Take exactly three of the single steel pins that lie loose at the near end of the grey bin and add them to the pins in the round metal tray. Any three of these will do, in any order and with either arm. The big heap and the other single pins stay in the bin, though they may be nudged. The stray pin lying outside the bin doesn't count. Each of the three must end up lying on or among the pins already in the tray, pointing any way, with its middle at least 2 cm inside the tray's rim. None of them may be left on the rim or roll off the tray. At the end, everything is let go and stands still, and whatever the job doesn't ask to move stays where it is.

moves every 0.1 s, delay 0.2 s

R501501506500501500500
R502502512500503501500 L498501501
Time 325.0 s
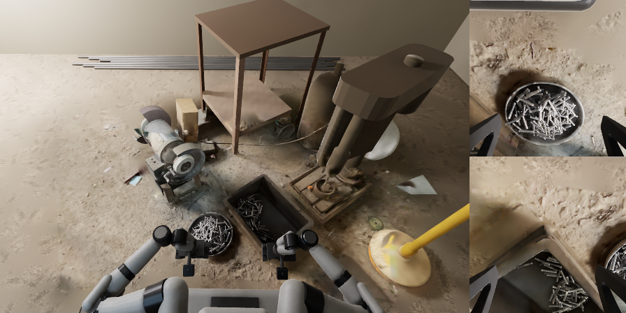C551 R545783340497600503400497501089e603726277 L456779341504600498400504500089e394722283

R504502517501504500500e499492510 L498501501
R504501514501503500500e501486510 L498500501
R504499515501505500482 L498500501
R506500517501507500482 L498500501
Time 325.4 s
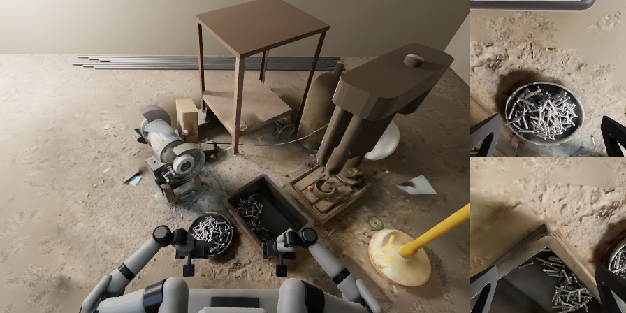C551 R546784343497600502400496503089e602726279 L456779341504600498400504500089e394722283

R503503515501508501491e499493507
R502504515501508501500e499491508
R504501517501507500500
R505501518501507500486
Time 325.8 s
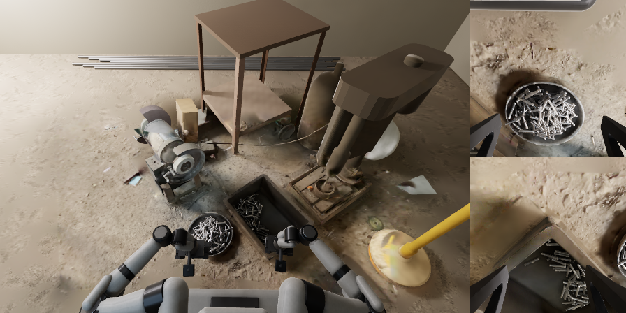C551 R547785348497600502401496513070e602724281 L456779341504600498400504500089e394722283

R502504515501507501486
R502505514501508500493e498497507
R503505515500508500500e498495508
R503502517501507501500
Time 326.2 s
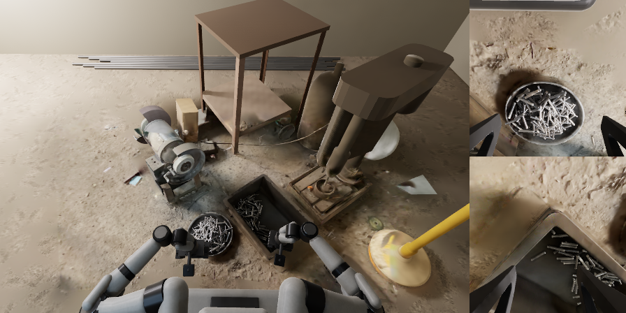C551 R550787354498600504403497522056e601723284 L456779341504600498400504500089e394722283

R503500515502505501500
R500503511501505501486
R502505514501507501486
R503506515501508501492e497500507
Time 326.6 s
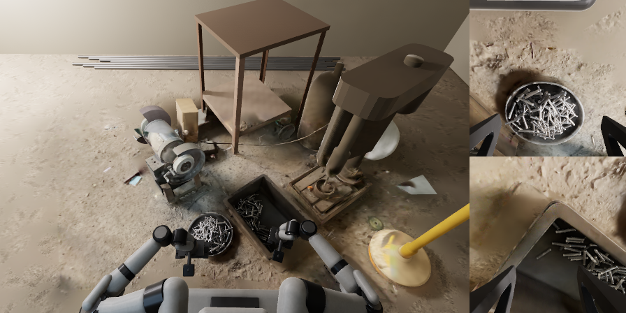C551 R551788358498600504405497530053e600723286 L456779341504600498400504500089e394722283

R503506515501508501500e497498507
R502504516501507500500
R501502512501505500500
R499504510501505501486
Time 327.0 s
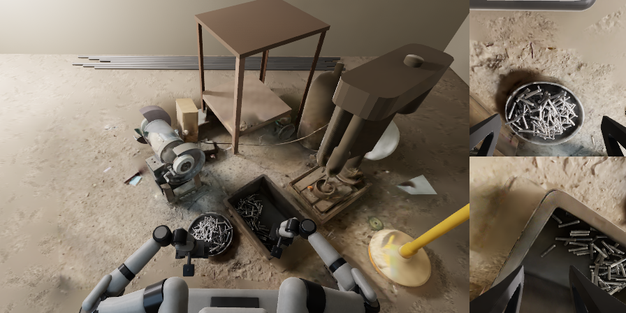C551 R553791363498600504408497540041e599724288 L456779341504600498400504500089e394722283

R502508511501507501486
R503509513500508501493e495502506
R502509513500507501500e495501507
R501507515501507501500
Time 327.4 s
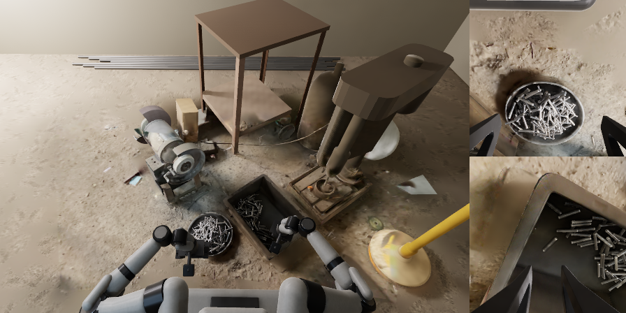C551 R554793367499600505412496548027e598726289 L456779341504600498400504500089e394722283

R500502512502505501500
R500505510501505501494
R501507512501507501494
R501509514501508501500
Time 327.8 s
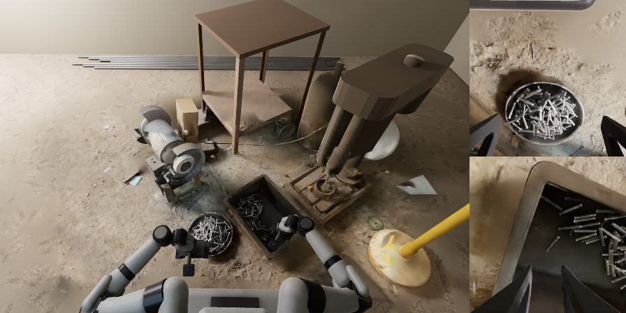C551 R555796371499600505416497554026e596727291 L456779341504600498400504500089e394722283

R501509514501508501500
R502510513501508501500e494503507
R501506509501505501500e497499505
R500506509501505500500
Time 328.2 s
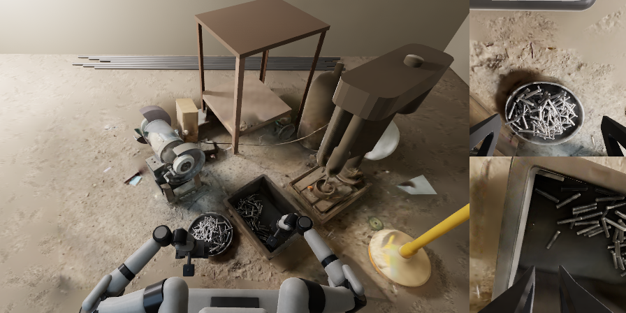C551 R556800375499600505422496563021e594730293 L456779341504600498400504500089e394722283

R500507512502507500500
R500511511501507501500
R500512511501507501500
R500513510501508501500
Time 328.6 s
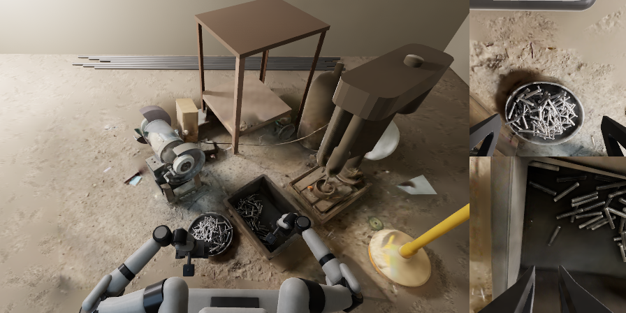C551 R557803378500600506428496569021e592732295 L456779341504600498400504500089e394722283

R499507507501505502500
R499508507501505501500
R501510509501507501500
R499513509501508501500
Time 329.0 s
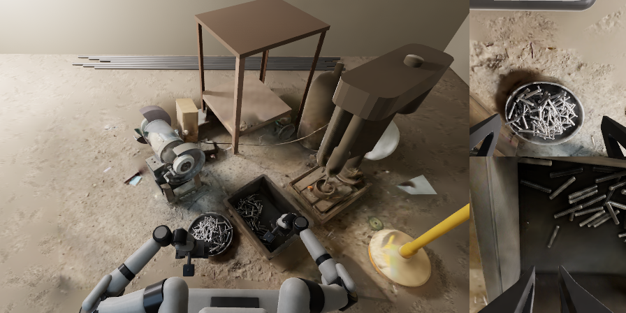C551 R557807381501600507434496575021e589735296 L456779341504600498400504500089e394722283

R500514509501508501500
R499513509501508501500
R499508507501506501500
R499509506501505501500
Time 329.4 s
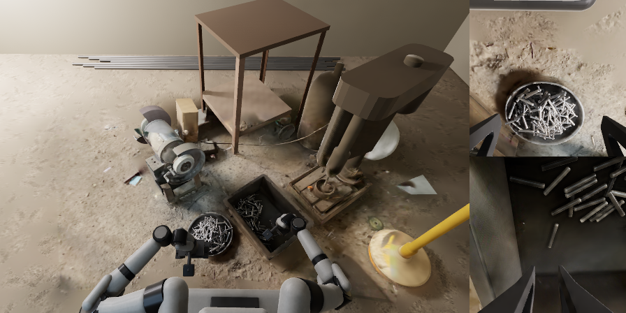C551 R558812384501600507442495581021e586738297 L456779341504600498400504500089e394722283

R501512507501507501500
R501515506501508501500
R499515506501508501500
R499514507501508501500
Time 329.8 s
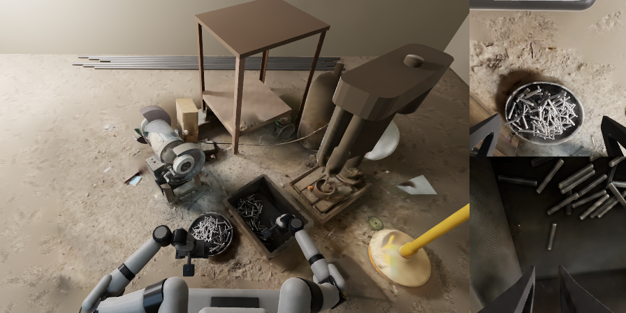C551 R558817386502600507448495586021e583740298 L456779341504600498400504500089e394722283

R499509505501505501500
R499509504501503501500
R501512505501503501500
R501515505500504501500
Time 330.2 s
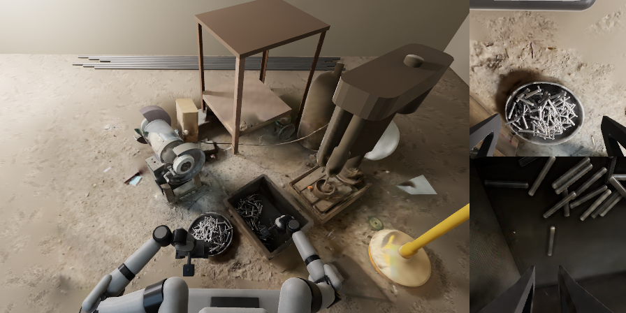C551 R558822387502600507455494589021e580743299 L456779341504600498400504500089e394722283

R499513505501503501500
R498512505501503501500
R499511505501503501500
R500510504
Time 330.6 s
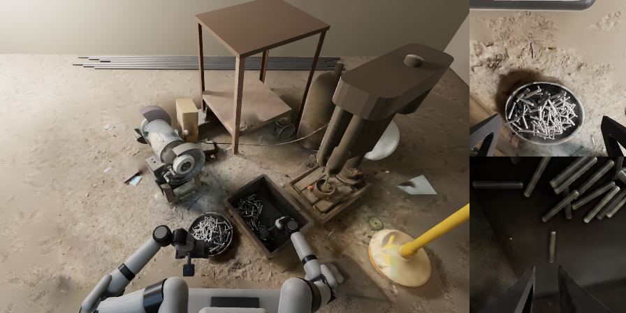C551 R559827388502600507459495591021e577745301 L456779341504600498400504500089e394722283

R499508504501502501500
R499504505
R499504505
R500504505
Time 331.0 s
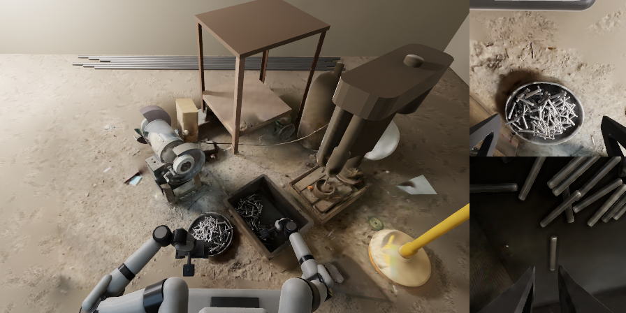C551 R559832388502600506462495592021e574746302 L456779341504600498400504500089e394722283

R500505504
R499505503
R498504504
R498503504
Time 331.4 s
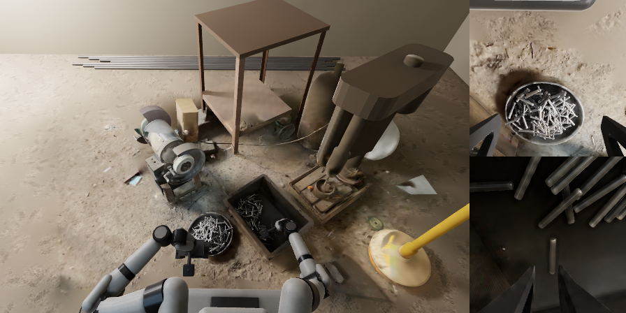C551 R560834389502600507463495593021e572746304 L456779341504600498400504500089e394722283

R499503504
R499504504
R499504503
R498503503
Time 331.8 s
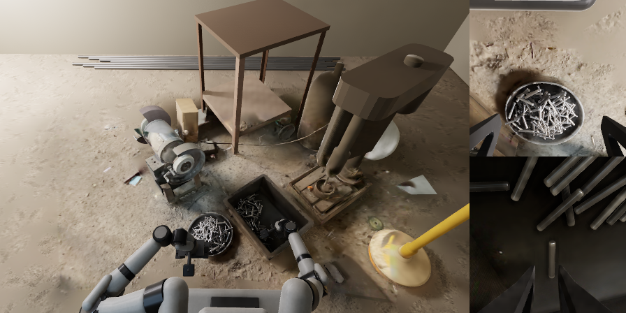C551 R560836389502600507463495593021e571747305 L456779341504600498400504500089e394722283

R499503503
R499503504
R499504503
R498504503
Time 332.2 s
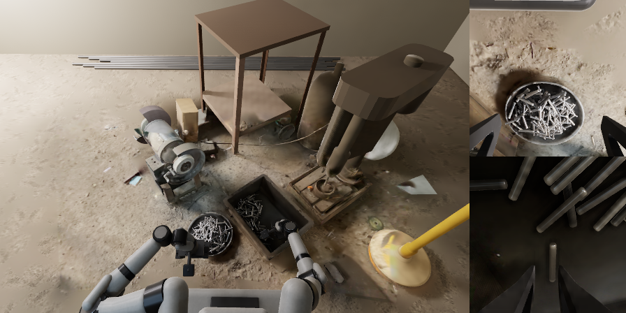C551 R561838389502600507463495593021e569747306 L456779341504600498400504500089e394722283

R498502503
R498500503
R498499503
R498499503
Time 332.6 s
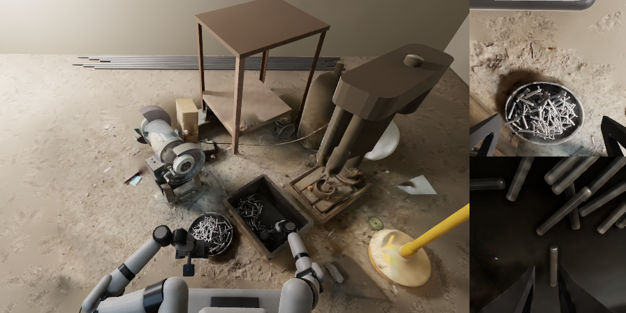C551 R561840389502600507463495593021e568746307 L456779341504600498400504500089e394722283

R498499502
R498499502
R499499502
R499499502
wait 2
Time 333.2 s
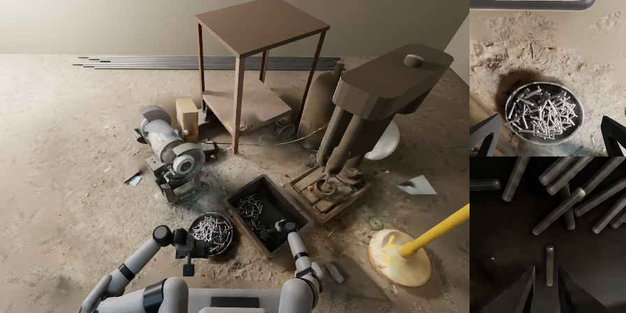C551 R560839390502600508463494593021e567746307 L456779341504600498400504500089e394722283

hold
R500505501
R500510503
R498507502
R496504503
R498505503
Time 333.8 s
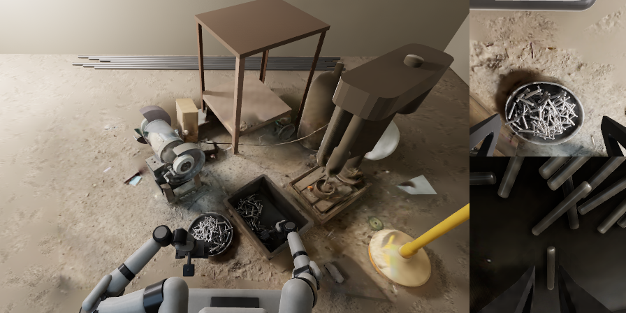C551 R562842390502600507463494593021e565746310 L456779341504600498400504500089e394722283

R500505502
R499504500
R498501501500500500485
R498500502500500500485
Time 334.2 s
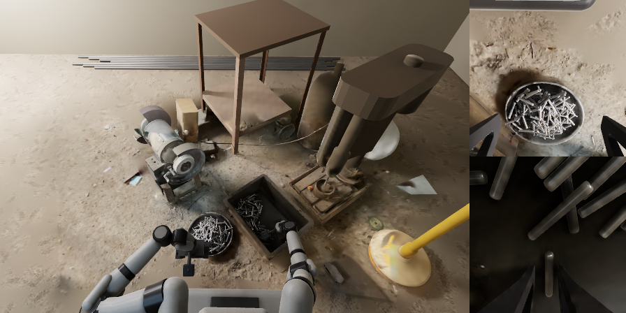C551 R562844391502600508463494593021e562744313 L456779341504600498400504500089e394722283

R499500501500500500494
hold
hold
hold
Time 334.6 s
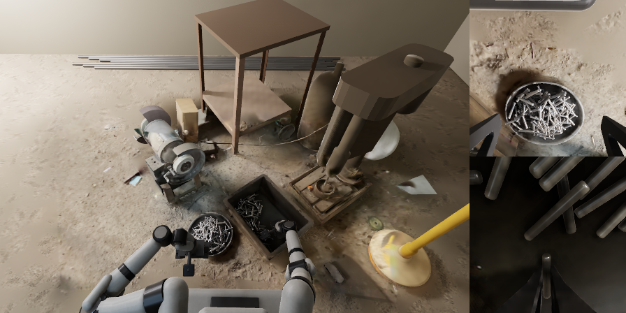C551 R561844392502600508463494593007e561744314 L456779341504600498400504500089e394722283

R500495499
R499491499
R504487500
R508487498
R506487497
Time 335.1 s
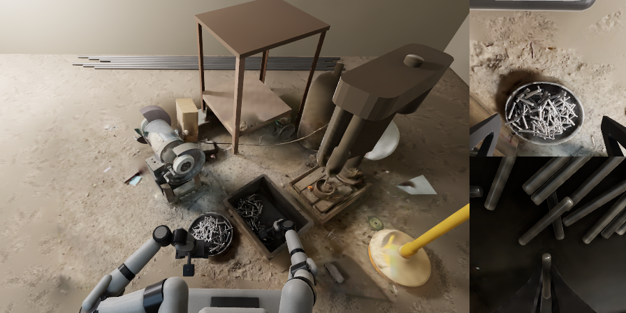C551 R559841393501600508461492592007e563744312 L456779341504600498400504500089e394722283

R504487498
R503493498
R503499498
R502502497
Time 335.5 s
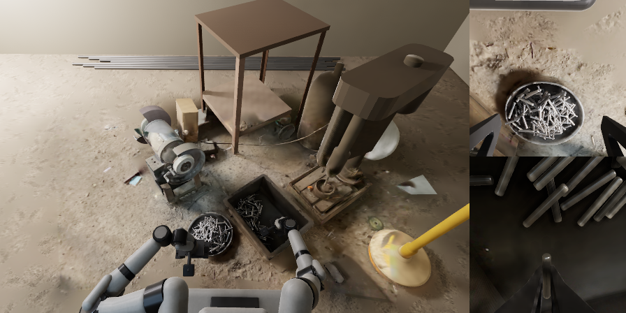C551 R560835393501600509462493592007e569744308 L456779341504600498400504500089e394722283

R500502498
R501501498
hold
hold
hold
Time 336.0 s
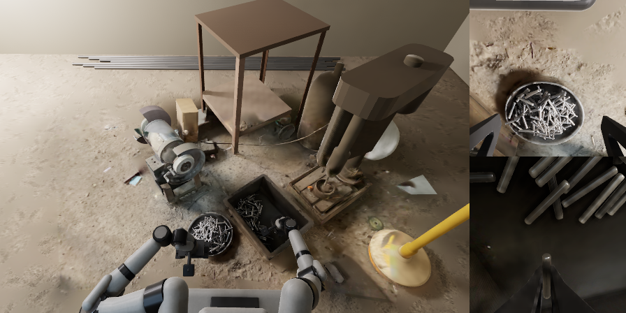C551 R560835392501600508462493592007e569744308 L456779341504600498400504500089e394722283

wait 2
R498494500500500500493
R496489500500500500493
R496486501501500500493
R497486500
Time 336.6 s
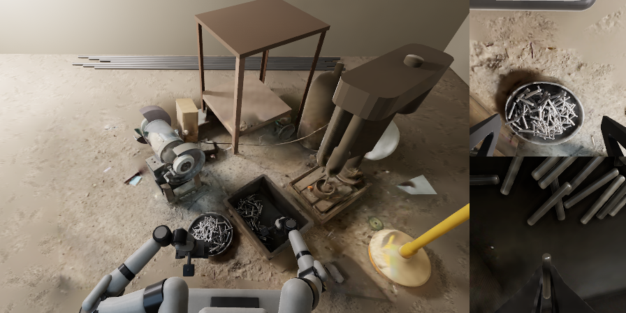C551 R560834392501600508463493592007e570744307 L456779341504600498400504500089e394722283

R498488499
R496490499
R493490500
R490490500
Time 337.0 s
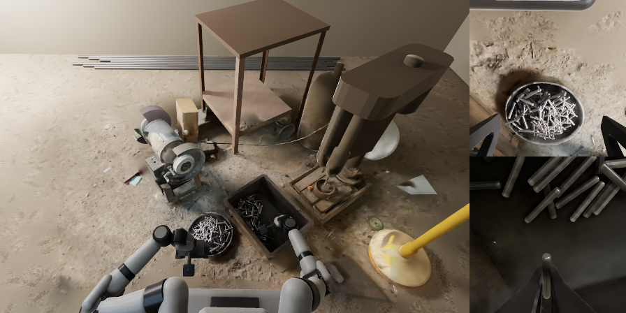C551 R558828392502600509463493592007e573744305 L456779341504600498400504500089e394722283

R490490500
R491490500
R491490500501500501493
R490490500
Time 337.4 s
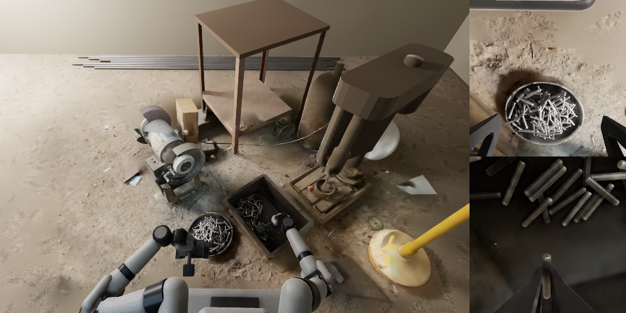C551 R554824392502600509463493592007e574744304 L456779341504600498400504500089e394722283

R492491500
R490492500500501501493
R488492500501501502493
R487493500502501502493
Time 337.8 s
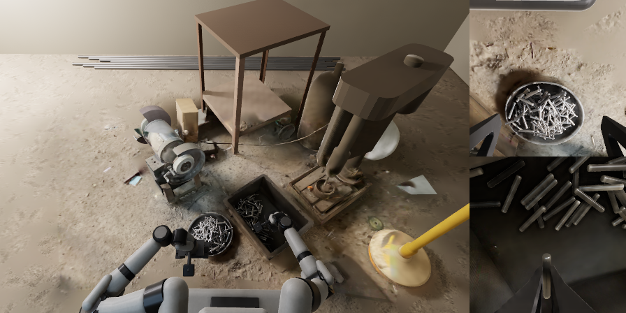C551 R550820392500600509463491593007e575744303 L456779341504600498400504500089e394722283

R487494500502501502493
R488494500502501502493
R487493500
R487493500501501502493
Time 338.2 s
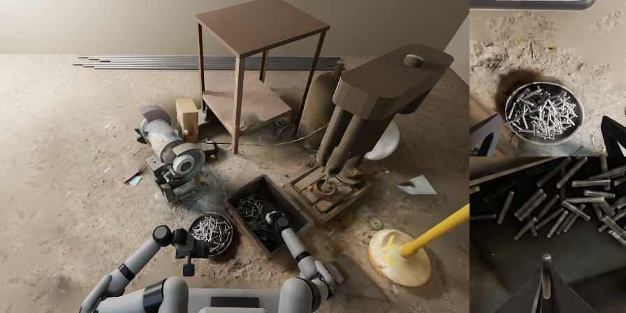C551 R545817393498599512465488593007e575745302 L456779341504600498400504500089e394722283

R487494500502501502493
R492496501
R491497500501501502493
R489496501502502502493
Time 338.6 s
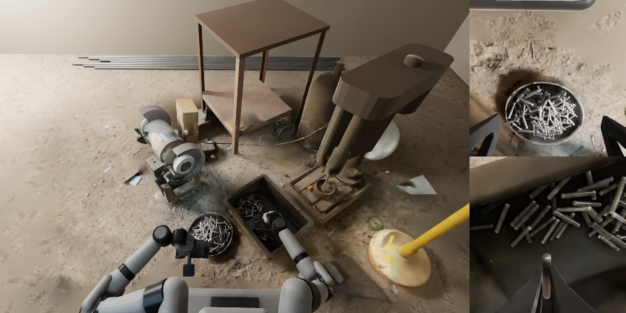C551 R540815393496599514466485593007e575746302 L456779341504600498400504500089e394722283

R485495501503501503493
R483495502503500503493
R484496502502501502493
R483495503503501502493
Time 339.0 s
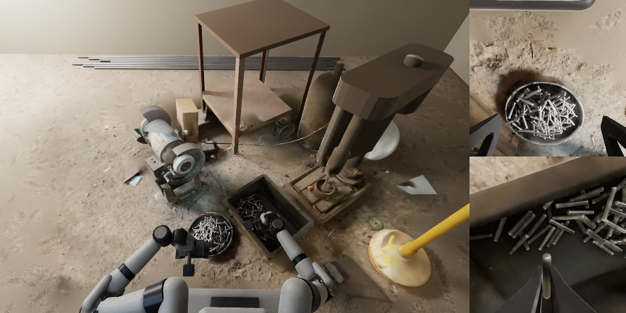C551 R536813392493599516469483593007e574747301 L456779341504600498400504500089e394722283

R483494503504501503493
R485494503504501503493
R492497502
R491498503502501501493
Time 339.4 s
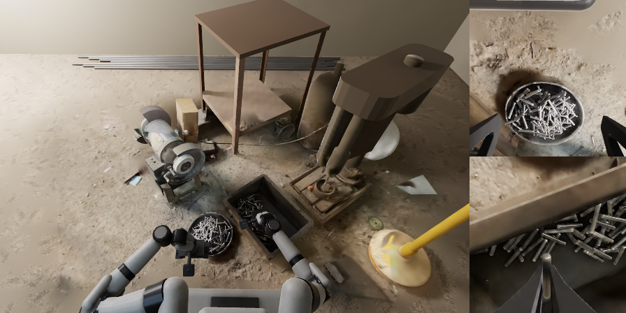C551 R530812392490598519471479593007e573748301 L456779341504600498400504500089e394722283

R488497504503501501493
R483496503503501502493
R483496503504501502493
R484496503504501502493
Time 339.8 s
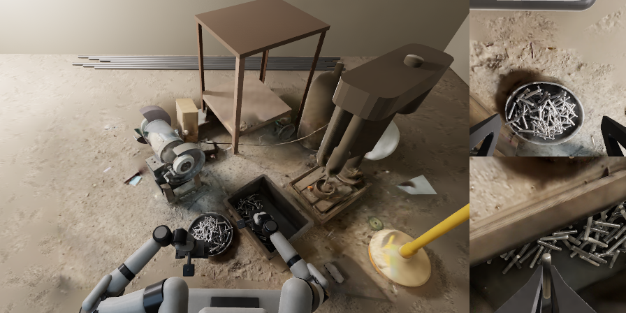C551 R526811393488597520473477593007e571749301 L456779341504600498400504500089e394722283

R484497503503501502493
R484497503503501503493
R484496504504501503493
R491498503503501501493
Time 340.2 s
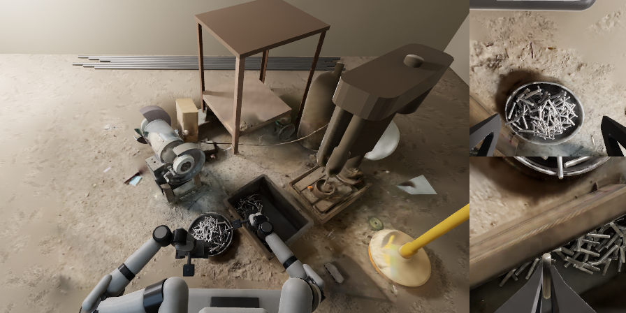C551 R519810393485596523475473593007e569751300 L456779341504600498400504500089e394722283

R490498502503501501493
R488498503503502501493
R483498503503501502493
R483498503504501503493
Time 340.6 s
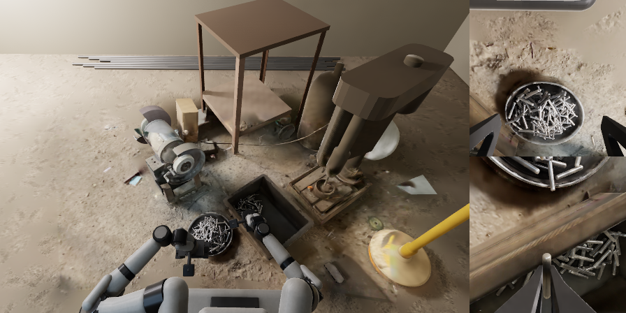C551 R515810393483595526478470593007e567753300 L456779341504600498400504500089e394722283

R486498504504501502493
R486500502503501502493
R483498503503501502493
R485499503503502502493
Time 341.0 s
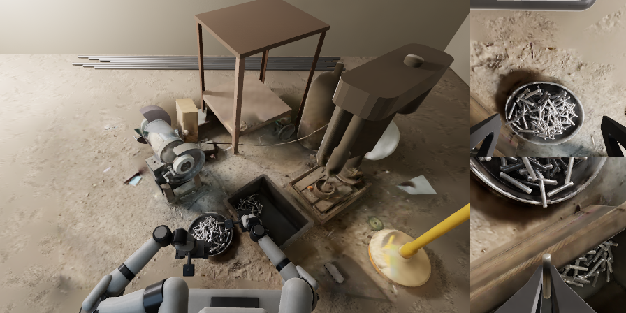C551 R509810393480593530480466592007e564754300 L456779341504600498400504500089e394722283

R491500503502501501493e491506498
R492502502502501501493
R489502503503502502493
R486501503503502502493
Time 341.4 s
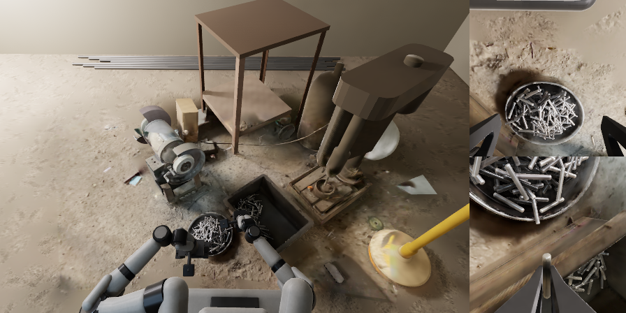C551 R503809394478592532482463591007e560756300 L456779341504600498400504500089e394722283

R486501504503502502493
R485502503503501502493
R486502502503501502493
R486502502503502502493
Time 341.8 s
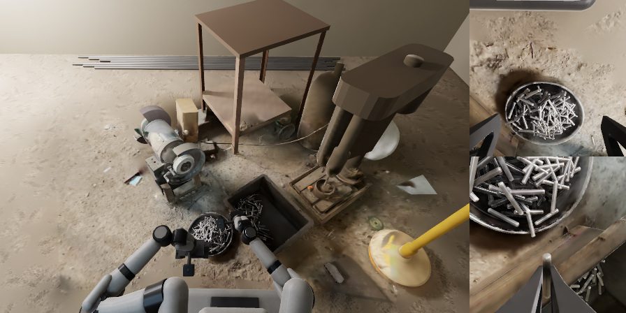C551 R497810394475590535485460591007e556758299 L456779341504600498400504500089e394722283

R486502502503502502493
R491501502
R491502503503501500493
R490503504503502501493
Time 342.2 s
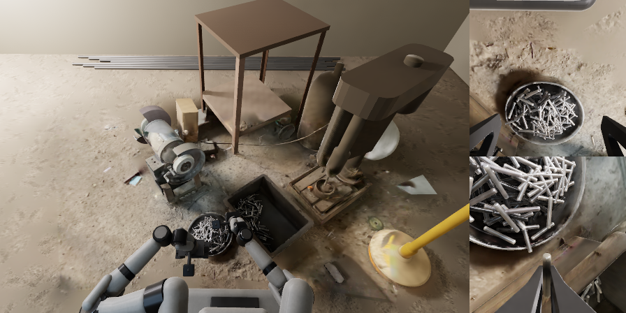C551 R492810394473588538488458590007e553759299 L456779341504600498400504500089e394722283

R485504501503501502493
R485503502503501502493
R486503502503501502493
R486503503503502502493
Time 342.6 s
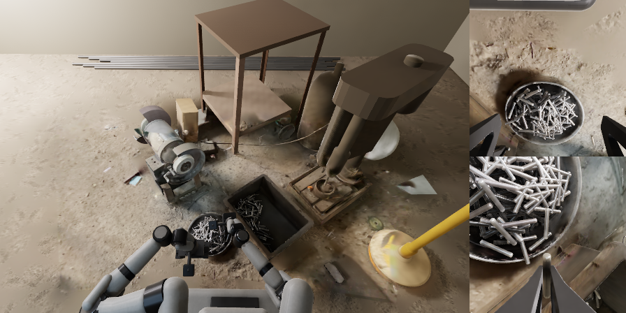C551 R487812395472587541490455589007e549760299 L456779341504600498400504500089e394722283

R486504503503502502493
R485504502503501502493
R491502502
R491503502502501500493
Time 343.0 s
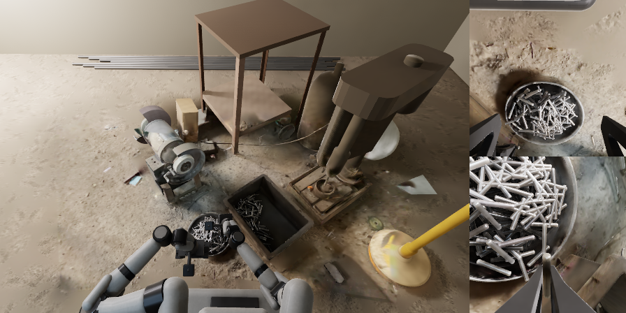C551 R482814395469584544494452588007e545761298 L456779341504600498400504500089e394722283

R489505503503501501493
R486506501
R486506501502500501493
R486505502503501501493
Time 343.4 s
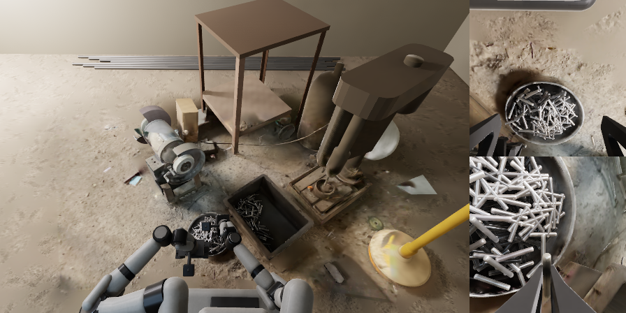C551 R478816395469583546496450587007e541762299 L456779341504600498400504500089e394722283

R485505502503501502493
R485506502
R485506502502500501493
R490501503
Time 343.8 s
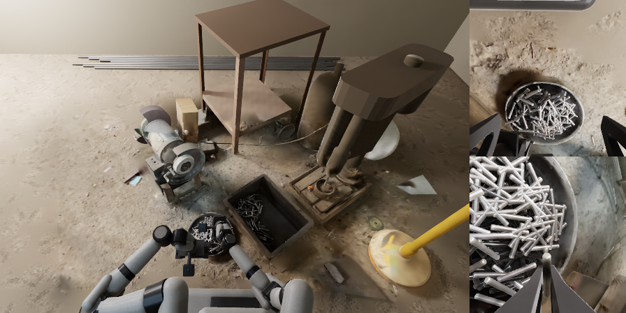C551 R473819395468582548499449586007e537762299 L456779341504600498400504500089e394722283

R492503503
R493508503
R491510503
R490508503
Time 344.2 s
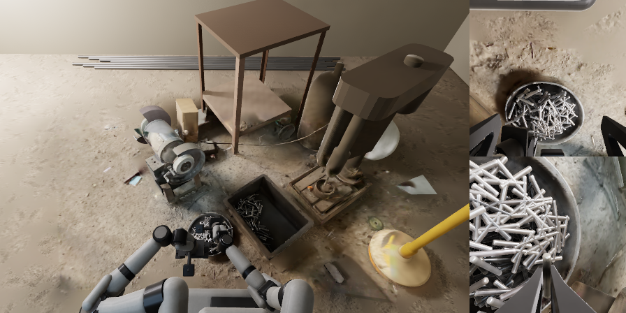C551 R469822395467581549500448586007e533761300 L456779341504600498400504500089e394722283

R490507503
R492506504
R493505504
R493504503
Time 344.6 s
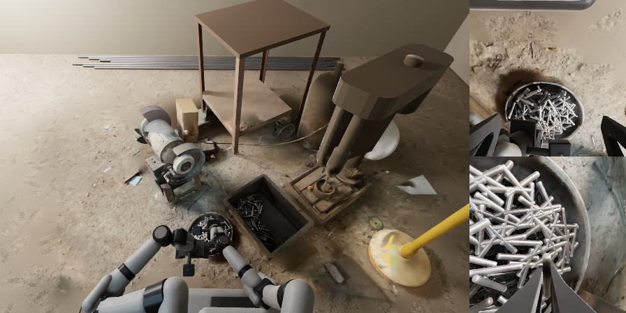C551 R465827395468581549500448586007e529760301 L456779341504600498400504500089e394722283

R493502504
R494502504
R496502504
R497502504
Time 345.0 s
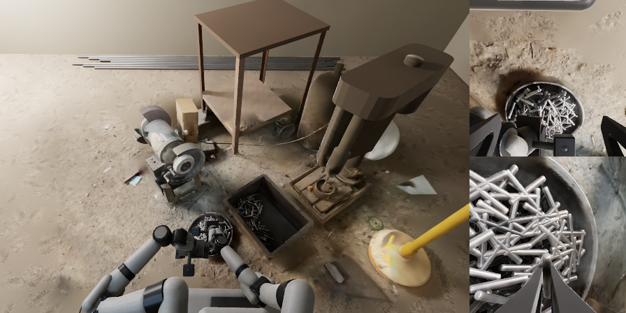C551 R463830395468581548500449586007e526758303 L456779341504600498400504500089e394722283

R498502504
R498502504
R498501504
R497501503
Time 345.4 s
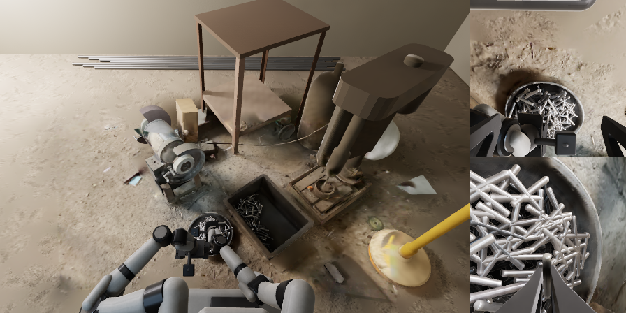C551 R463832395468581549500449586007e524757304 L456779341504600498400504500089e394722283

R497501504
R498502503
R498501504
R497501503
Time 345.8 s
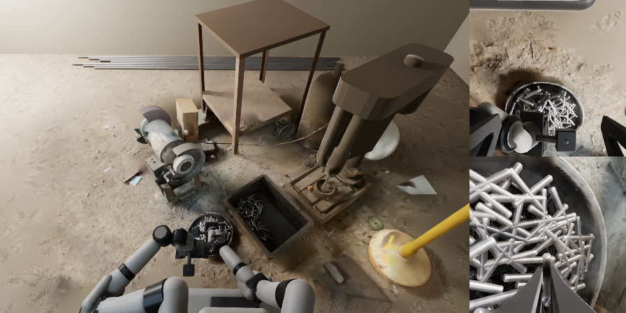C551 R462834395468581549500449586007e523756305 L456779341504600498400504500089e394722283

R497501503
R496501503
R497501503
R498500503502499500515
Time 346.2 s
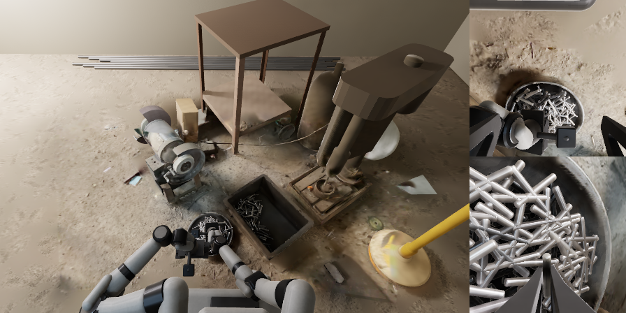C551 R462836395468581549500448586007e521755306 L456779341504600498400504500089e394722283

R499499502502499500514
R499499501501499500512
R499498501
R499499501
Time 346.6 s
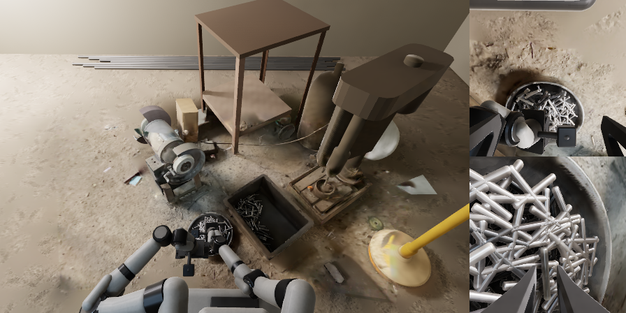C551 R462836396468581549500448585019e520753308 L456779341504600498400504500089e394722283

R498498502
R498499501
hold
hold
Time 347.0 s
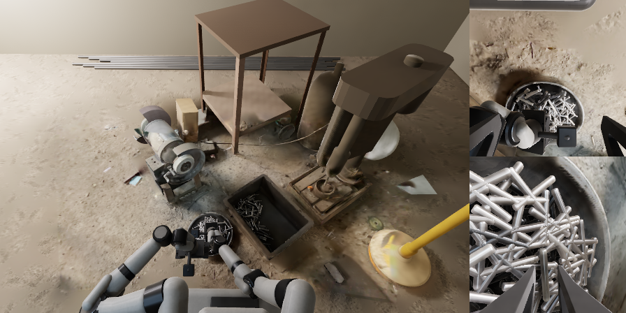C551 R462836396468581550499447585020e520753308 L456779341504600498400504500089e394722283

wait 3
R503494500
R505489500
R508488499
R511495496
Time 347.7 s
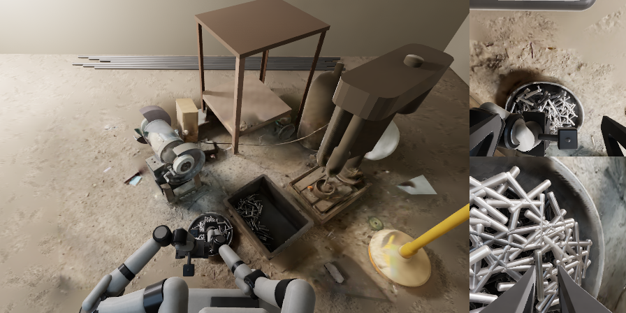C551 R461833397466579551498446584020e521754307 L456779341504600498400504500089e394722283

R512498493
R513497494
R514495495498502500500
R514495495497502500500
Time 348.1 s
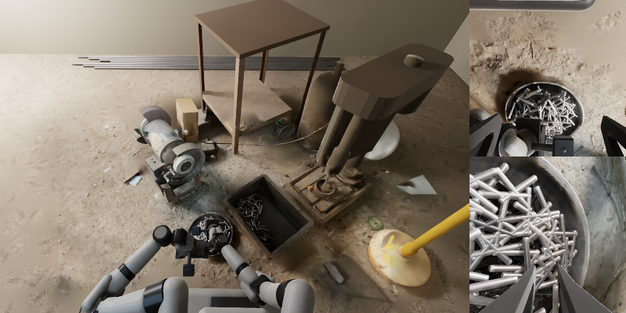C551 R464828397467579551498445584020e527758303 L456779341504600498400504500089e394722283

R512495494497501500500
R512495495
R512495494
R509499495
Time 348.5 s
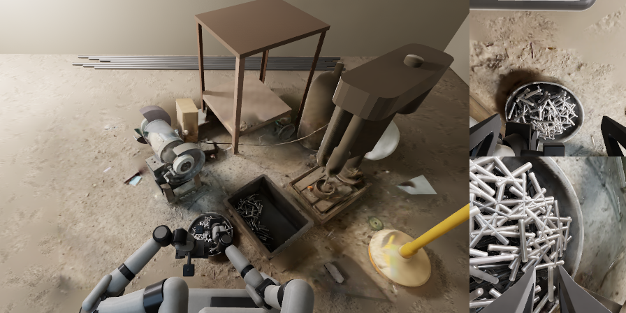C551 R469824397467580551499446584020e532760301 L456779341504600498400504500089e394722283

R509500494496502499500
R511498494494503499500
R513495496495503500500
R513496495495503500500
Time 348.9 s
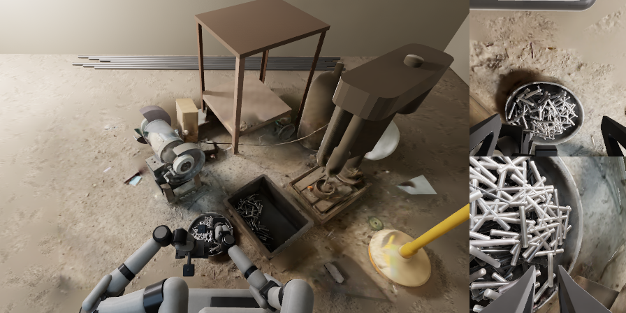C551 R473822396469581549500448586020e536762299 L456779341504600498400504500089e394722283

R514497495495503499500
R513496495495502499500
R512495495495502500500
R511495496495502500500
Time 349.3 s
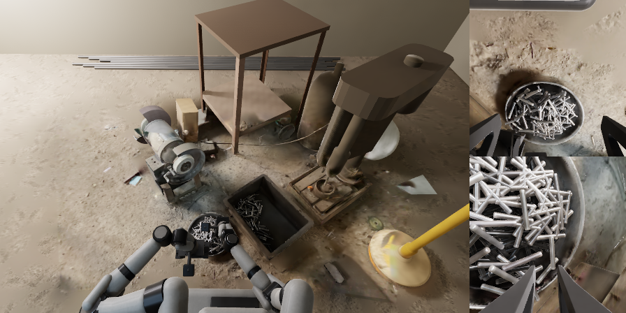C551 R478820395471584546503453588020e539762298 L456779341504600498400504500089e394722283

R512497496495503499500
R514496496495503499500
R514496497495503500500
R514496497495503500500
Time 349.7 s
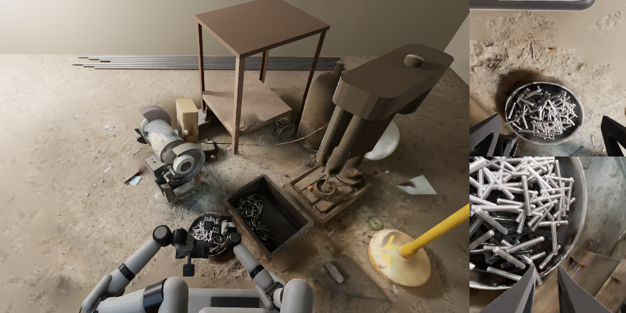C551 R483818394474587542505458591020e542762298 L456779341504600498400504500089e394722283

R515497496495503499500
R516496497495503499500
R516496497495504500500
R513496497495503500500
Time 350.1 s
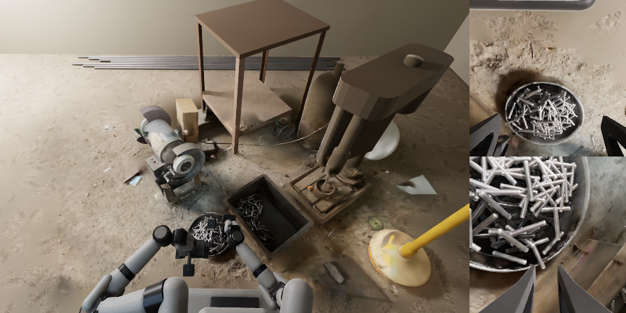C551 R488816393476589538507463593020e545762298 L456779341504600498400504500089e394722283

R513497496495503500500
R514497496495503500500
R516498497495503499500
R516498497495503499500
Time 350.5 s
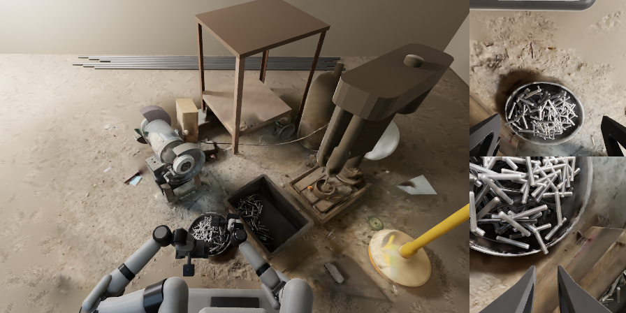C551 R493814392478592534510468594020e547761299 L456779341504600498400504500089e394722283

R515497497495504500500
R515497496495504500500
R515497496494503500500
R512498497495503500500
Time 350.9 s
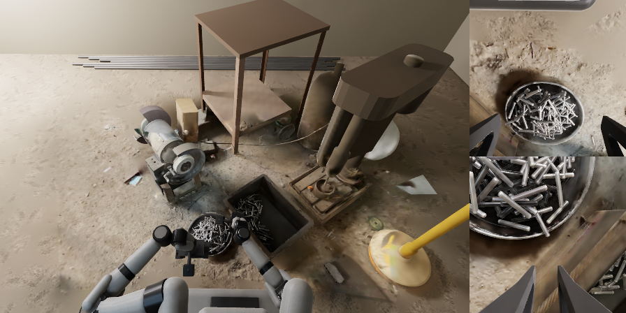C551 R499813392481594529513473595020e550760299 L456779341504600498400504500089e394722283

R513498498496503500500
R513499496495503500500
R516499496495503499500
R516499496495503499500
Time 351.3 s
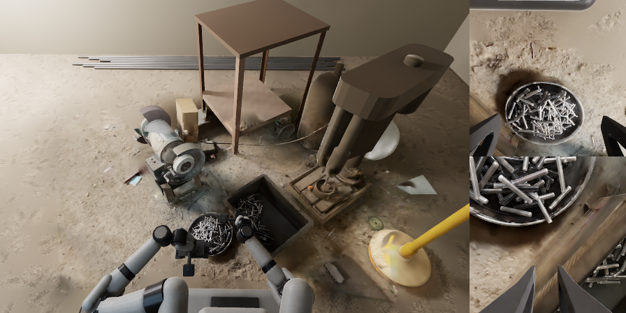C551 R504812391482595525516478596020e552759300 L456779341504600498400504500089e394722283

R515499496495503500500
R515499496495504500500
R515499496495504500500
R512498496495503500500
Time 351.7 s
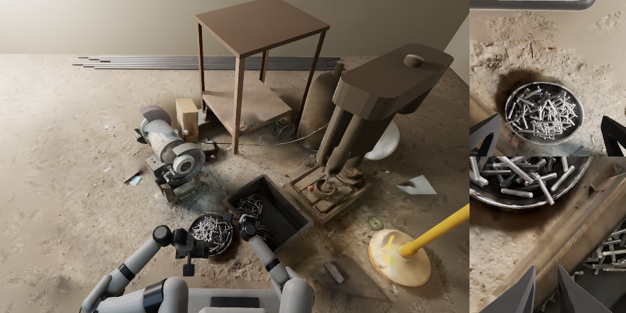C551 R511812390485597520519483597020e555758301 L456779341504600498400504500089e394722283

R513499497495503500500
R513501497495503500500
R515502496495503500500
R515503495495503500500e513490505
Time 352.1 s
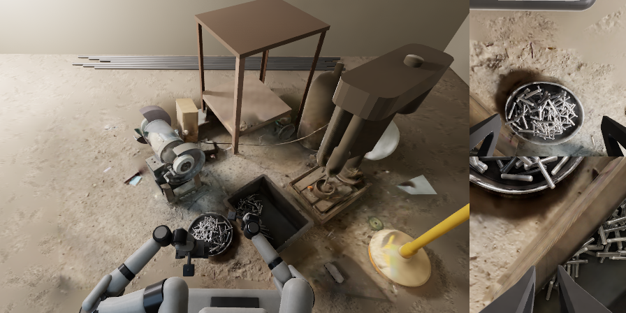C551 R516811390486598515522488597020e557756301 L456779341504600498400504500089e394722283

R516504494494504500500e514489506
R518502497495503498500
R515502496495503499500
R512503495495503500500
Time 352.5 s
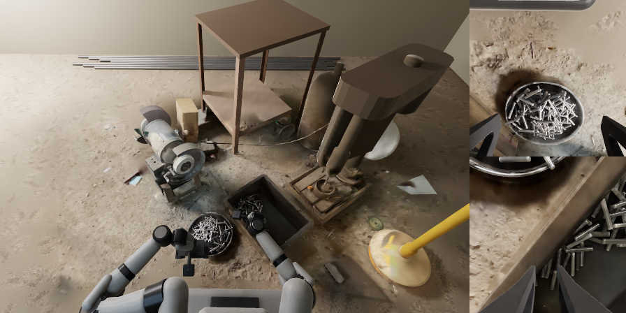C551 R522811389488599510526493596020e561753303 L456779341504600498400504500089e394722283

R513505495495503500500
R515505495495503500500e511489505
R515506494495503500500e512487506
R518505496496503498500
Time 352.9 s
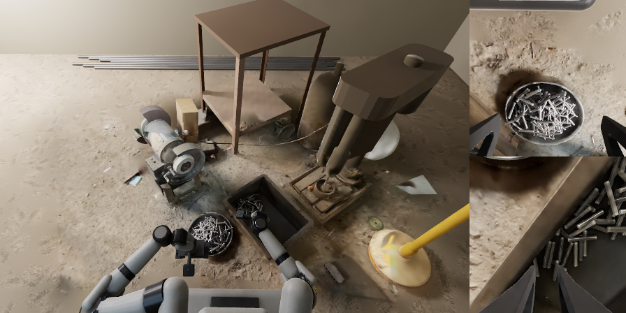C551 R526812388488599505529498596020e563752304 L456779341504600498400504500089e394722283

R515505496495503499500
R514506494495503499500
R514506494495503500500
R513505496495503500500e507489505
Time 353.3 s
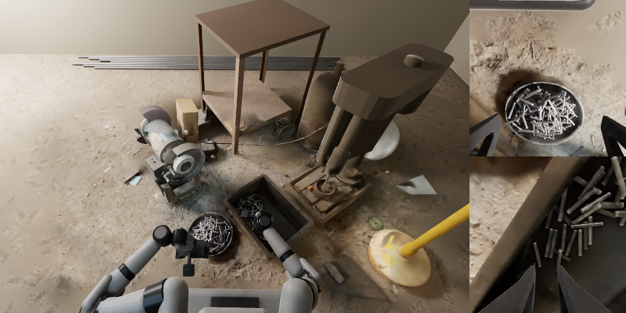C551 R532814387491600501531502595020e566748306 L456779341504600498400504500089e394722283

R512506496496502500500e508489505
R513506497
R513509496
R513511495498501500500
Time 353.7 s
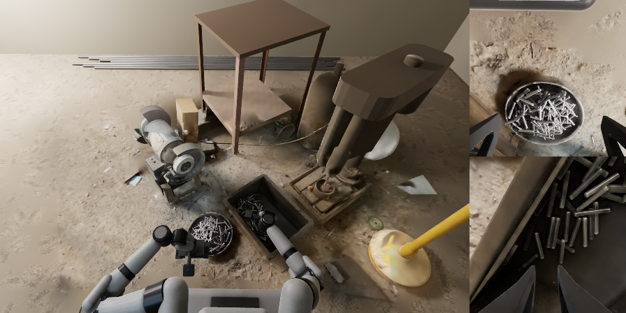C551 R537816386491600497534506594020e568746307 L456779341504600498400504500089e394722283

R513512494
R512511494
R512511494498501501500e506496499
R511510494e506495501
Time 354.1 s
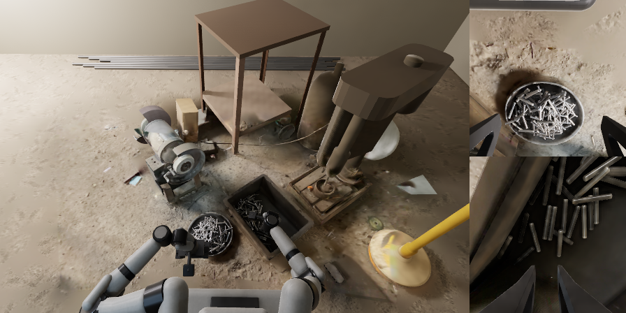C551 R542819386492600496535506594020e569746306 L456779341504600498400504500089e394722283

R511510496
R507510498
R506514497
R506514497
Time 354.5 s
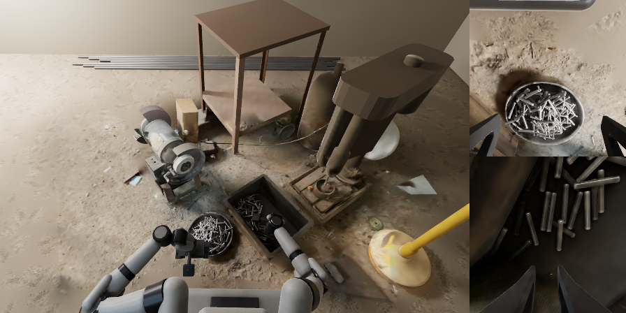C551 R547822385492600495536507593020e571745305 L456779341504600498400504500089e394722283

R504514495
R503513496
R504512497
R503511496
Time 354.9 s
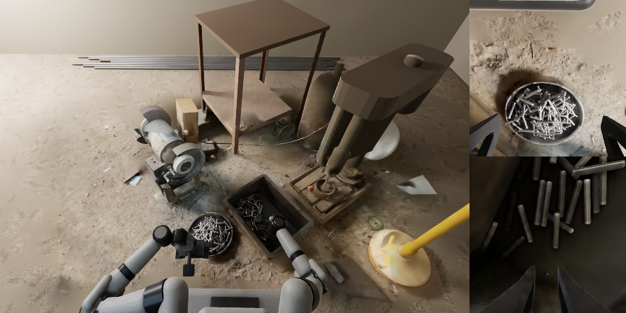C551 R551827385492600495536507593020e570746305 L456779341504600498400504500089e394722283

R502509496
R500509497
R499509499
R498508499
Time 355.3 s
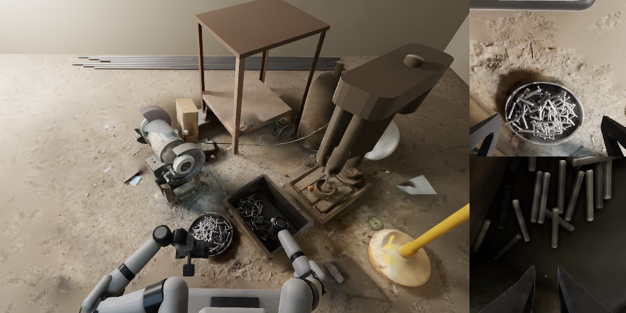C551 R553830384492600495536508593020e570747305 L456779341504600498400504500089e394722283

R498507499
R499506499
R500507499
R500507499
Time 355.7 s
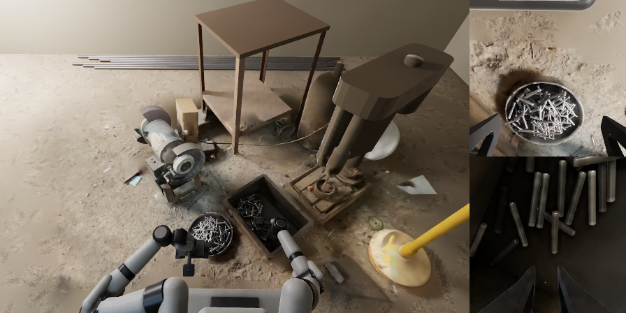C551 R552833384491599495536508593020e568747306 L456779341504600498400504500089e394722283

R499506499
R499506499
R499506500
R500506499
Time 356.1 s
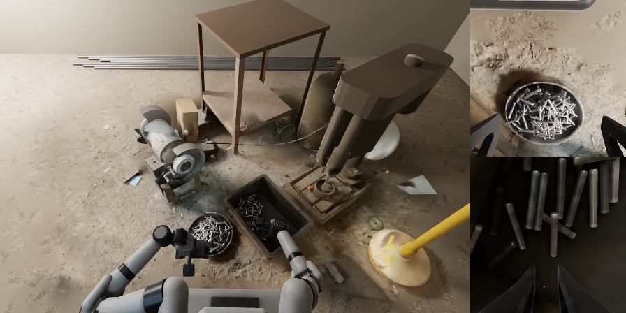C551 R553835384491599494536508593020e567748306 L456779341504600498400504500089e394722283

R499505499
R500505500
R500506500
R499504499
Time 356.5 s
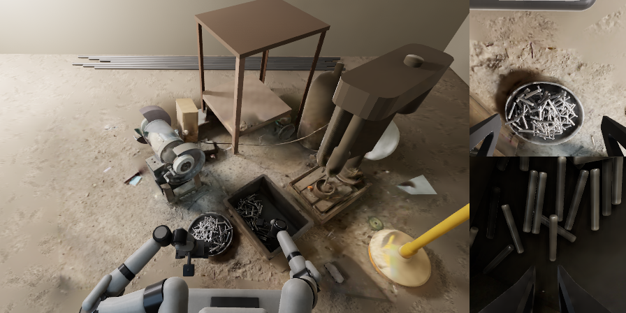C551 R553837384491599494536508593020e565748307 L456779341504600498400504500089e394722283

R499502499
hold
hold
hold
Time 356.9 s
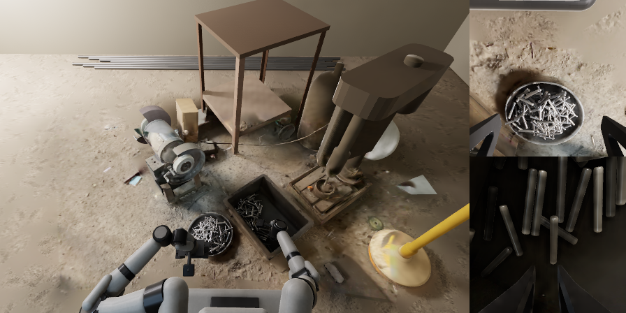C551 R553839384491599494536509593020e564748308 L456779341504600498400504500089e394722283

hold
R498505502
R497510504
R496508503
R494504504
R496506505
R497506503
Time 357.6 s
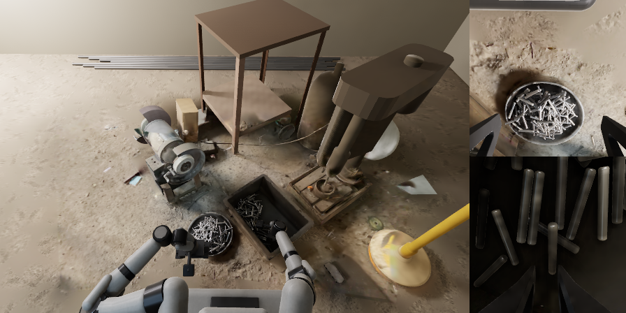C551 R552842385491599494536509593020e561748310 L456779341504600498400504500089e394722283

R497504501
R498501502500500500485
R500499502500501500485
R499499501500500500495
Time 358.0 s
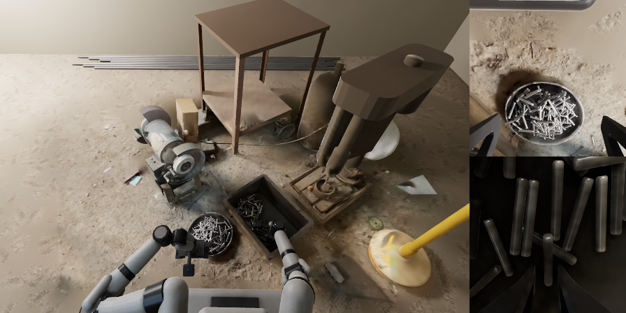C551 R551844386491599494536509593016e557747312 L456779341504600498400504500089e394722283

hold
hold
hold
hold
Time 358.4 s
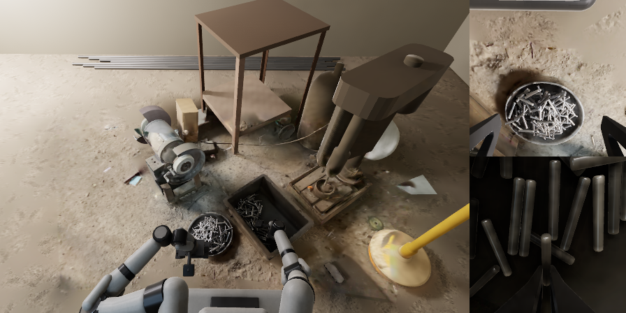C551 R552844386491599494536509593007e557747312 L456779341504600498400504500089e394722283

hold
R500494501
R500490500
R500487499
R504488496
R504489495
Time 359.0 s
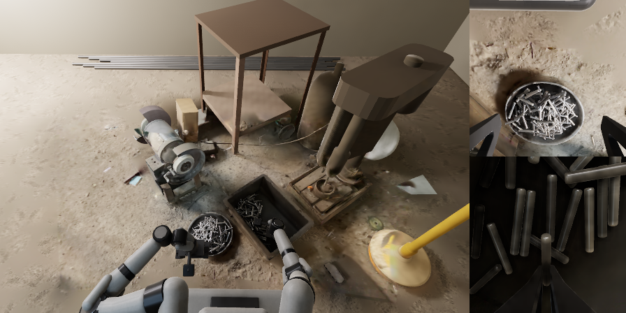C551 R550841388491599495535508593007e559747311 L456779341504600498400504500089e394722283

R502489495
R502494496
R502500496
R501502496
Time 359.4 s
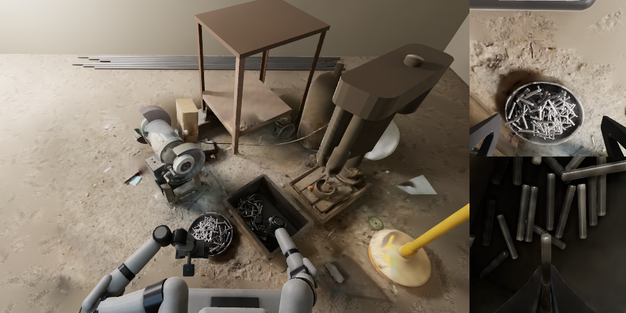C551 R551835388491600496535507593007e563747309 L456779341504600498400504500089e394722283

R501503495
R500502496
R501502496
R500501498
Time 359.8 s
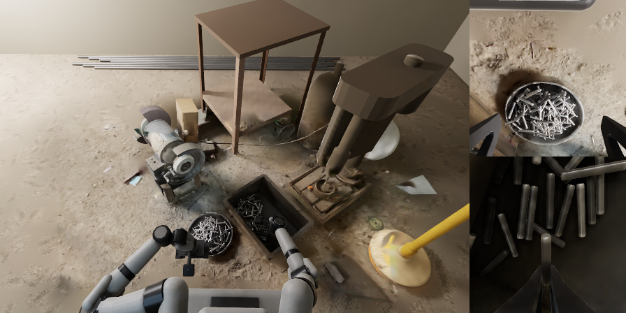C551 R551835387491600495535508593007e564747309 L456779341504600498400504500089e394722283

hold
hold
hold
R498494500500500500493
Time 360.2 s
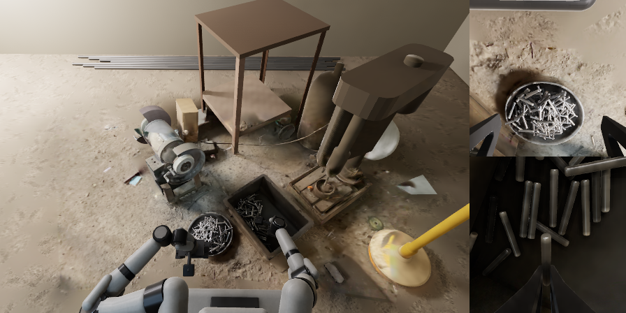C551 R551835387491599494536508593007e564747309 L456779341504600498400504500089e394722283

R497488500500500500493
R497485502501500500494
R498485502
R498485501
R496486501
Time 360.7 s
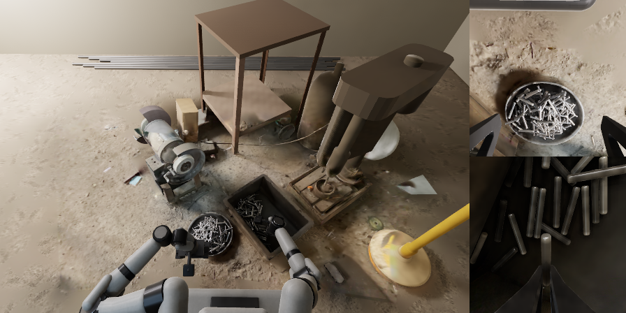C551 R550831386491599494536509593007e566746308 L456779341504600498400504500089e394722283

R495486502
R493485503
R492486502
R493486503
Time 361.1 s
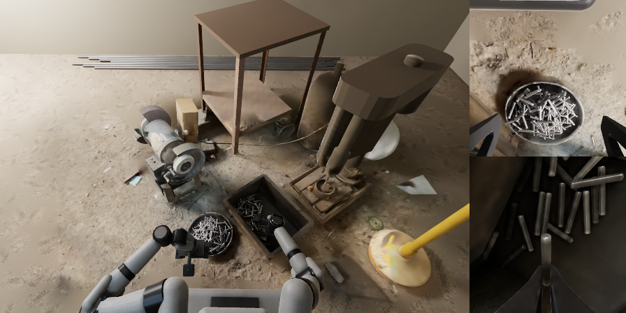C551 R547827386491599494536509593007e568745307 L456779341504600498400504500089e394722283

R493486502502500500494
R493485502
R493486502
R496492502
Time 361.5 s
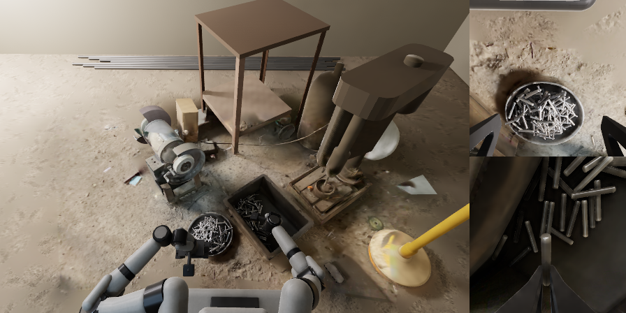C551 R544821386491599495536508593007e569745307 L456779341504600498400504500089e394722283

R494492503502499500494
R490491502
R487490502503499501494
R488489503503499501494
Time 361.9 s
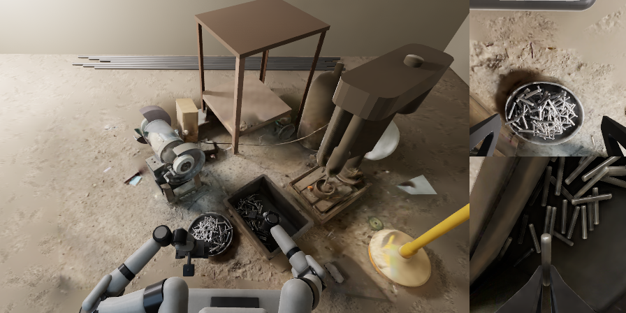C551 R541818386491599496536507593007e569744307 L456779341504600498400504500089e394722283

R487490502503499500494
R489492502503500500494
R489490503504499500494
R489489503503499500494e501494503
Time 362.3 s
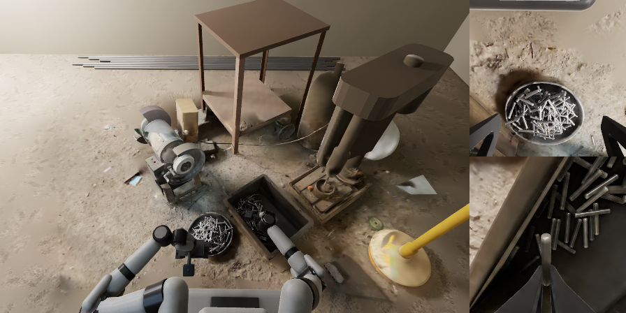C551 R536815386489599498535506593007e569744307 L456779341504600498400504500089e394722283

R493493503e501494504
R494494505503500500494
R491495505504500500494
R486495504504500500494
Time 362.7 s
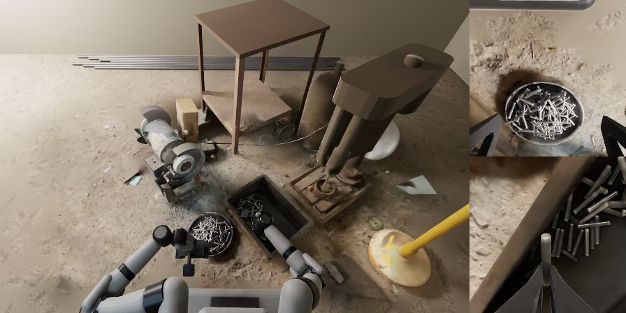C551 R531813386489599500534504594007e569743308 L456779341504600498400504500089e394722283

R484495503504499500494
R484495504504499500494
R486495505504499500494
R485495504504499500494
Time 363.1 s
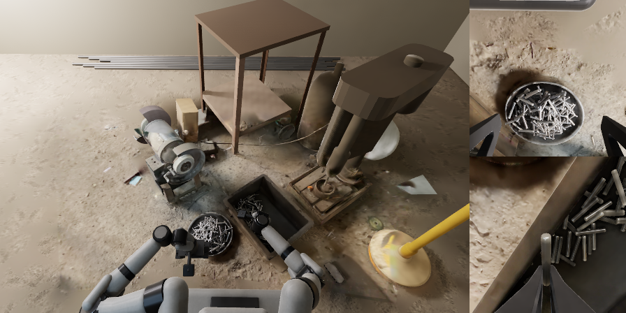C551 R527811386488599503534501594007e568743308 L456779341504600498400504500089e394722283

R485495503504499500494
R489496503503499500494
R490498504503500500494
R489499504504500500494
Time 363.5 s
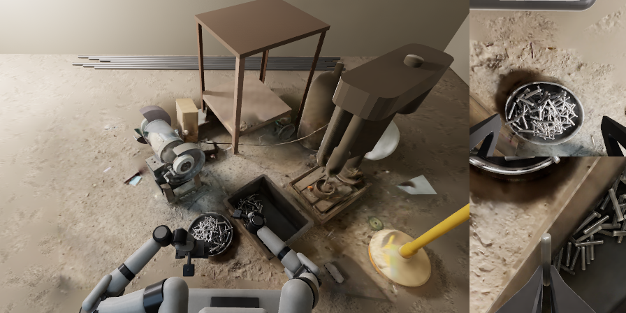C551 R521810386487599506533499595007e566744309 L456779341504600498400504500089e394722283

R485500503504499500494
R484501502503499500494
R484499504504499500494
R485499504504500500494
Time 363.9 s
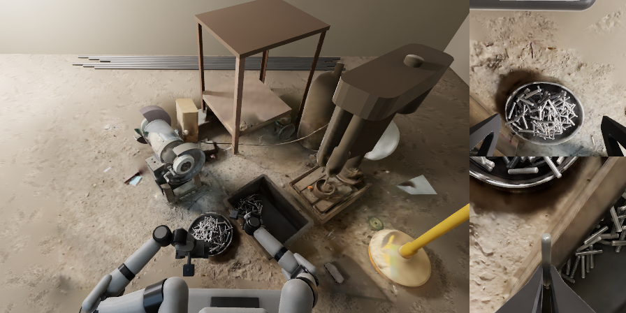C551 R516810387486599509532496595007e563746309 L456779341504600498400504500089e394722283

R487501502503500500494
R487502502503499500494
R492501503503500500494
R491501503503500500494
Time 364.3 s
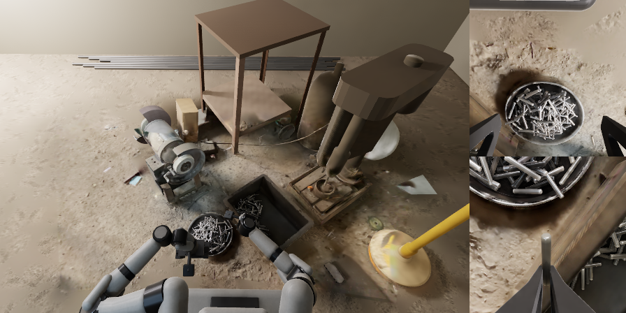C551 R510810387485598512531493595007e560747309 L456779341504600498400504500089e394722283

R489502504504500499494
R485503503504499500494
R485504502503499500494
R487504503503499500494
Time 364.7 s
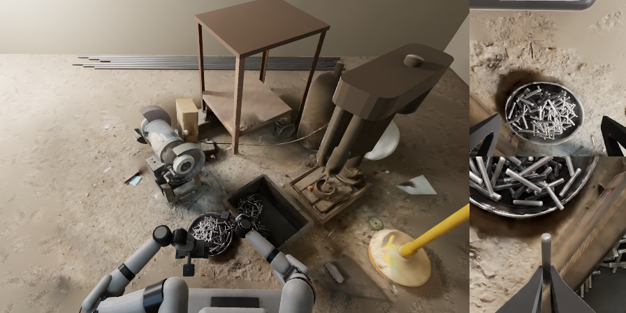C551 R505811387484598515531490595007e557748309 L456779341504600498400504500089e394722283

R485502503504499500494
R485502503504499500494
R485503503504499500494
R490502504503499500494
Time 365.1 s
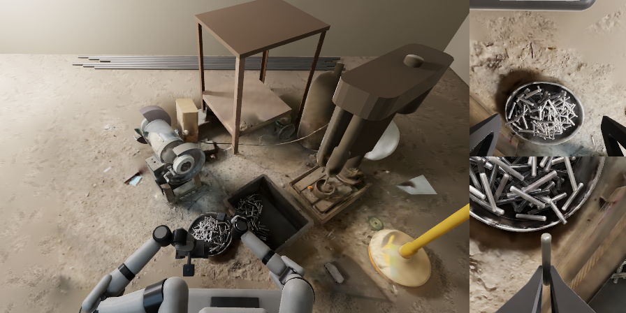C551 R500813387484597517530488594007e553750309 L456779341504600498400504500089e394722283

R489502503
R488503503504499500494
R485504503505499500494
R484505502504498500494
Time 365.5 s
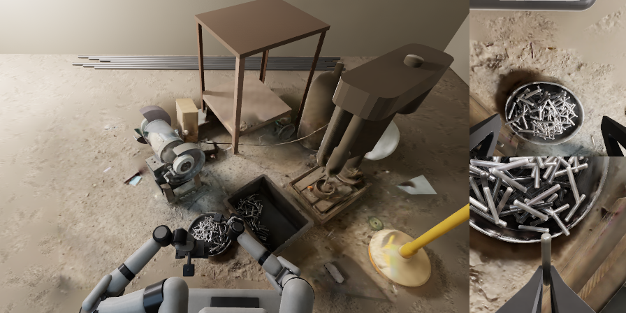C551 R495814388483597520530486594007e550751309 L456779341504600498400504500089e394722283

R485504503503498500494
R484503504504498500494
R484503503504499501494
R484504502504499501494
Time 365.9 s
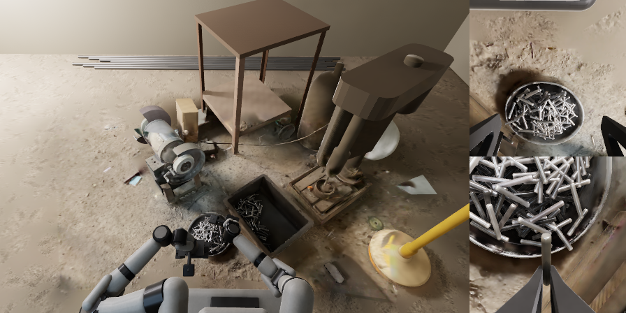C551 R490816388483596523529483594007e546753308 L456779341504600498400504500089e394722283

R490502503503499500494
R490502504
R488504504503499500494
R485504504504498501494
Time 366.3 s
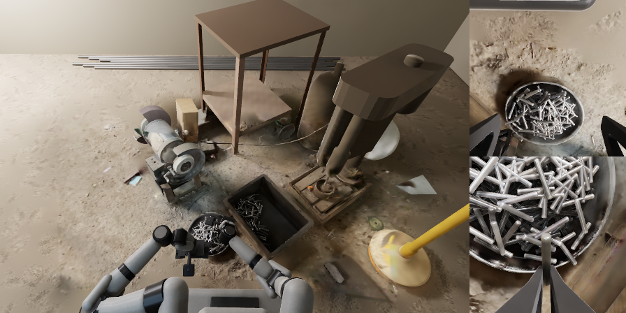C551 R485819387482595524529482594007e542754308 L456779341504600498400504500089e394722283

R486505503504499500494
R487505504504499500494
R485504504503499501494
R486504504503499501494
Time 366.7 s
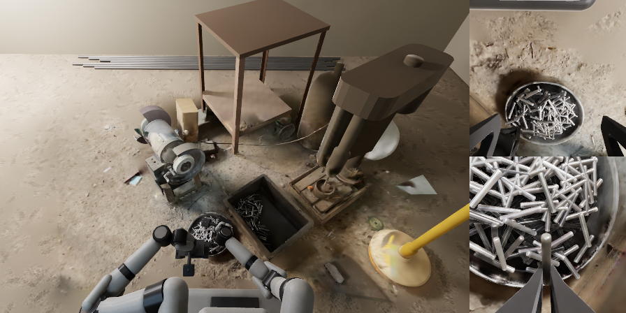C551 R480821388481594527528479594007e537755307 L456779341504600498400504500089e394722283

R487504504504499500494
R491502504503499500494
R491503504
R490505505
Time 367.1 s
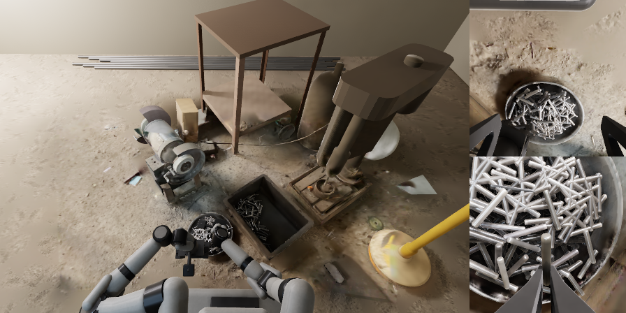C551 R475824388480594529527477593007e533755307 L456779341504600498400504500089e394722283

R487506504
R486506503
R487505504
R488504504
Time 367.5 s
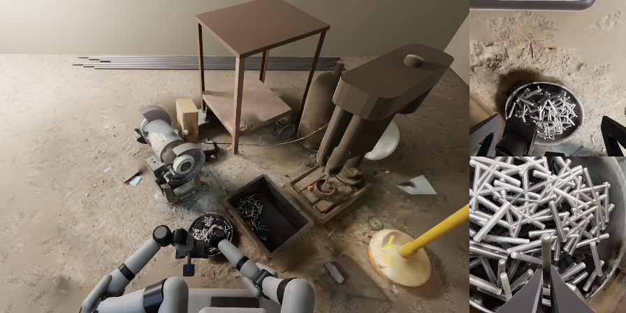C551 R471827388480594529527477593007e528754308 L456779341504600498400504500089e394722283

R490503504
R491503504
R491503504
R491502503
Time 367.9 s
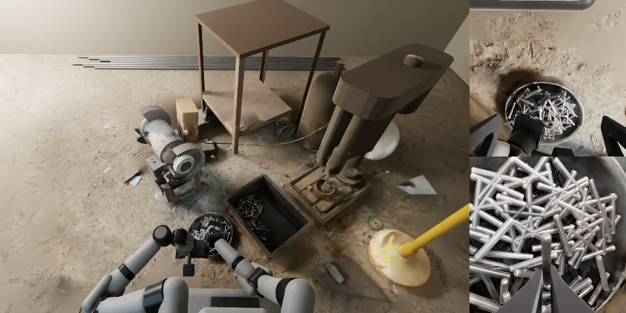C551 R467830388480594529527476593007e523752309 L456779341504600498400504500089e394722283

R494500503
R496500504
R497503504
R497504503
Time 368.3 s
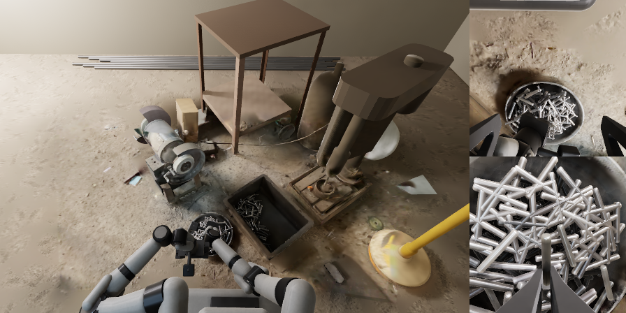C551 R465831388480593529527476593007e520750310 L456779341504600498400504500089e394722283

R495501504
R495500504
R496501504
R496501504
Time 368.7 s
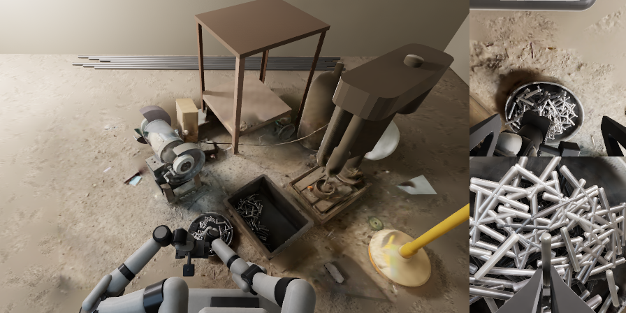C551 R464834388480594529527477593007e518749311 L456779341504600498400504500089e394722283

R496502503
R495501504
R495500505
R495499505
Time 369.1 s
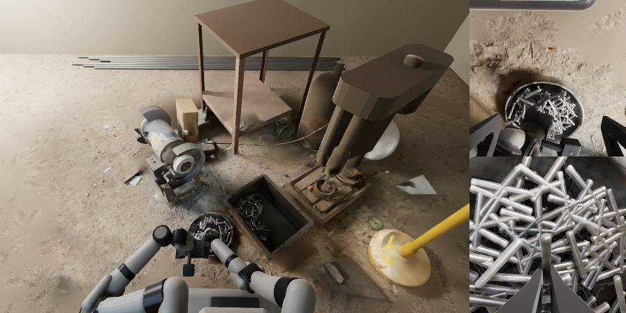C551 R463836388480594529527477593007e516747312 L456779341504600498400504500089e394722283

R494499504
R494499504
R495499503502499501515
R495498502502499501515
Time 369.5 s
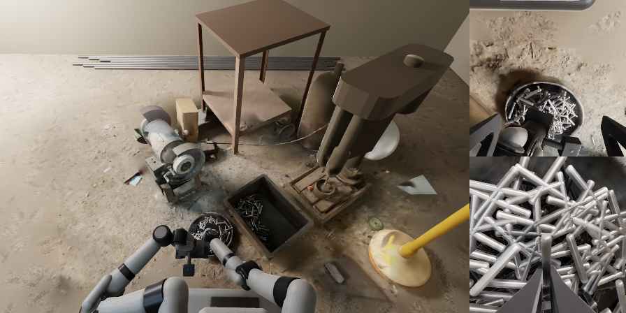C551 R463837389481594530527476593007e513744313 L456779341504600498400504500089e394722283

R497499500501499500512
R497499501
R498499501
R497499500
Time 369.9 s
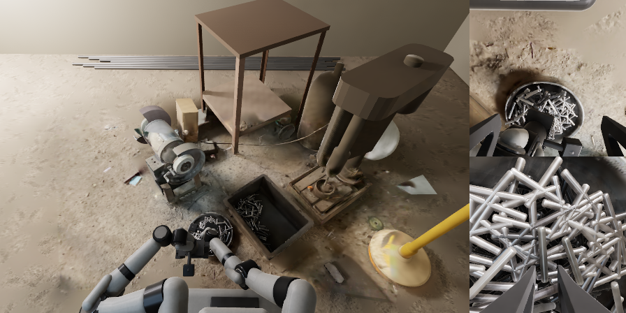C551 R462837390481593531527475593020e512744314 L456779341504600498400504500089e394722283

hold
R502500501
hold
hold
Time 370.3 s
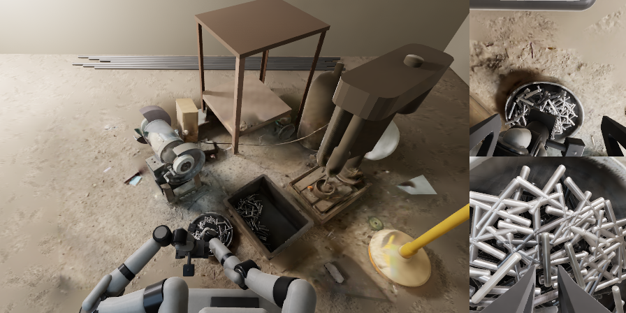C551 R461837389480593530527475593020e511744314 L456779341504600498400504500089e394722283

hold
hold
R502494501
R505489501
R512487504
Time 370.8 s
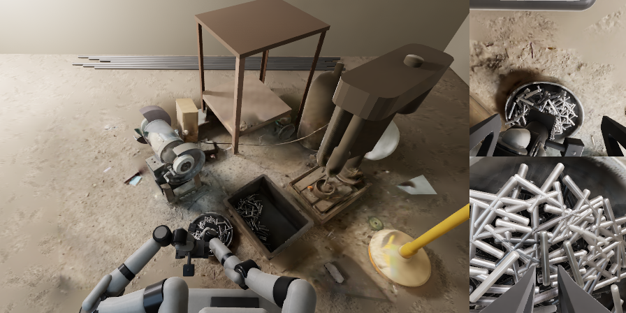C551 R461836389479593530526476593020e512744314 L456779341504600498400504500089e394722283

R513488505
R513493501
R514493500
R516493501
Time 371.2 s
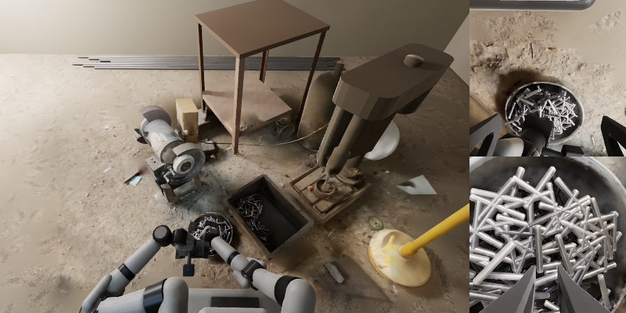C551 R463831389479593531526474593020e519746313 L456779341504600498400504500089e394722283

R515493500499502500500
R514493500
R513492500
R513492500
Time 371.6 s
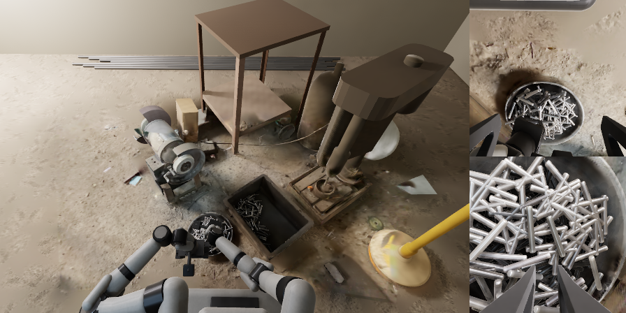C551 R468828390480593531527475593020e526749312 L456779341504600498400504500089e394722283

R510495500
R510496500498501500500
R511494499497502500500
R513492500498502500500
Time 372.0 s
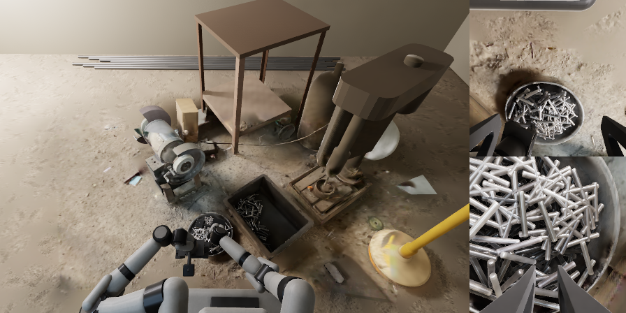C551 R473825390480593531528475593020e531750312 L456779341504600498400504500089e394722283

R513493500498502500500
R514494499497502500500
R514494500498502500500
R513493501498502500500
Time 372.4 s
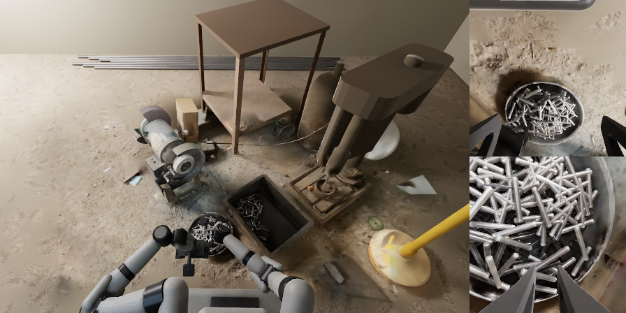C551 R478823390481594529530477593020e536750312 L456779341504600498400504500089e394722283

R511494499498502500500
R512493500498502501493
R513494499498502501493
R515494500497502500500
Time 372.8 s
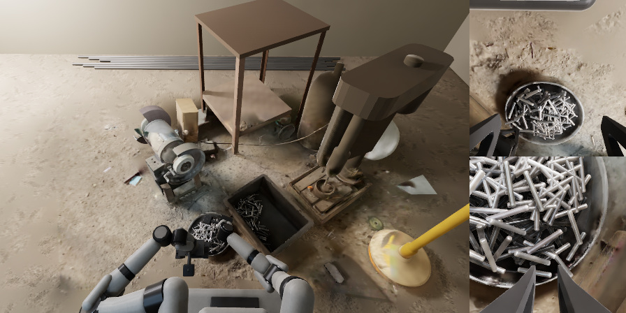C551 R482820391481594528533479592019e540750312 L456779341504600498400504500089e394722283

R515494500497502500500
R514492501498503500500
R514493501498503500500
R514494501498503501500
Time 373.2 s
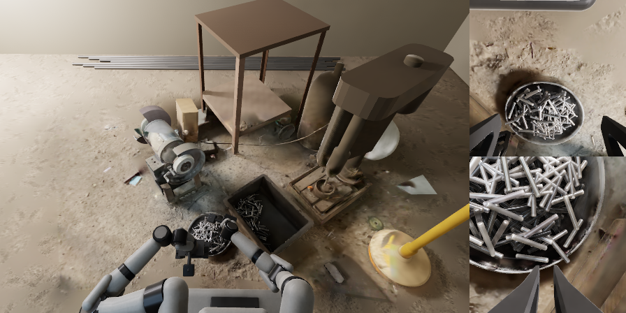C551 R488818390482595526534482592013e544749312 L456779341504600498400504500089e394722283

R513494501498502501500
R514495500498502500500
R514494500497503500500
R514494501497503501500
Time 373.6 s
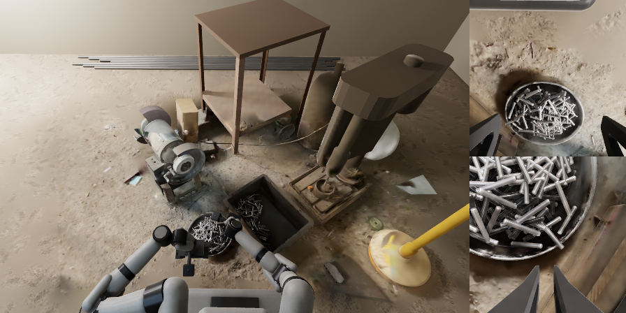C551 R493816391482595524537483591013e548749312 L456779341504600498400504500089e394722283

R514493502498503501500
R515494501498502501500
R515495500498502501500
R515494501498503500500
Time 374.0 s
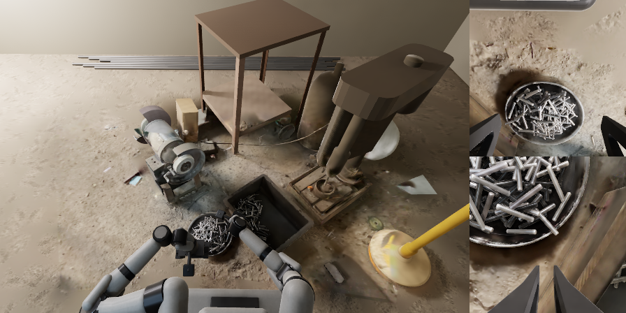C551 R498814391482596522540486591013e551748312 L456779341504600498400504500089e394722283

R512495500498503500500
R512495501498502501500
R514496501498502501500
R516497501498502500500
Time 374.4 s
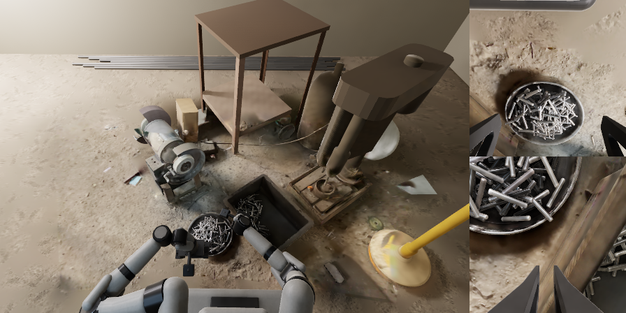C551 R504813391483596521542488590013e555747312 L456779341504600498400504500089e394722283

R514496500497502501500
R514496500497503501500
R515496501498503500500
R515497500498502501500
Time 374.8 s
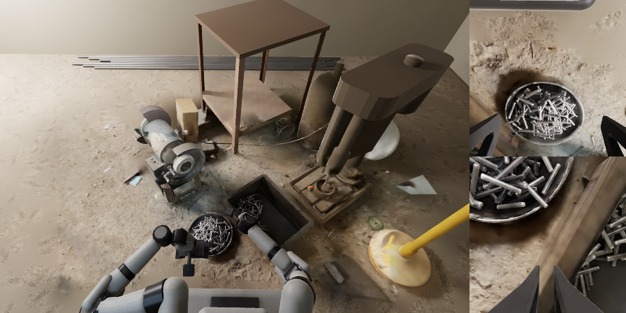C551 R510812391483597518544491589013e558746311 L456779341504600498400504500089e394722283

R513496500498502501500
R513499500498502500500
R511500499498502501500
R514501499498503501500e505503495
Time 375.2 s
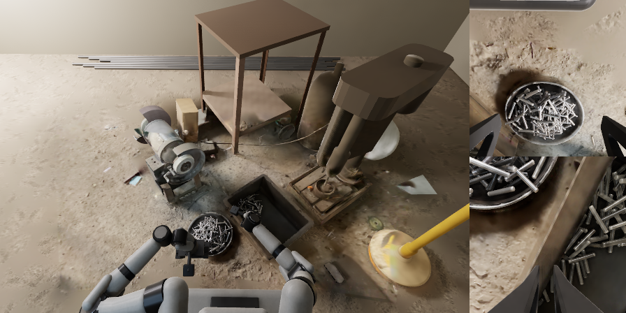C551 R516811392484597517547493588013e561745311 L456779341504600498400504500089e394722283

R515502499498503501500
R514504498
R514504498498502500500
R514502499498502501500
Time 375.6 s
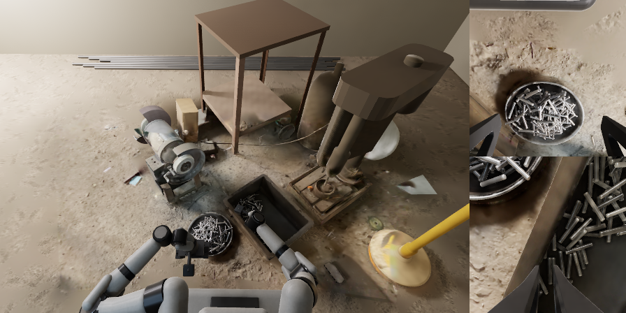C551 R522811392484597515550495586013e563745310 L456779341504600498400504500089e394722283

R511501499
R511505498498501501500
R510508498
R509509498498501501500
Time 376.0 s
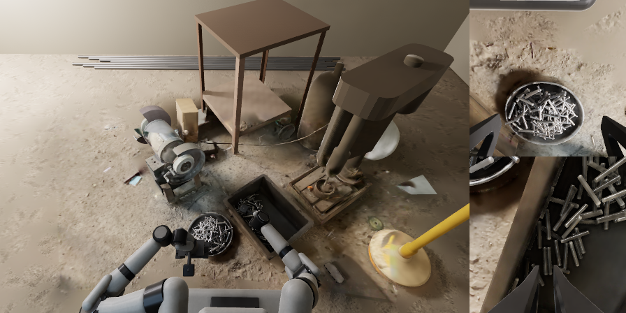C551 R528812392484598514552496585013e566745309 L456779341504600498400504500089e394722283

R512511497
R512511497
R512510497498501501500
R512510497
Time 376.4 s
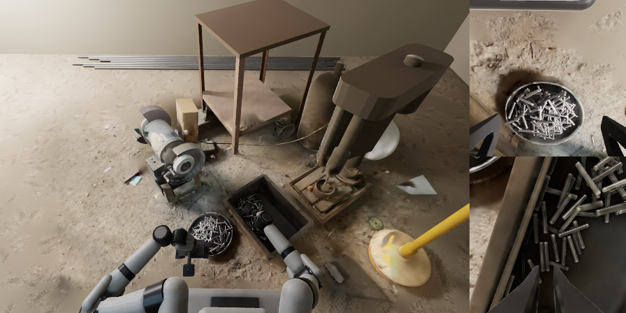C551 R531815392484598513553497585013e567745308 L456779341504600498400504500089e394722283

R510509498498501501500
R508511498
R507512498
R505514498
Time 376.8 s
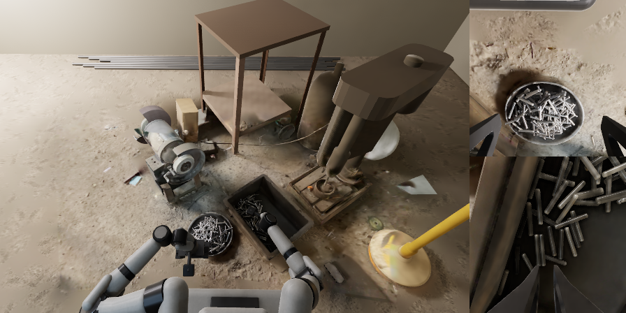C551 R536819391484598512554499584013e567746307 L456779341504600498400504500089e394722283

R505514499
R506514499
R505512500
R505512500
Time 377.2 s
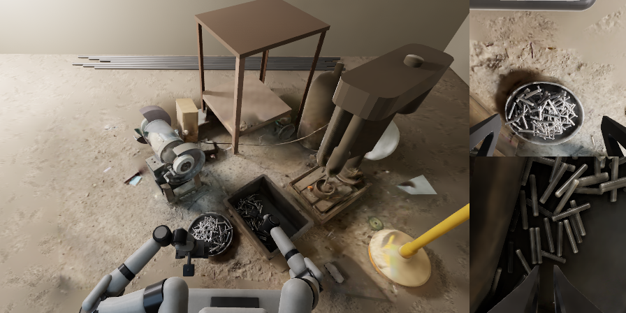C551 R540824391484598511554500584013e567747306 L456779341504600498400504500089e394722283

R505512500
R502507500
R500506501
R499507503
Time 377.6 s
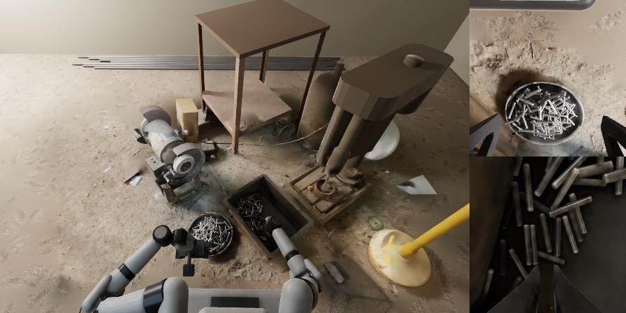C551 R542829390483598510554501584013e566748306 L456779341504600498400504500089e394722283

R500509503
R500508503
R500507503
R499506502
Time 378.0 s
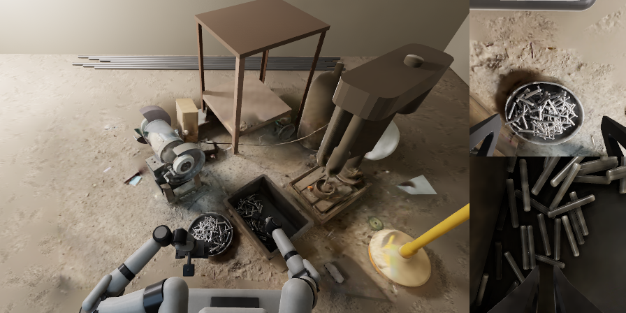C551 R543832391483598510554501584013e565748307 L456779341504600498400504500089e394722283

R499505502
R499504503
R500504503
R500504502
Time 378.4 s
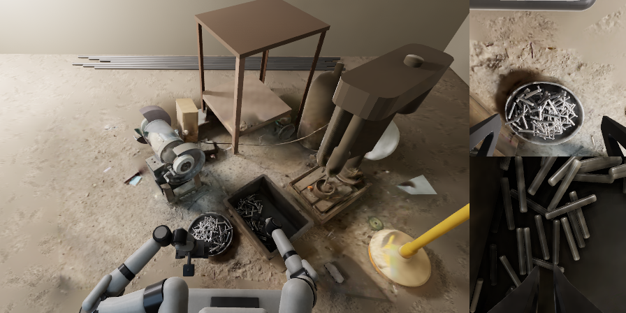C551 R543835391483598510554501584013e563749308 L456779341504600498400504500089e394722283

R500504502
R500504502
R498504503
R497503504
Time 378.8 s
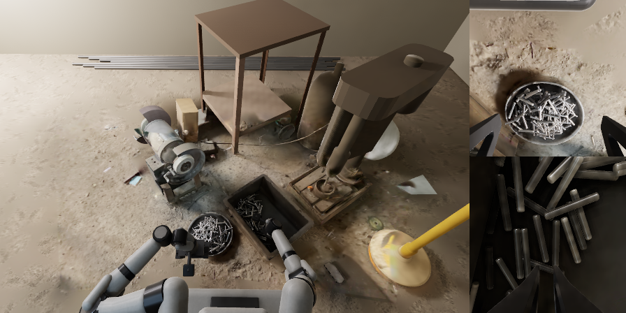C551 R543837391483598510555501584013e561749308 L456779341504600498400504500089e394722283

R496501505
R497501506
R497501506
R497500505
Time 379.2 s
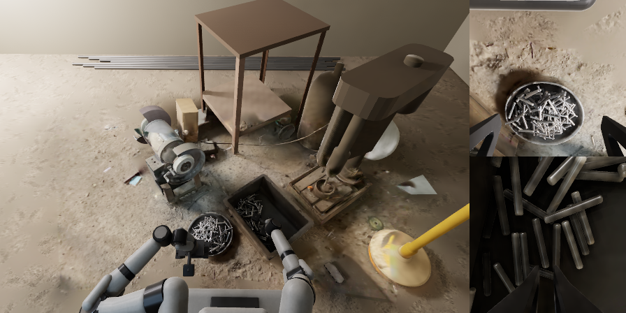C551 R543839392483598510555501584013e559749309 L456779341504600498400504500089e394722283

R498499503
R499499503
R500499502
R500499502
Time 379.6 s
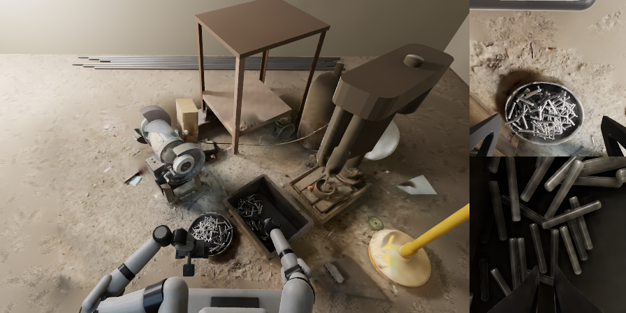C551 R542839393483598510555501584013e558748310 L456779341504600498400504500089e394722283

R500498502
R500499502
hold
hold
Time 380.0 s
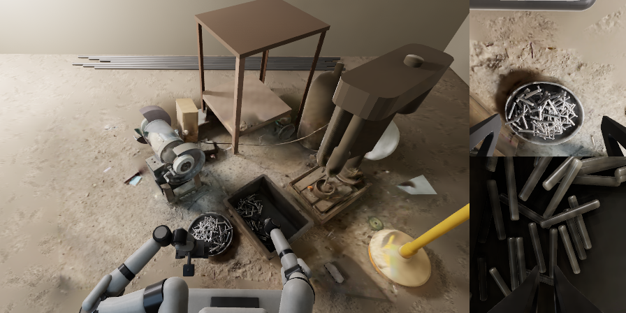C551 R542839393483598510555501584013e558748310 L456779341504600498400504500089e394722283

hold
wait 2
R498504503
R496508506
R494506505
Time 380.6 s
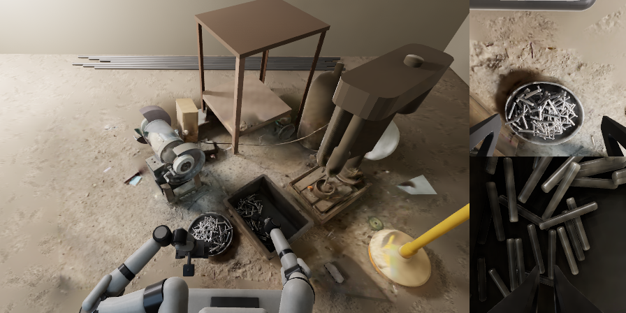C551 R542839393483598510554500584013e557748311 L456779341504600498400504500089e394722283

R493504505
R495506505
R497506503
R494504501
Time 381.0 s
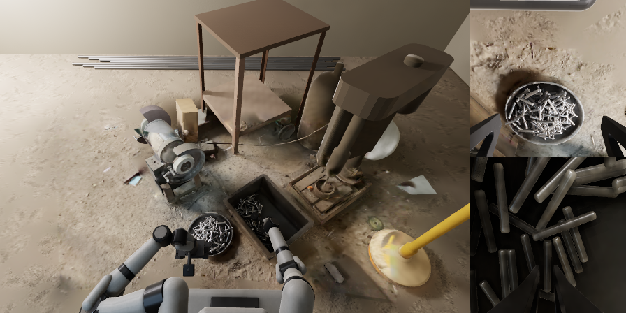C551 R542842395484598511554500584013e552746315 L456779341504600498400504500089e394722283

R495501502501500500493
R498500501501500500493
hold
hold
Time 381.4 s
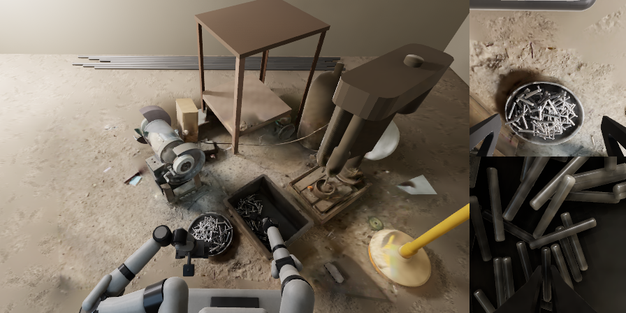C551 R541844396484598511554500584008e549744317 L456779341504600498400504500089e394722283

hold
hold
R500496499
R500491499
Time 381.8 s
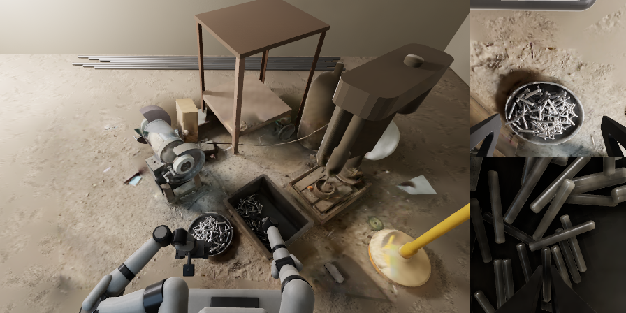C551 R540843397483598511554499584007e549745317 L456779341504600498400504500089e394722283

R503488499
R505487498
R504488497
R502488497
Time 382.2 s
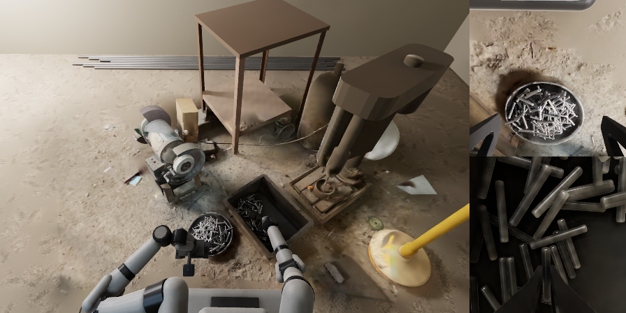C551 R539839397483598513554498584007e553746315 L456779341504600498400504500089e394722283

R502493497
R502499497
R502502496
R500502497
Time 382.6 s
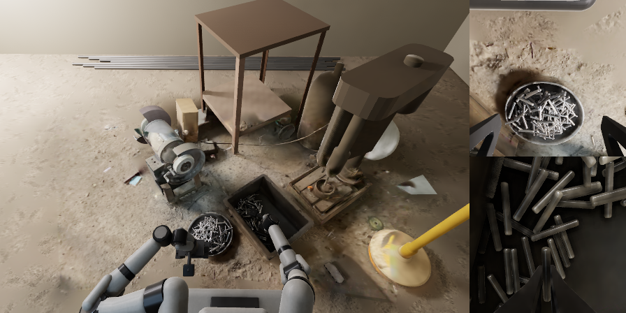C551 R540835398484598513554498584007e557746313 L456779341504600498400504500089e394722283

R499501498
hold
hold
hold
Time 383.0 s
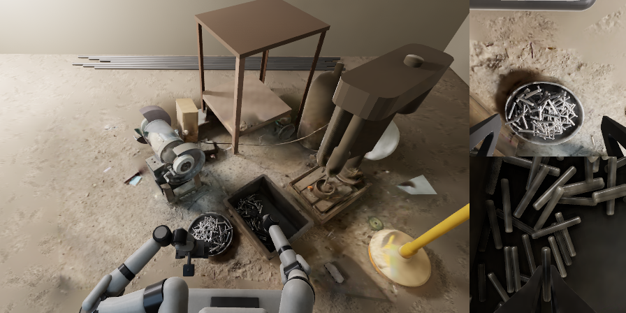C551 R540835397484598512554499584007e557746313 L456779341504600498400504500089e394722283

hold
R500494500499500500493
R499488500500500500493
R497484501501500500493
R500484501
R501489499
R499489500
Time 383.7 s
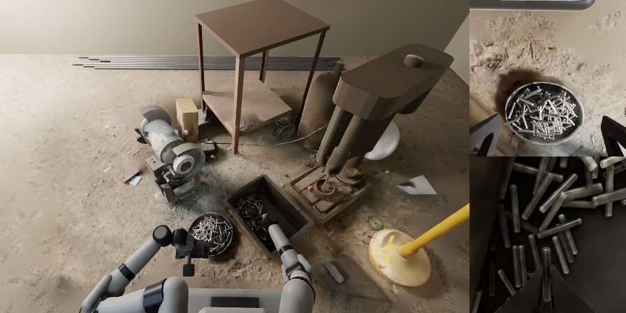C551 R539831396483598511555500584007e559746312 L456779341504600498400504500089e394722283

R495488500500499499493
R493485501501498499493
R493485502
R495485502501498500493
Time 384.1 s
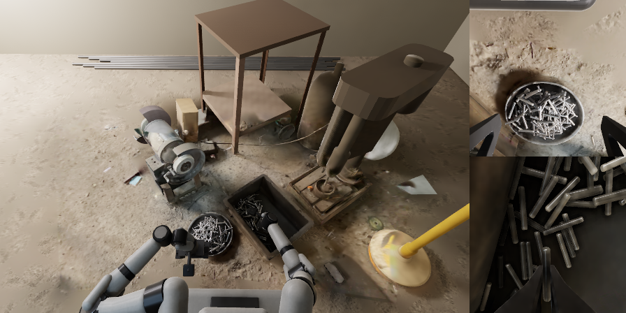C551 R537827395484598511554500584007e561745311 L456779341504600498400504500089e394722283

R495486501
R494486501501498499493
R496489501
R493490501502497500493
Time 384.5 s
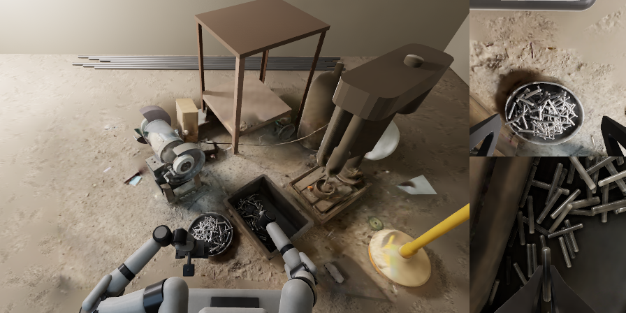C551 R535821396484598511552499585007e563744311 L456779341504600498400504500089e394722283

R492491500502496499493
R489491499502496499493
R488490500502496499493
R490489502502496499493
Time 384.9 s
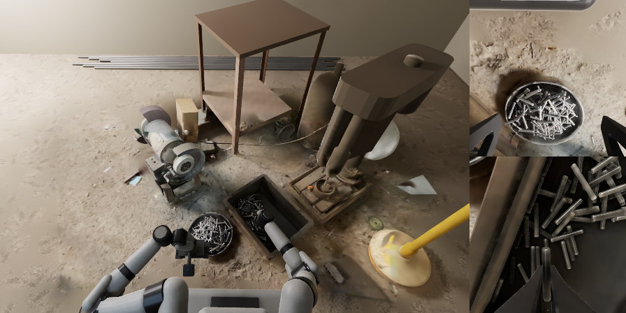C551 R531818395484598512548497587007e564743311 L456779341504600498400504500089e394722283

R490489502502495499493
R490489501502495498493
R492491501503496498493
R492493502503496498493
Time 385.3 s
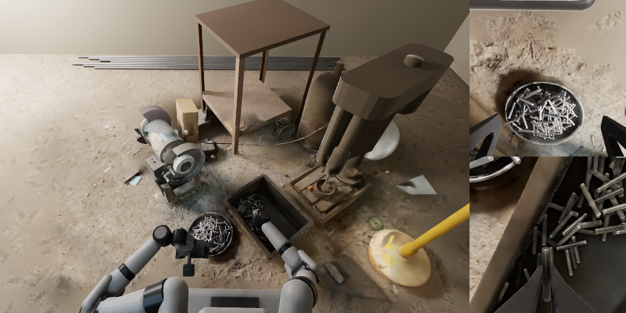C551 R526814395483598512543496590007e564742312 L456779341504600498400504500089e394722283

R491495502503496498493
R488496502503496498493
R486495502503495498493
R484493503503495499493
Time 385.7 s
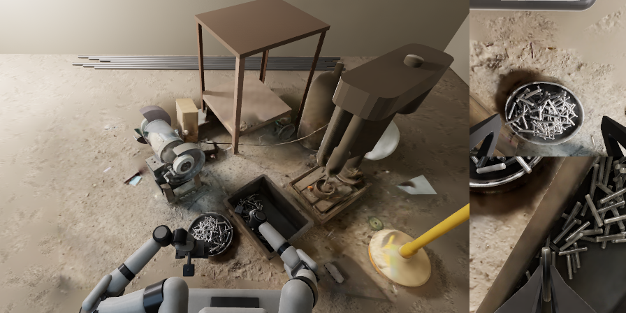C551 R522813394484598513538494592007e564742312 L456779341504600498400504500089e394722283

R485493503503495499493
R486494503503495499493
R486494503503495499493
R486496503504495499493
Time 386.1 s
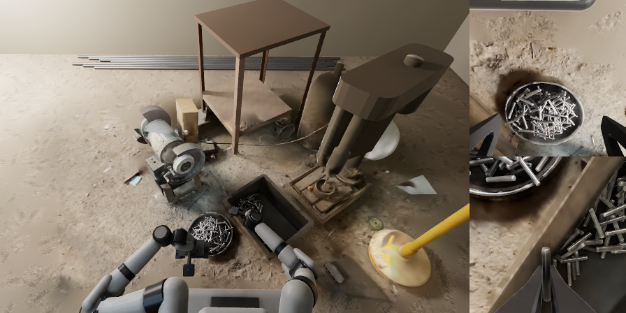C551 R517812393485598514533492594007e562741313 L456779341504600498400504500089e394722283

R485498503504495499493
R484499502503495499493
R483499502503494499493
R485500502504494498493
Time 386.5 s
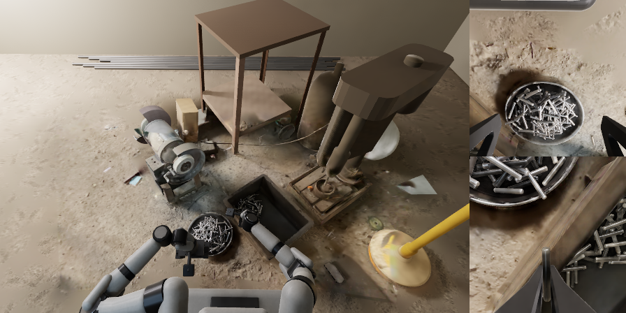C551 R511811393485598515527489596007e560741314 L456779341504600498400504500089e394722283

R486499503504495498493
R484499503503495499493
R486499504503495499493
R487500503504495499493
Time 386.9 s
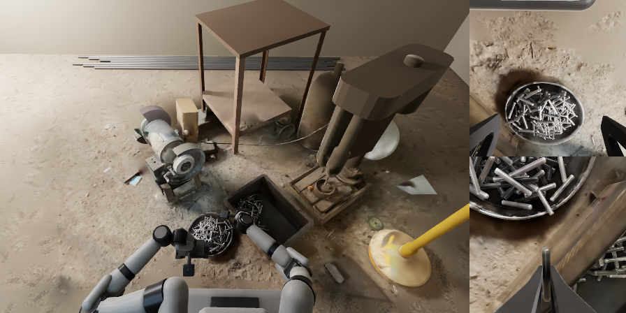C551 R505812392485598516521487597007e557742314 L456779341504600498400504500089e394722283

R486502503504495499493
R485503502503494499493
R485503501503494499493
R485503502503495499493
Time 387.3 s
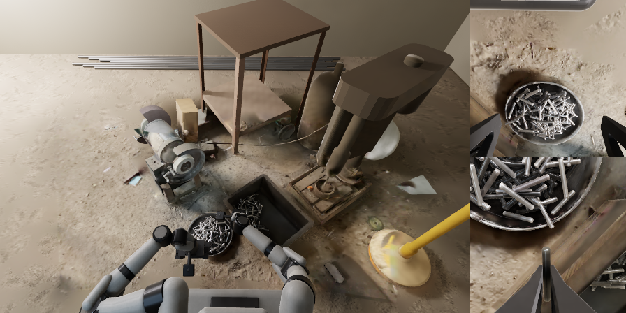C551 R500813393485597518515484598007e555742315 L456779341504600498400504500089e394722283

R485503502503495499493
R484503501503494499493
R486503502503495499493
R487504502503495499493
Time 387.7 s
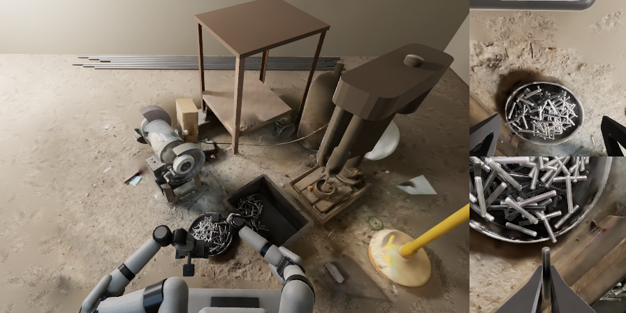C551 R494815392485597519509482598007e551742316 L456779341504600498400504500089e394722283

R486505502503495499493
R485507500503495499493
R485507500503495499493
R485507500503495499493
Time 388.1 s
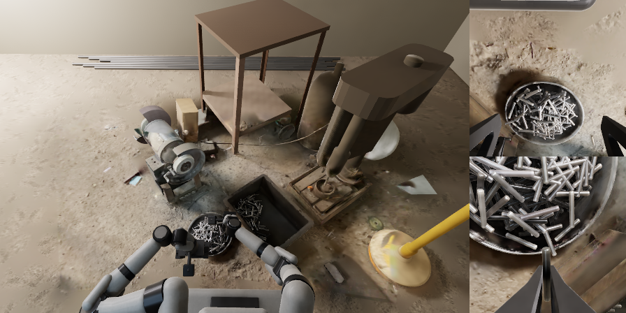C551 R490817393486597520503480598007e547742317 L456779341504600498400504500089e394722283

R485506501503495499493
R484506501503494499493
R486505500503495500493
R487506500502497500493e489505497
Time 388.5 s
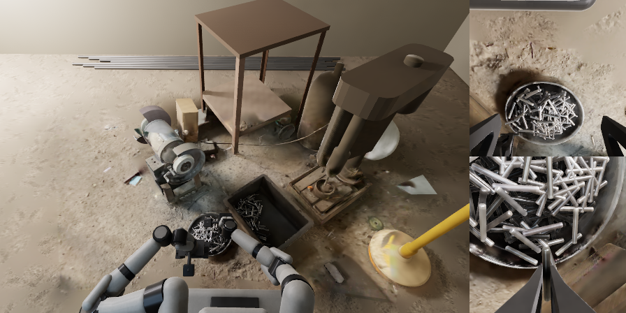C551 R485820392486597521497478598007e543743317 L456779341504600498400504500089e394722283

R488509501
R487510500
R487508501502498500493
R488506502502498500493
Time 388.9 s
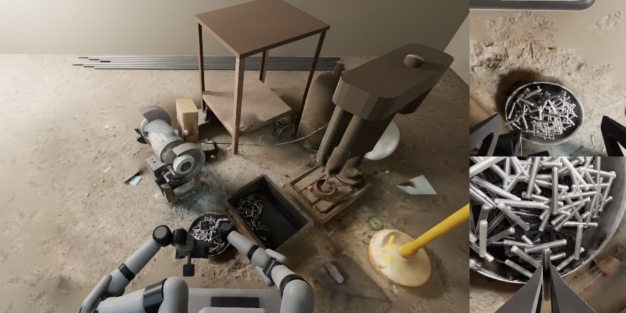C551 R480824392486597522494477597007e538744316 L456779341504600498400504500089e394722283

R489506501
R491505502
R491504502
R492504501
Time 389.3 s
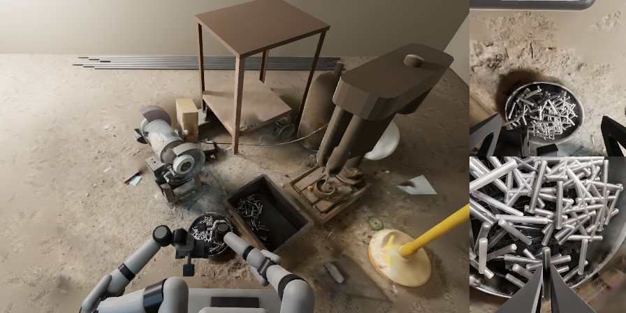C551 R477827391486597522493477597007e533744317 L456779341504600498400504500089e394722283

R492503501
R494504502
R495504502
R496504502
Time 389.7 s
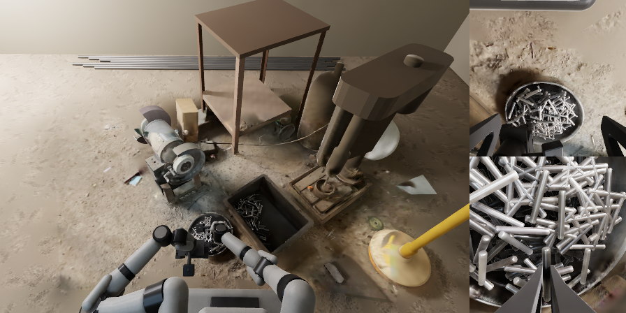C551 R474829391486597522493477597007e530744317 L456779341504600498400504500089e394722283

R496503502
R496503502
R496503502
R496503501
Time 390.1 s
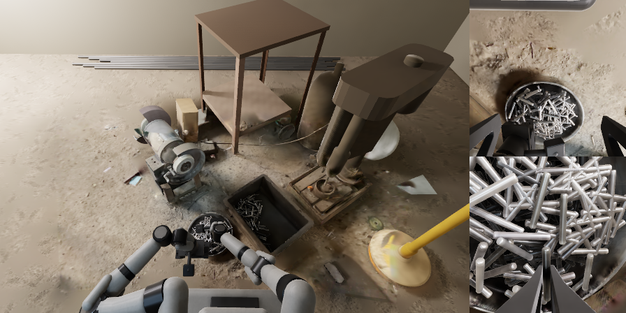C551 R474831391486597522493477597007e527743317 L456779341504600498400504500089e394722283

R496503502
R496504502
R495503501
R495503501
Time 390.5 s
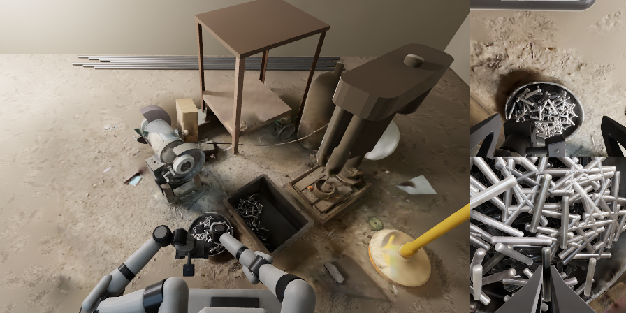C551 R473833391487597522493477597007e525742317 L456779341504600498400504500089e394722283

R496504501
R497503500
R498503499501498500515
R499502499501498500515
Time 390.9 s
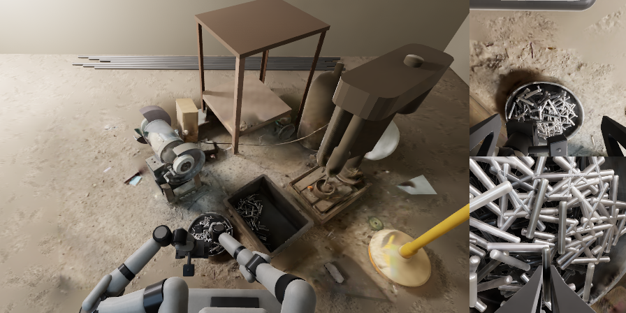C551 R472834392486596523493476597007e522741318 L456779341504600498400504500089e394722283

R500502499501499500512
hold
hold
hold
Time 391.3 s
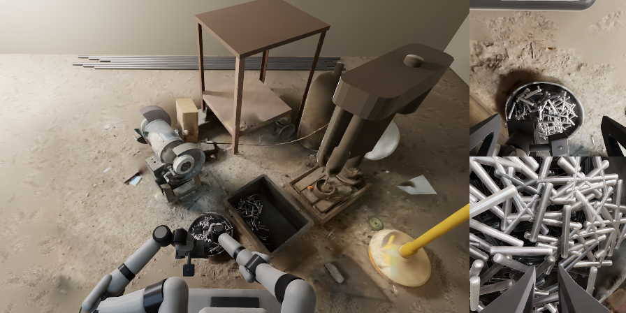C551 R471834392486596523492476597020e522741318 L456779341504600498400504500089e394722283

hold
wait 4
R500494500
R501488500
R504486500
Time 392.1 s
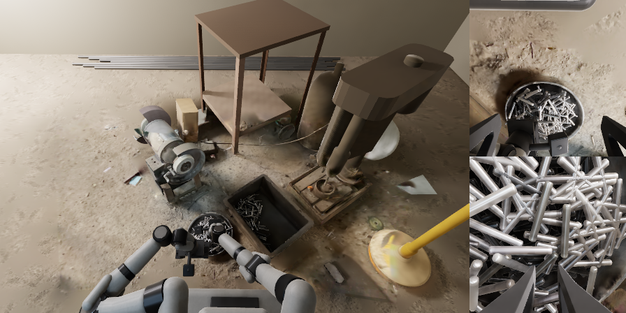C551 R471834392485596524491475596020e522742317 L456779341504600498400504500089e394722283

R508487502
R509489500
R510489498
R512489498
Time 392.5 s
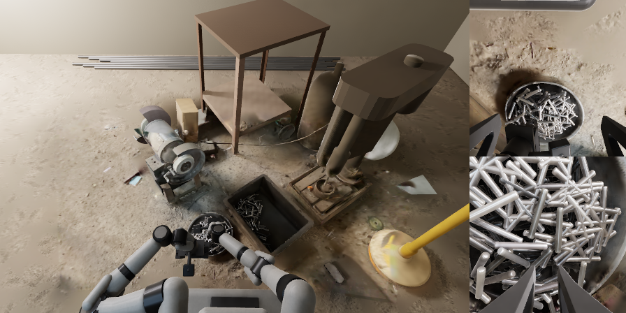C551 R471829391484596524490474596020e528743317 L456779341504600498400504500089e394722283

R512489498
R512488498498502499500
R511488498
R510487499
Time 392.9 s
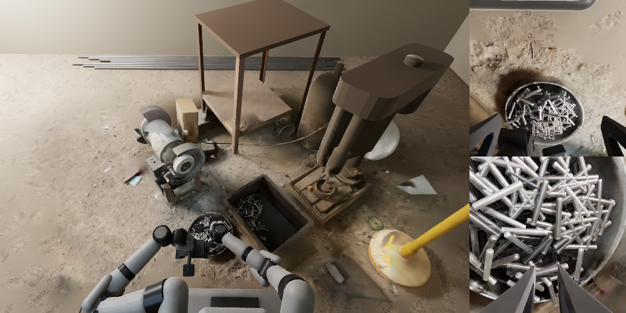C551 R473824390485596524491475596020e534744316 L456779341504600498400504500089e394722283

R508492499
R510495498499502500522
R513494496498502500522
R515493495498502500513
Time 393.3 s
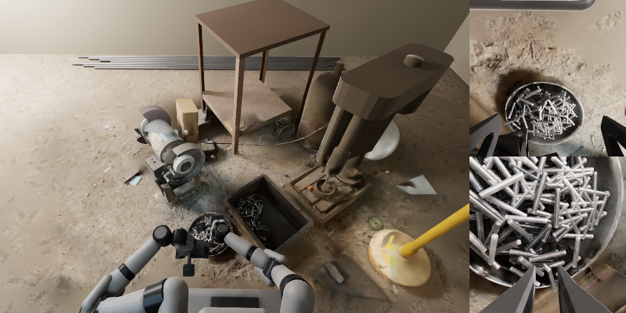C551 R476820389485596524491475596025e539744316 L456779341504600498400504500089e394722283

R516492496498503500500
R515492496498503500500
R514492496498502499500
R514492496
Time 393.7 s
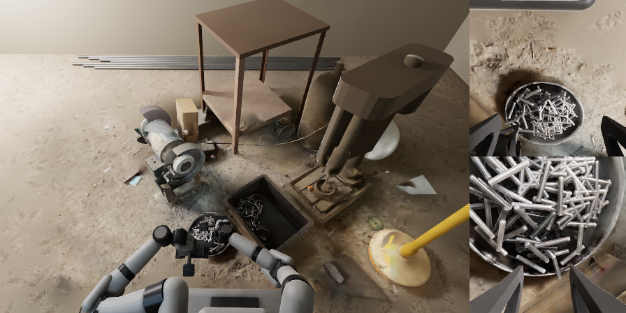C551 R480816387484596522494476597042e545744315 L456779341504600498400504500089e394722283

R514492496498502500500
R514493495498503500528
R515494495497503500528
R515494495497503500516
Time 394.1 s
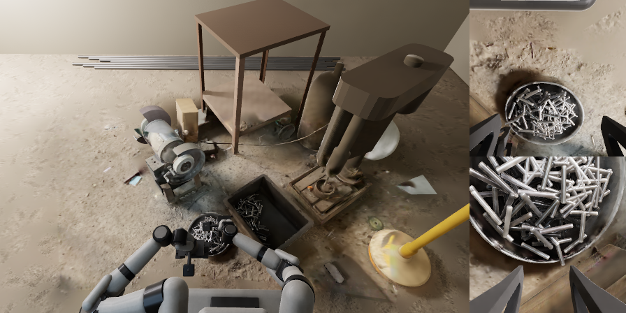C551 R485813386484596521495478597048e551743315 L456779341504600498400504500089e394722283

R516493496498503500500
R516493496498503500500
R515493496498503500500
R515493496497503500500
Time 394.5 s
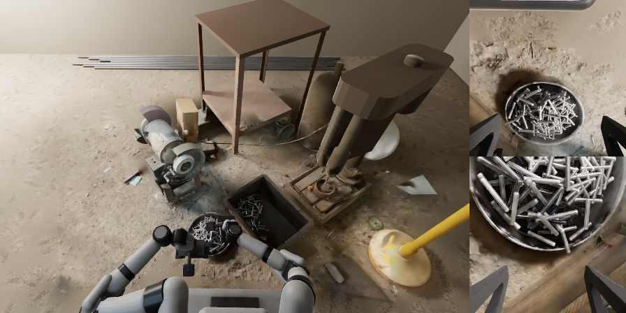C551 R490810383484597519497480598070e556742314 L456779341504600498400504500089e394722283

R515493496497503500500
R515492497498503500519
R515492497498503500519
R515491497498503500511
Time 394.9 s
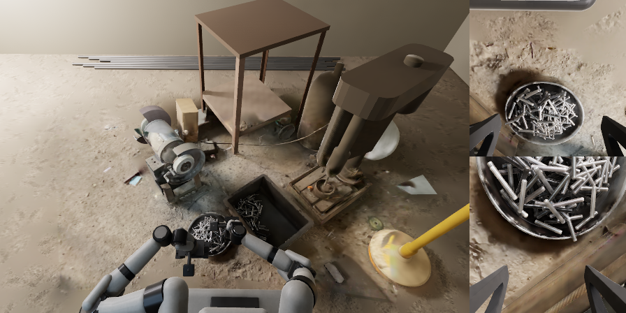C551 R494808381484597517499483598074e561741312 L456779341504600498400504500089e394722283

R515491497
R515491497
R516492497498503500500
R516492497498503500500
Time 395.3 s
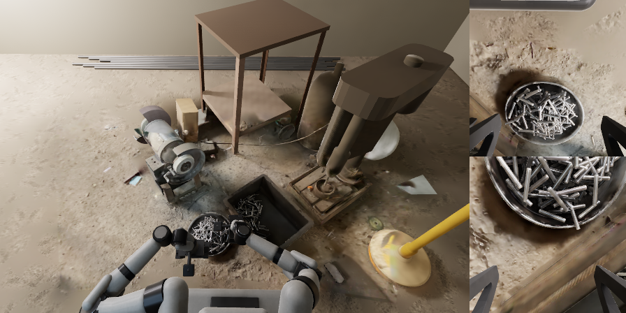C551 R499805379484597516501484599088e566739311 L456779341504600498400504500089e394722283

R515492497498503500500
R514491497498503500500
R514489498
R514488498
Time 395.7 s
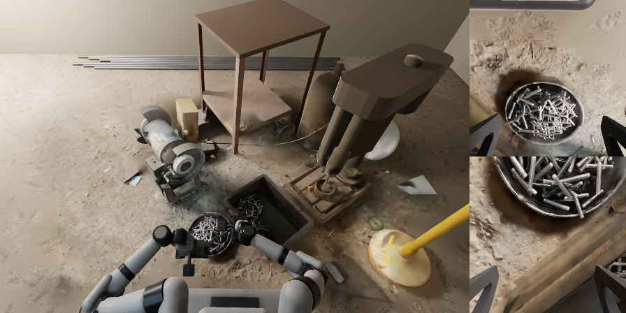C551 R504802377483598515503486599088e571738309 L456779341504600498400504500089e394722283

R514489498e511497495
R514490497499502500500e510498494
R514490498
R510496498
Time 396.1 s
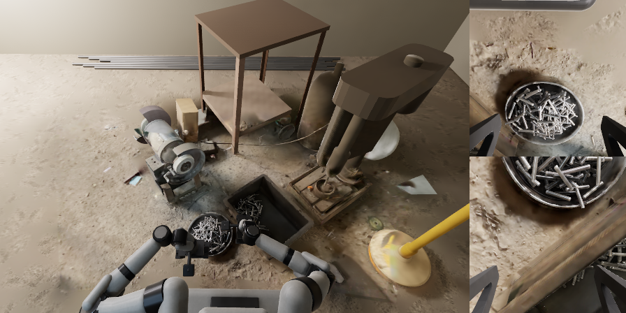C551 R508798375483598514503486599088e575736308 L456779341504600498400504500089e394722283

R506498501
R502499500
R502499501
R502499500
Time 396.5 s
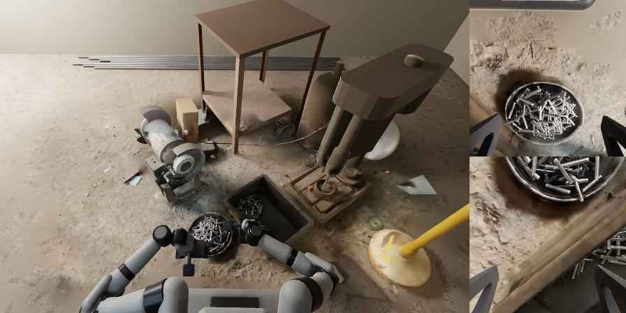C551 R510796375483598515504486599088e577735307 L456779341504600498400504500089e394722283

hold
hold
hold
hold
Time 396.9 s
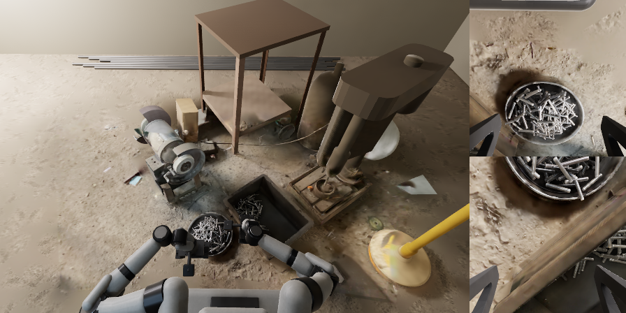C551 R511796375484598514505486599088e577735307 L456779341504600498400504500089e394722283

hold
hold
hold
hold
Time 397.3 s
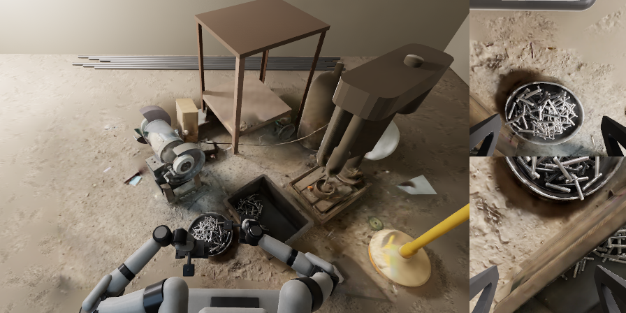C551 R511796375484598514505486599088e577735307 L456779341504600498400504500089e394722283

hold
hold
hold
hold
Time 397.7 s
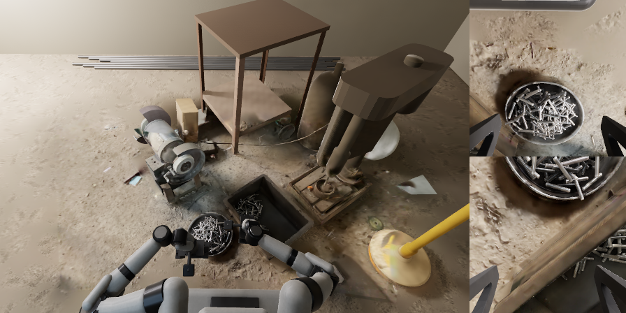C551 R511796375484598514505487599088e577735307 L456779341504600498400504500089e394722283

hold
hold
hold
hold
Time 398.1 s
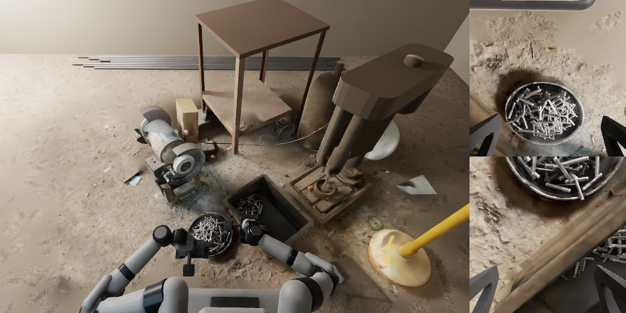C551 R511796375484598514505487599088e577735307 L456779341504600498400504500089e394722283

done
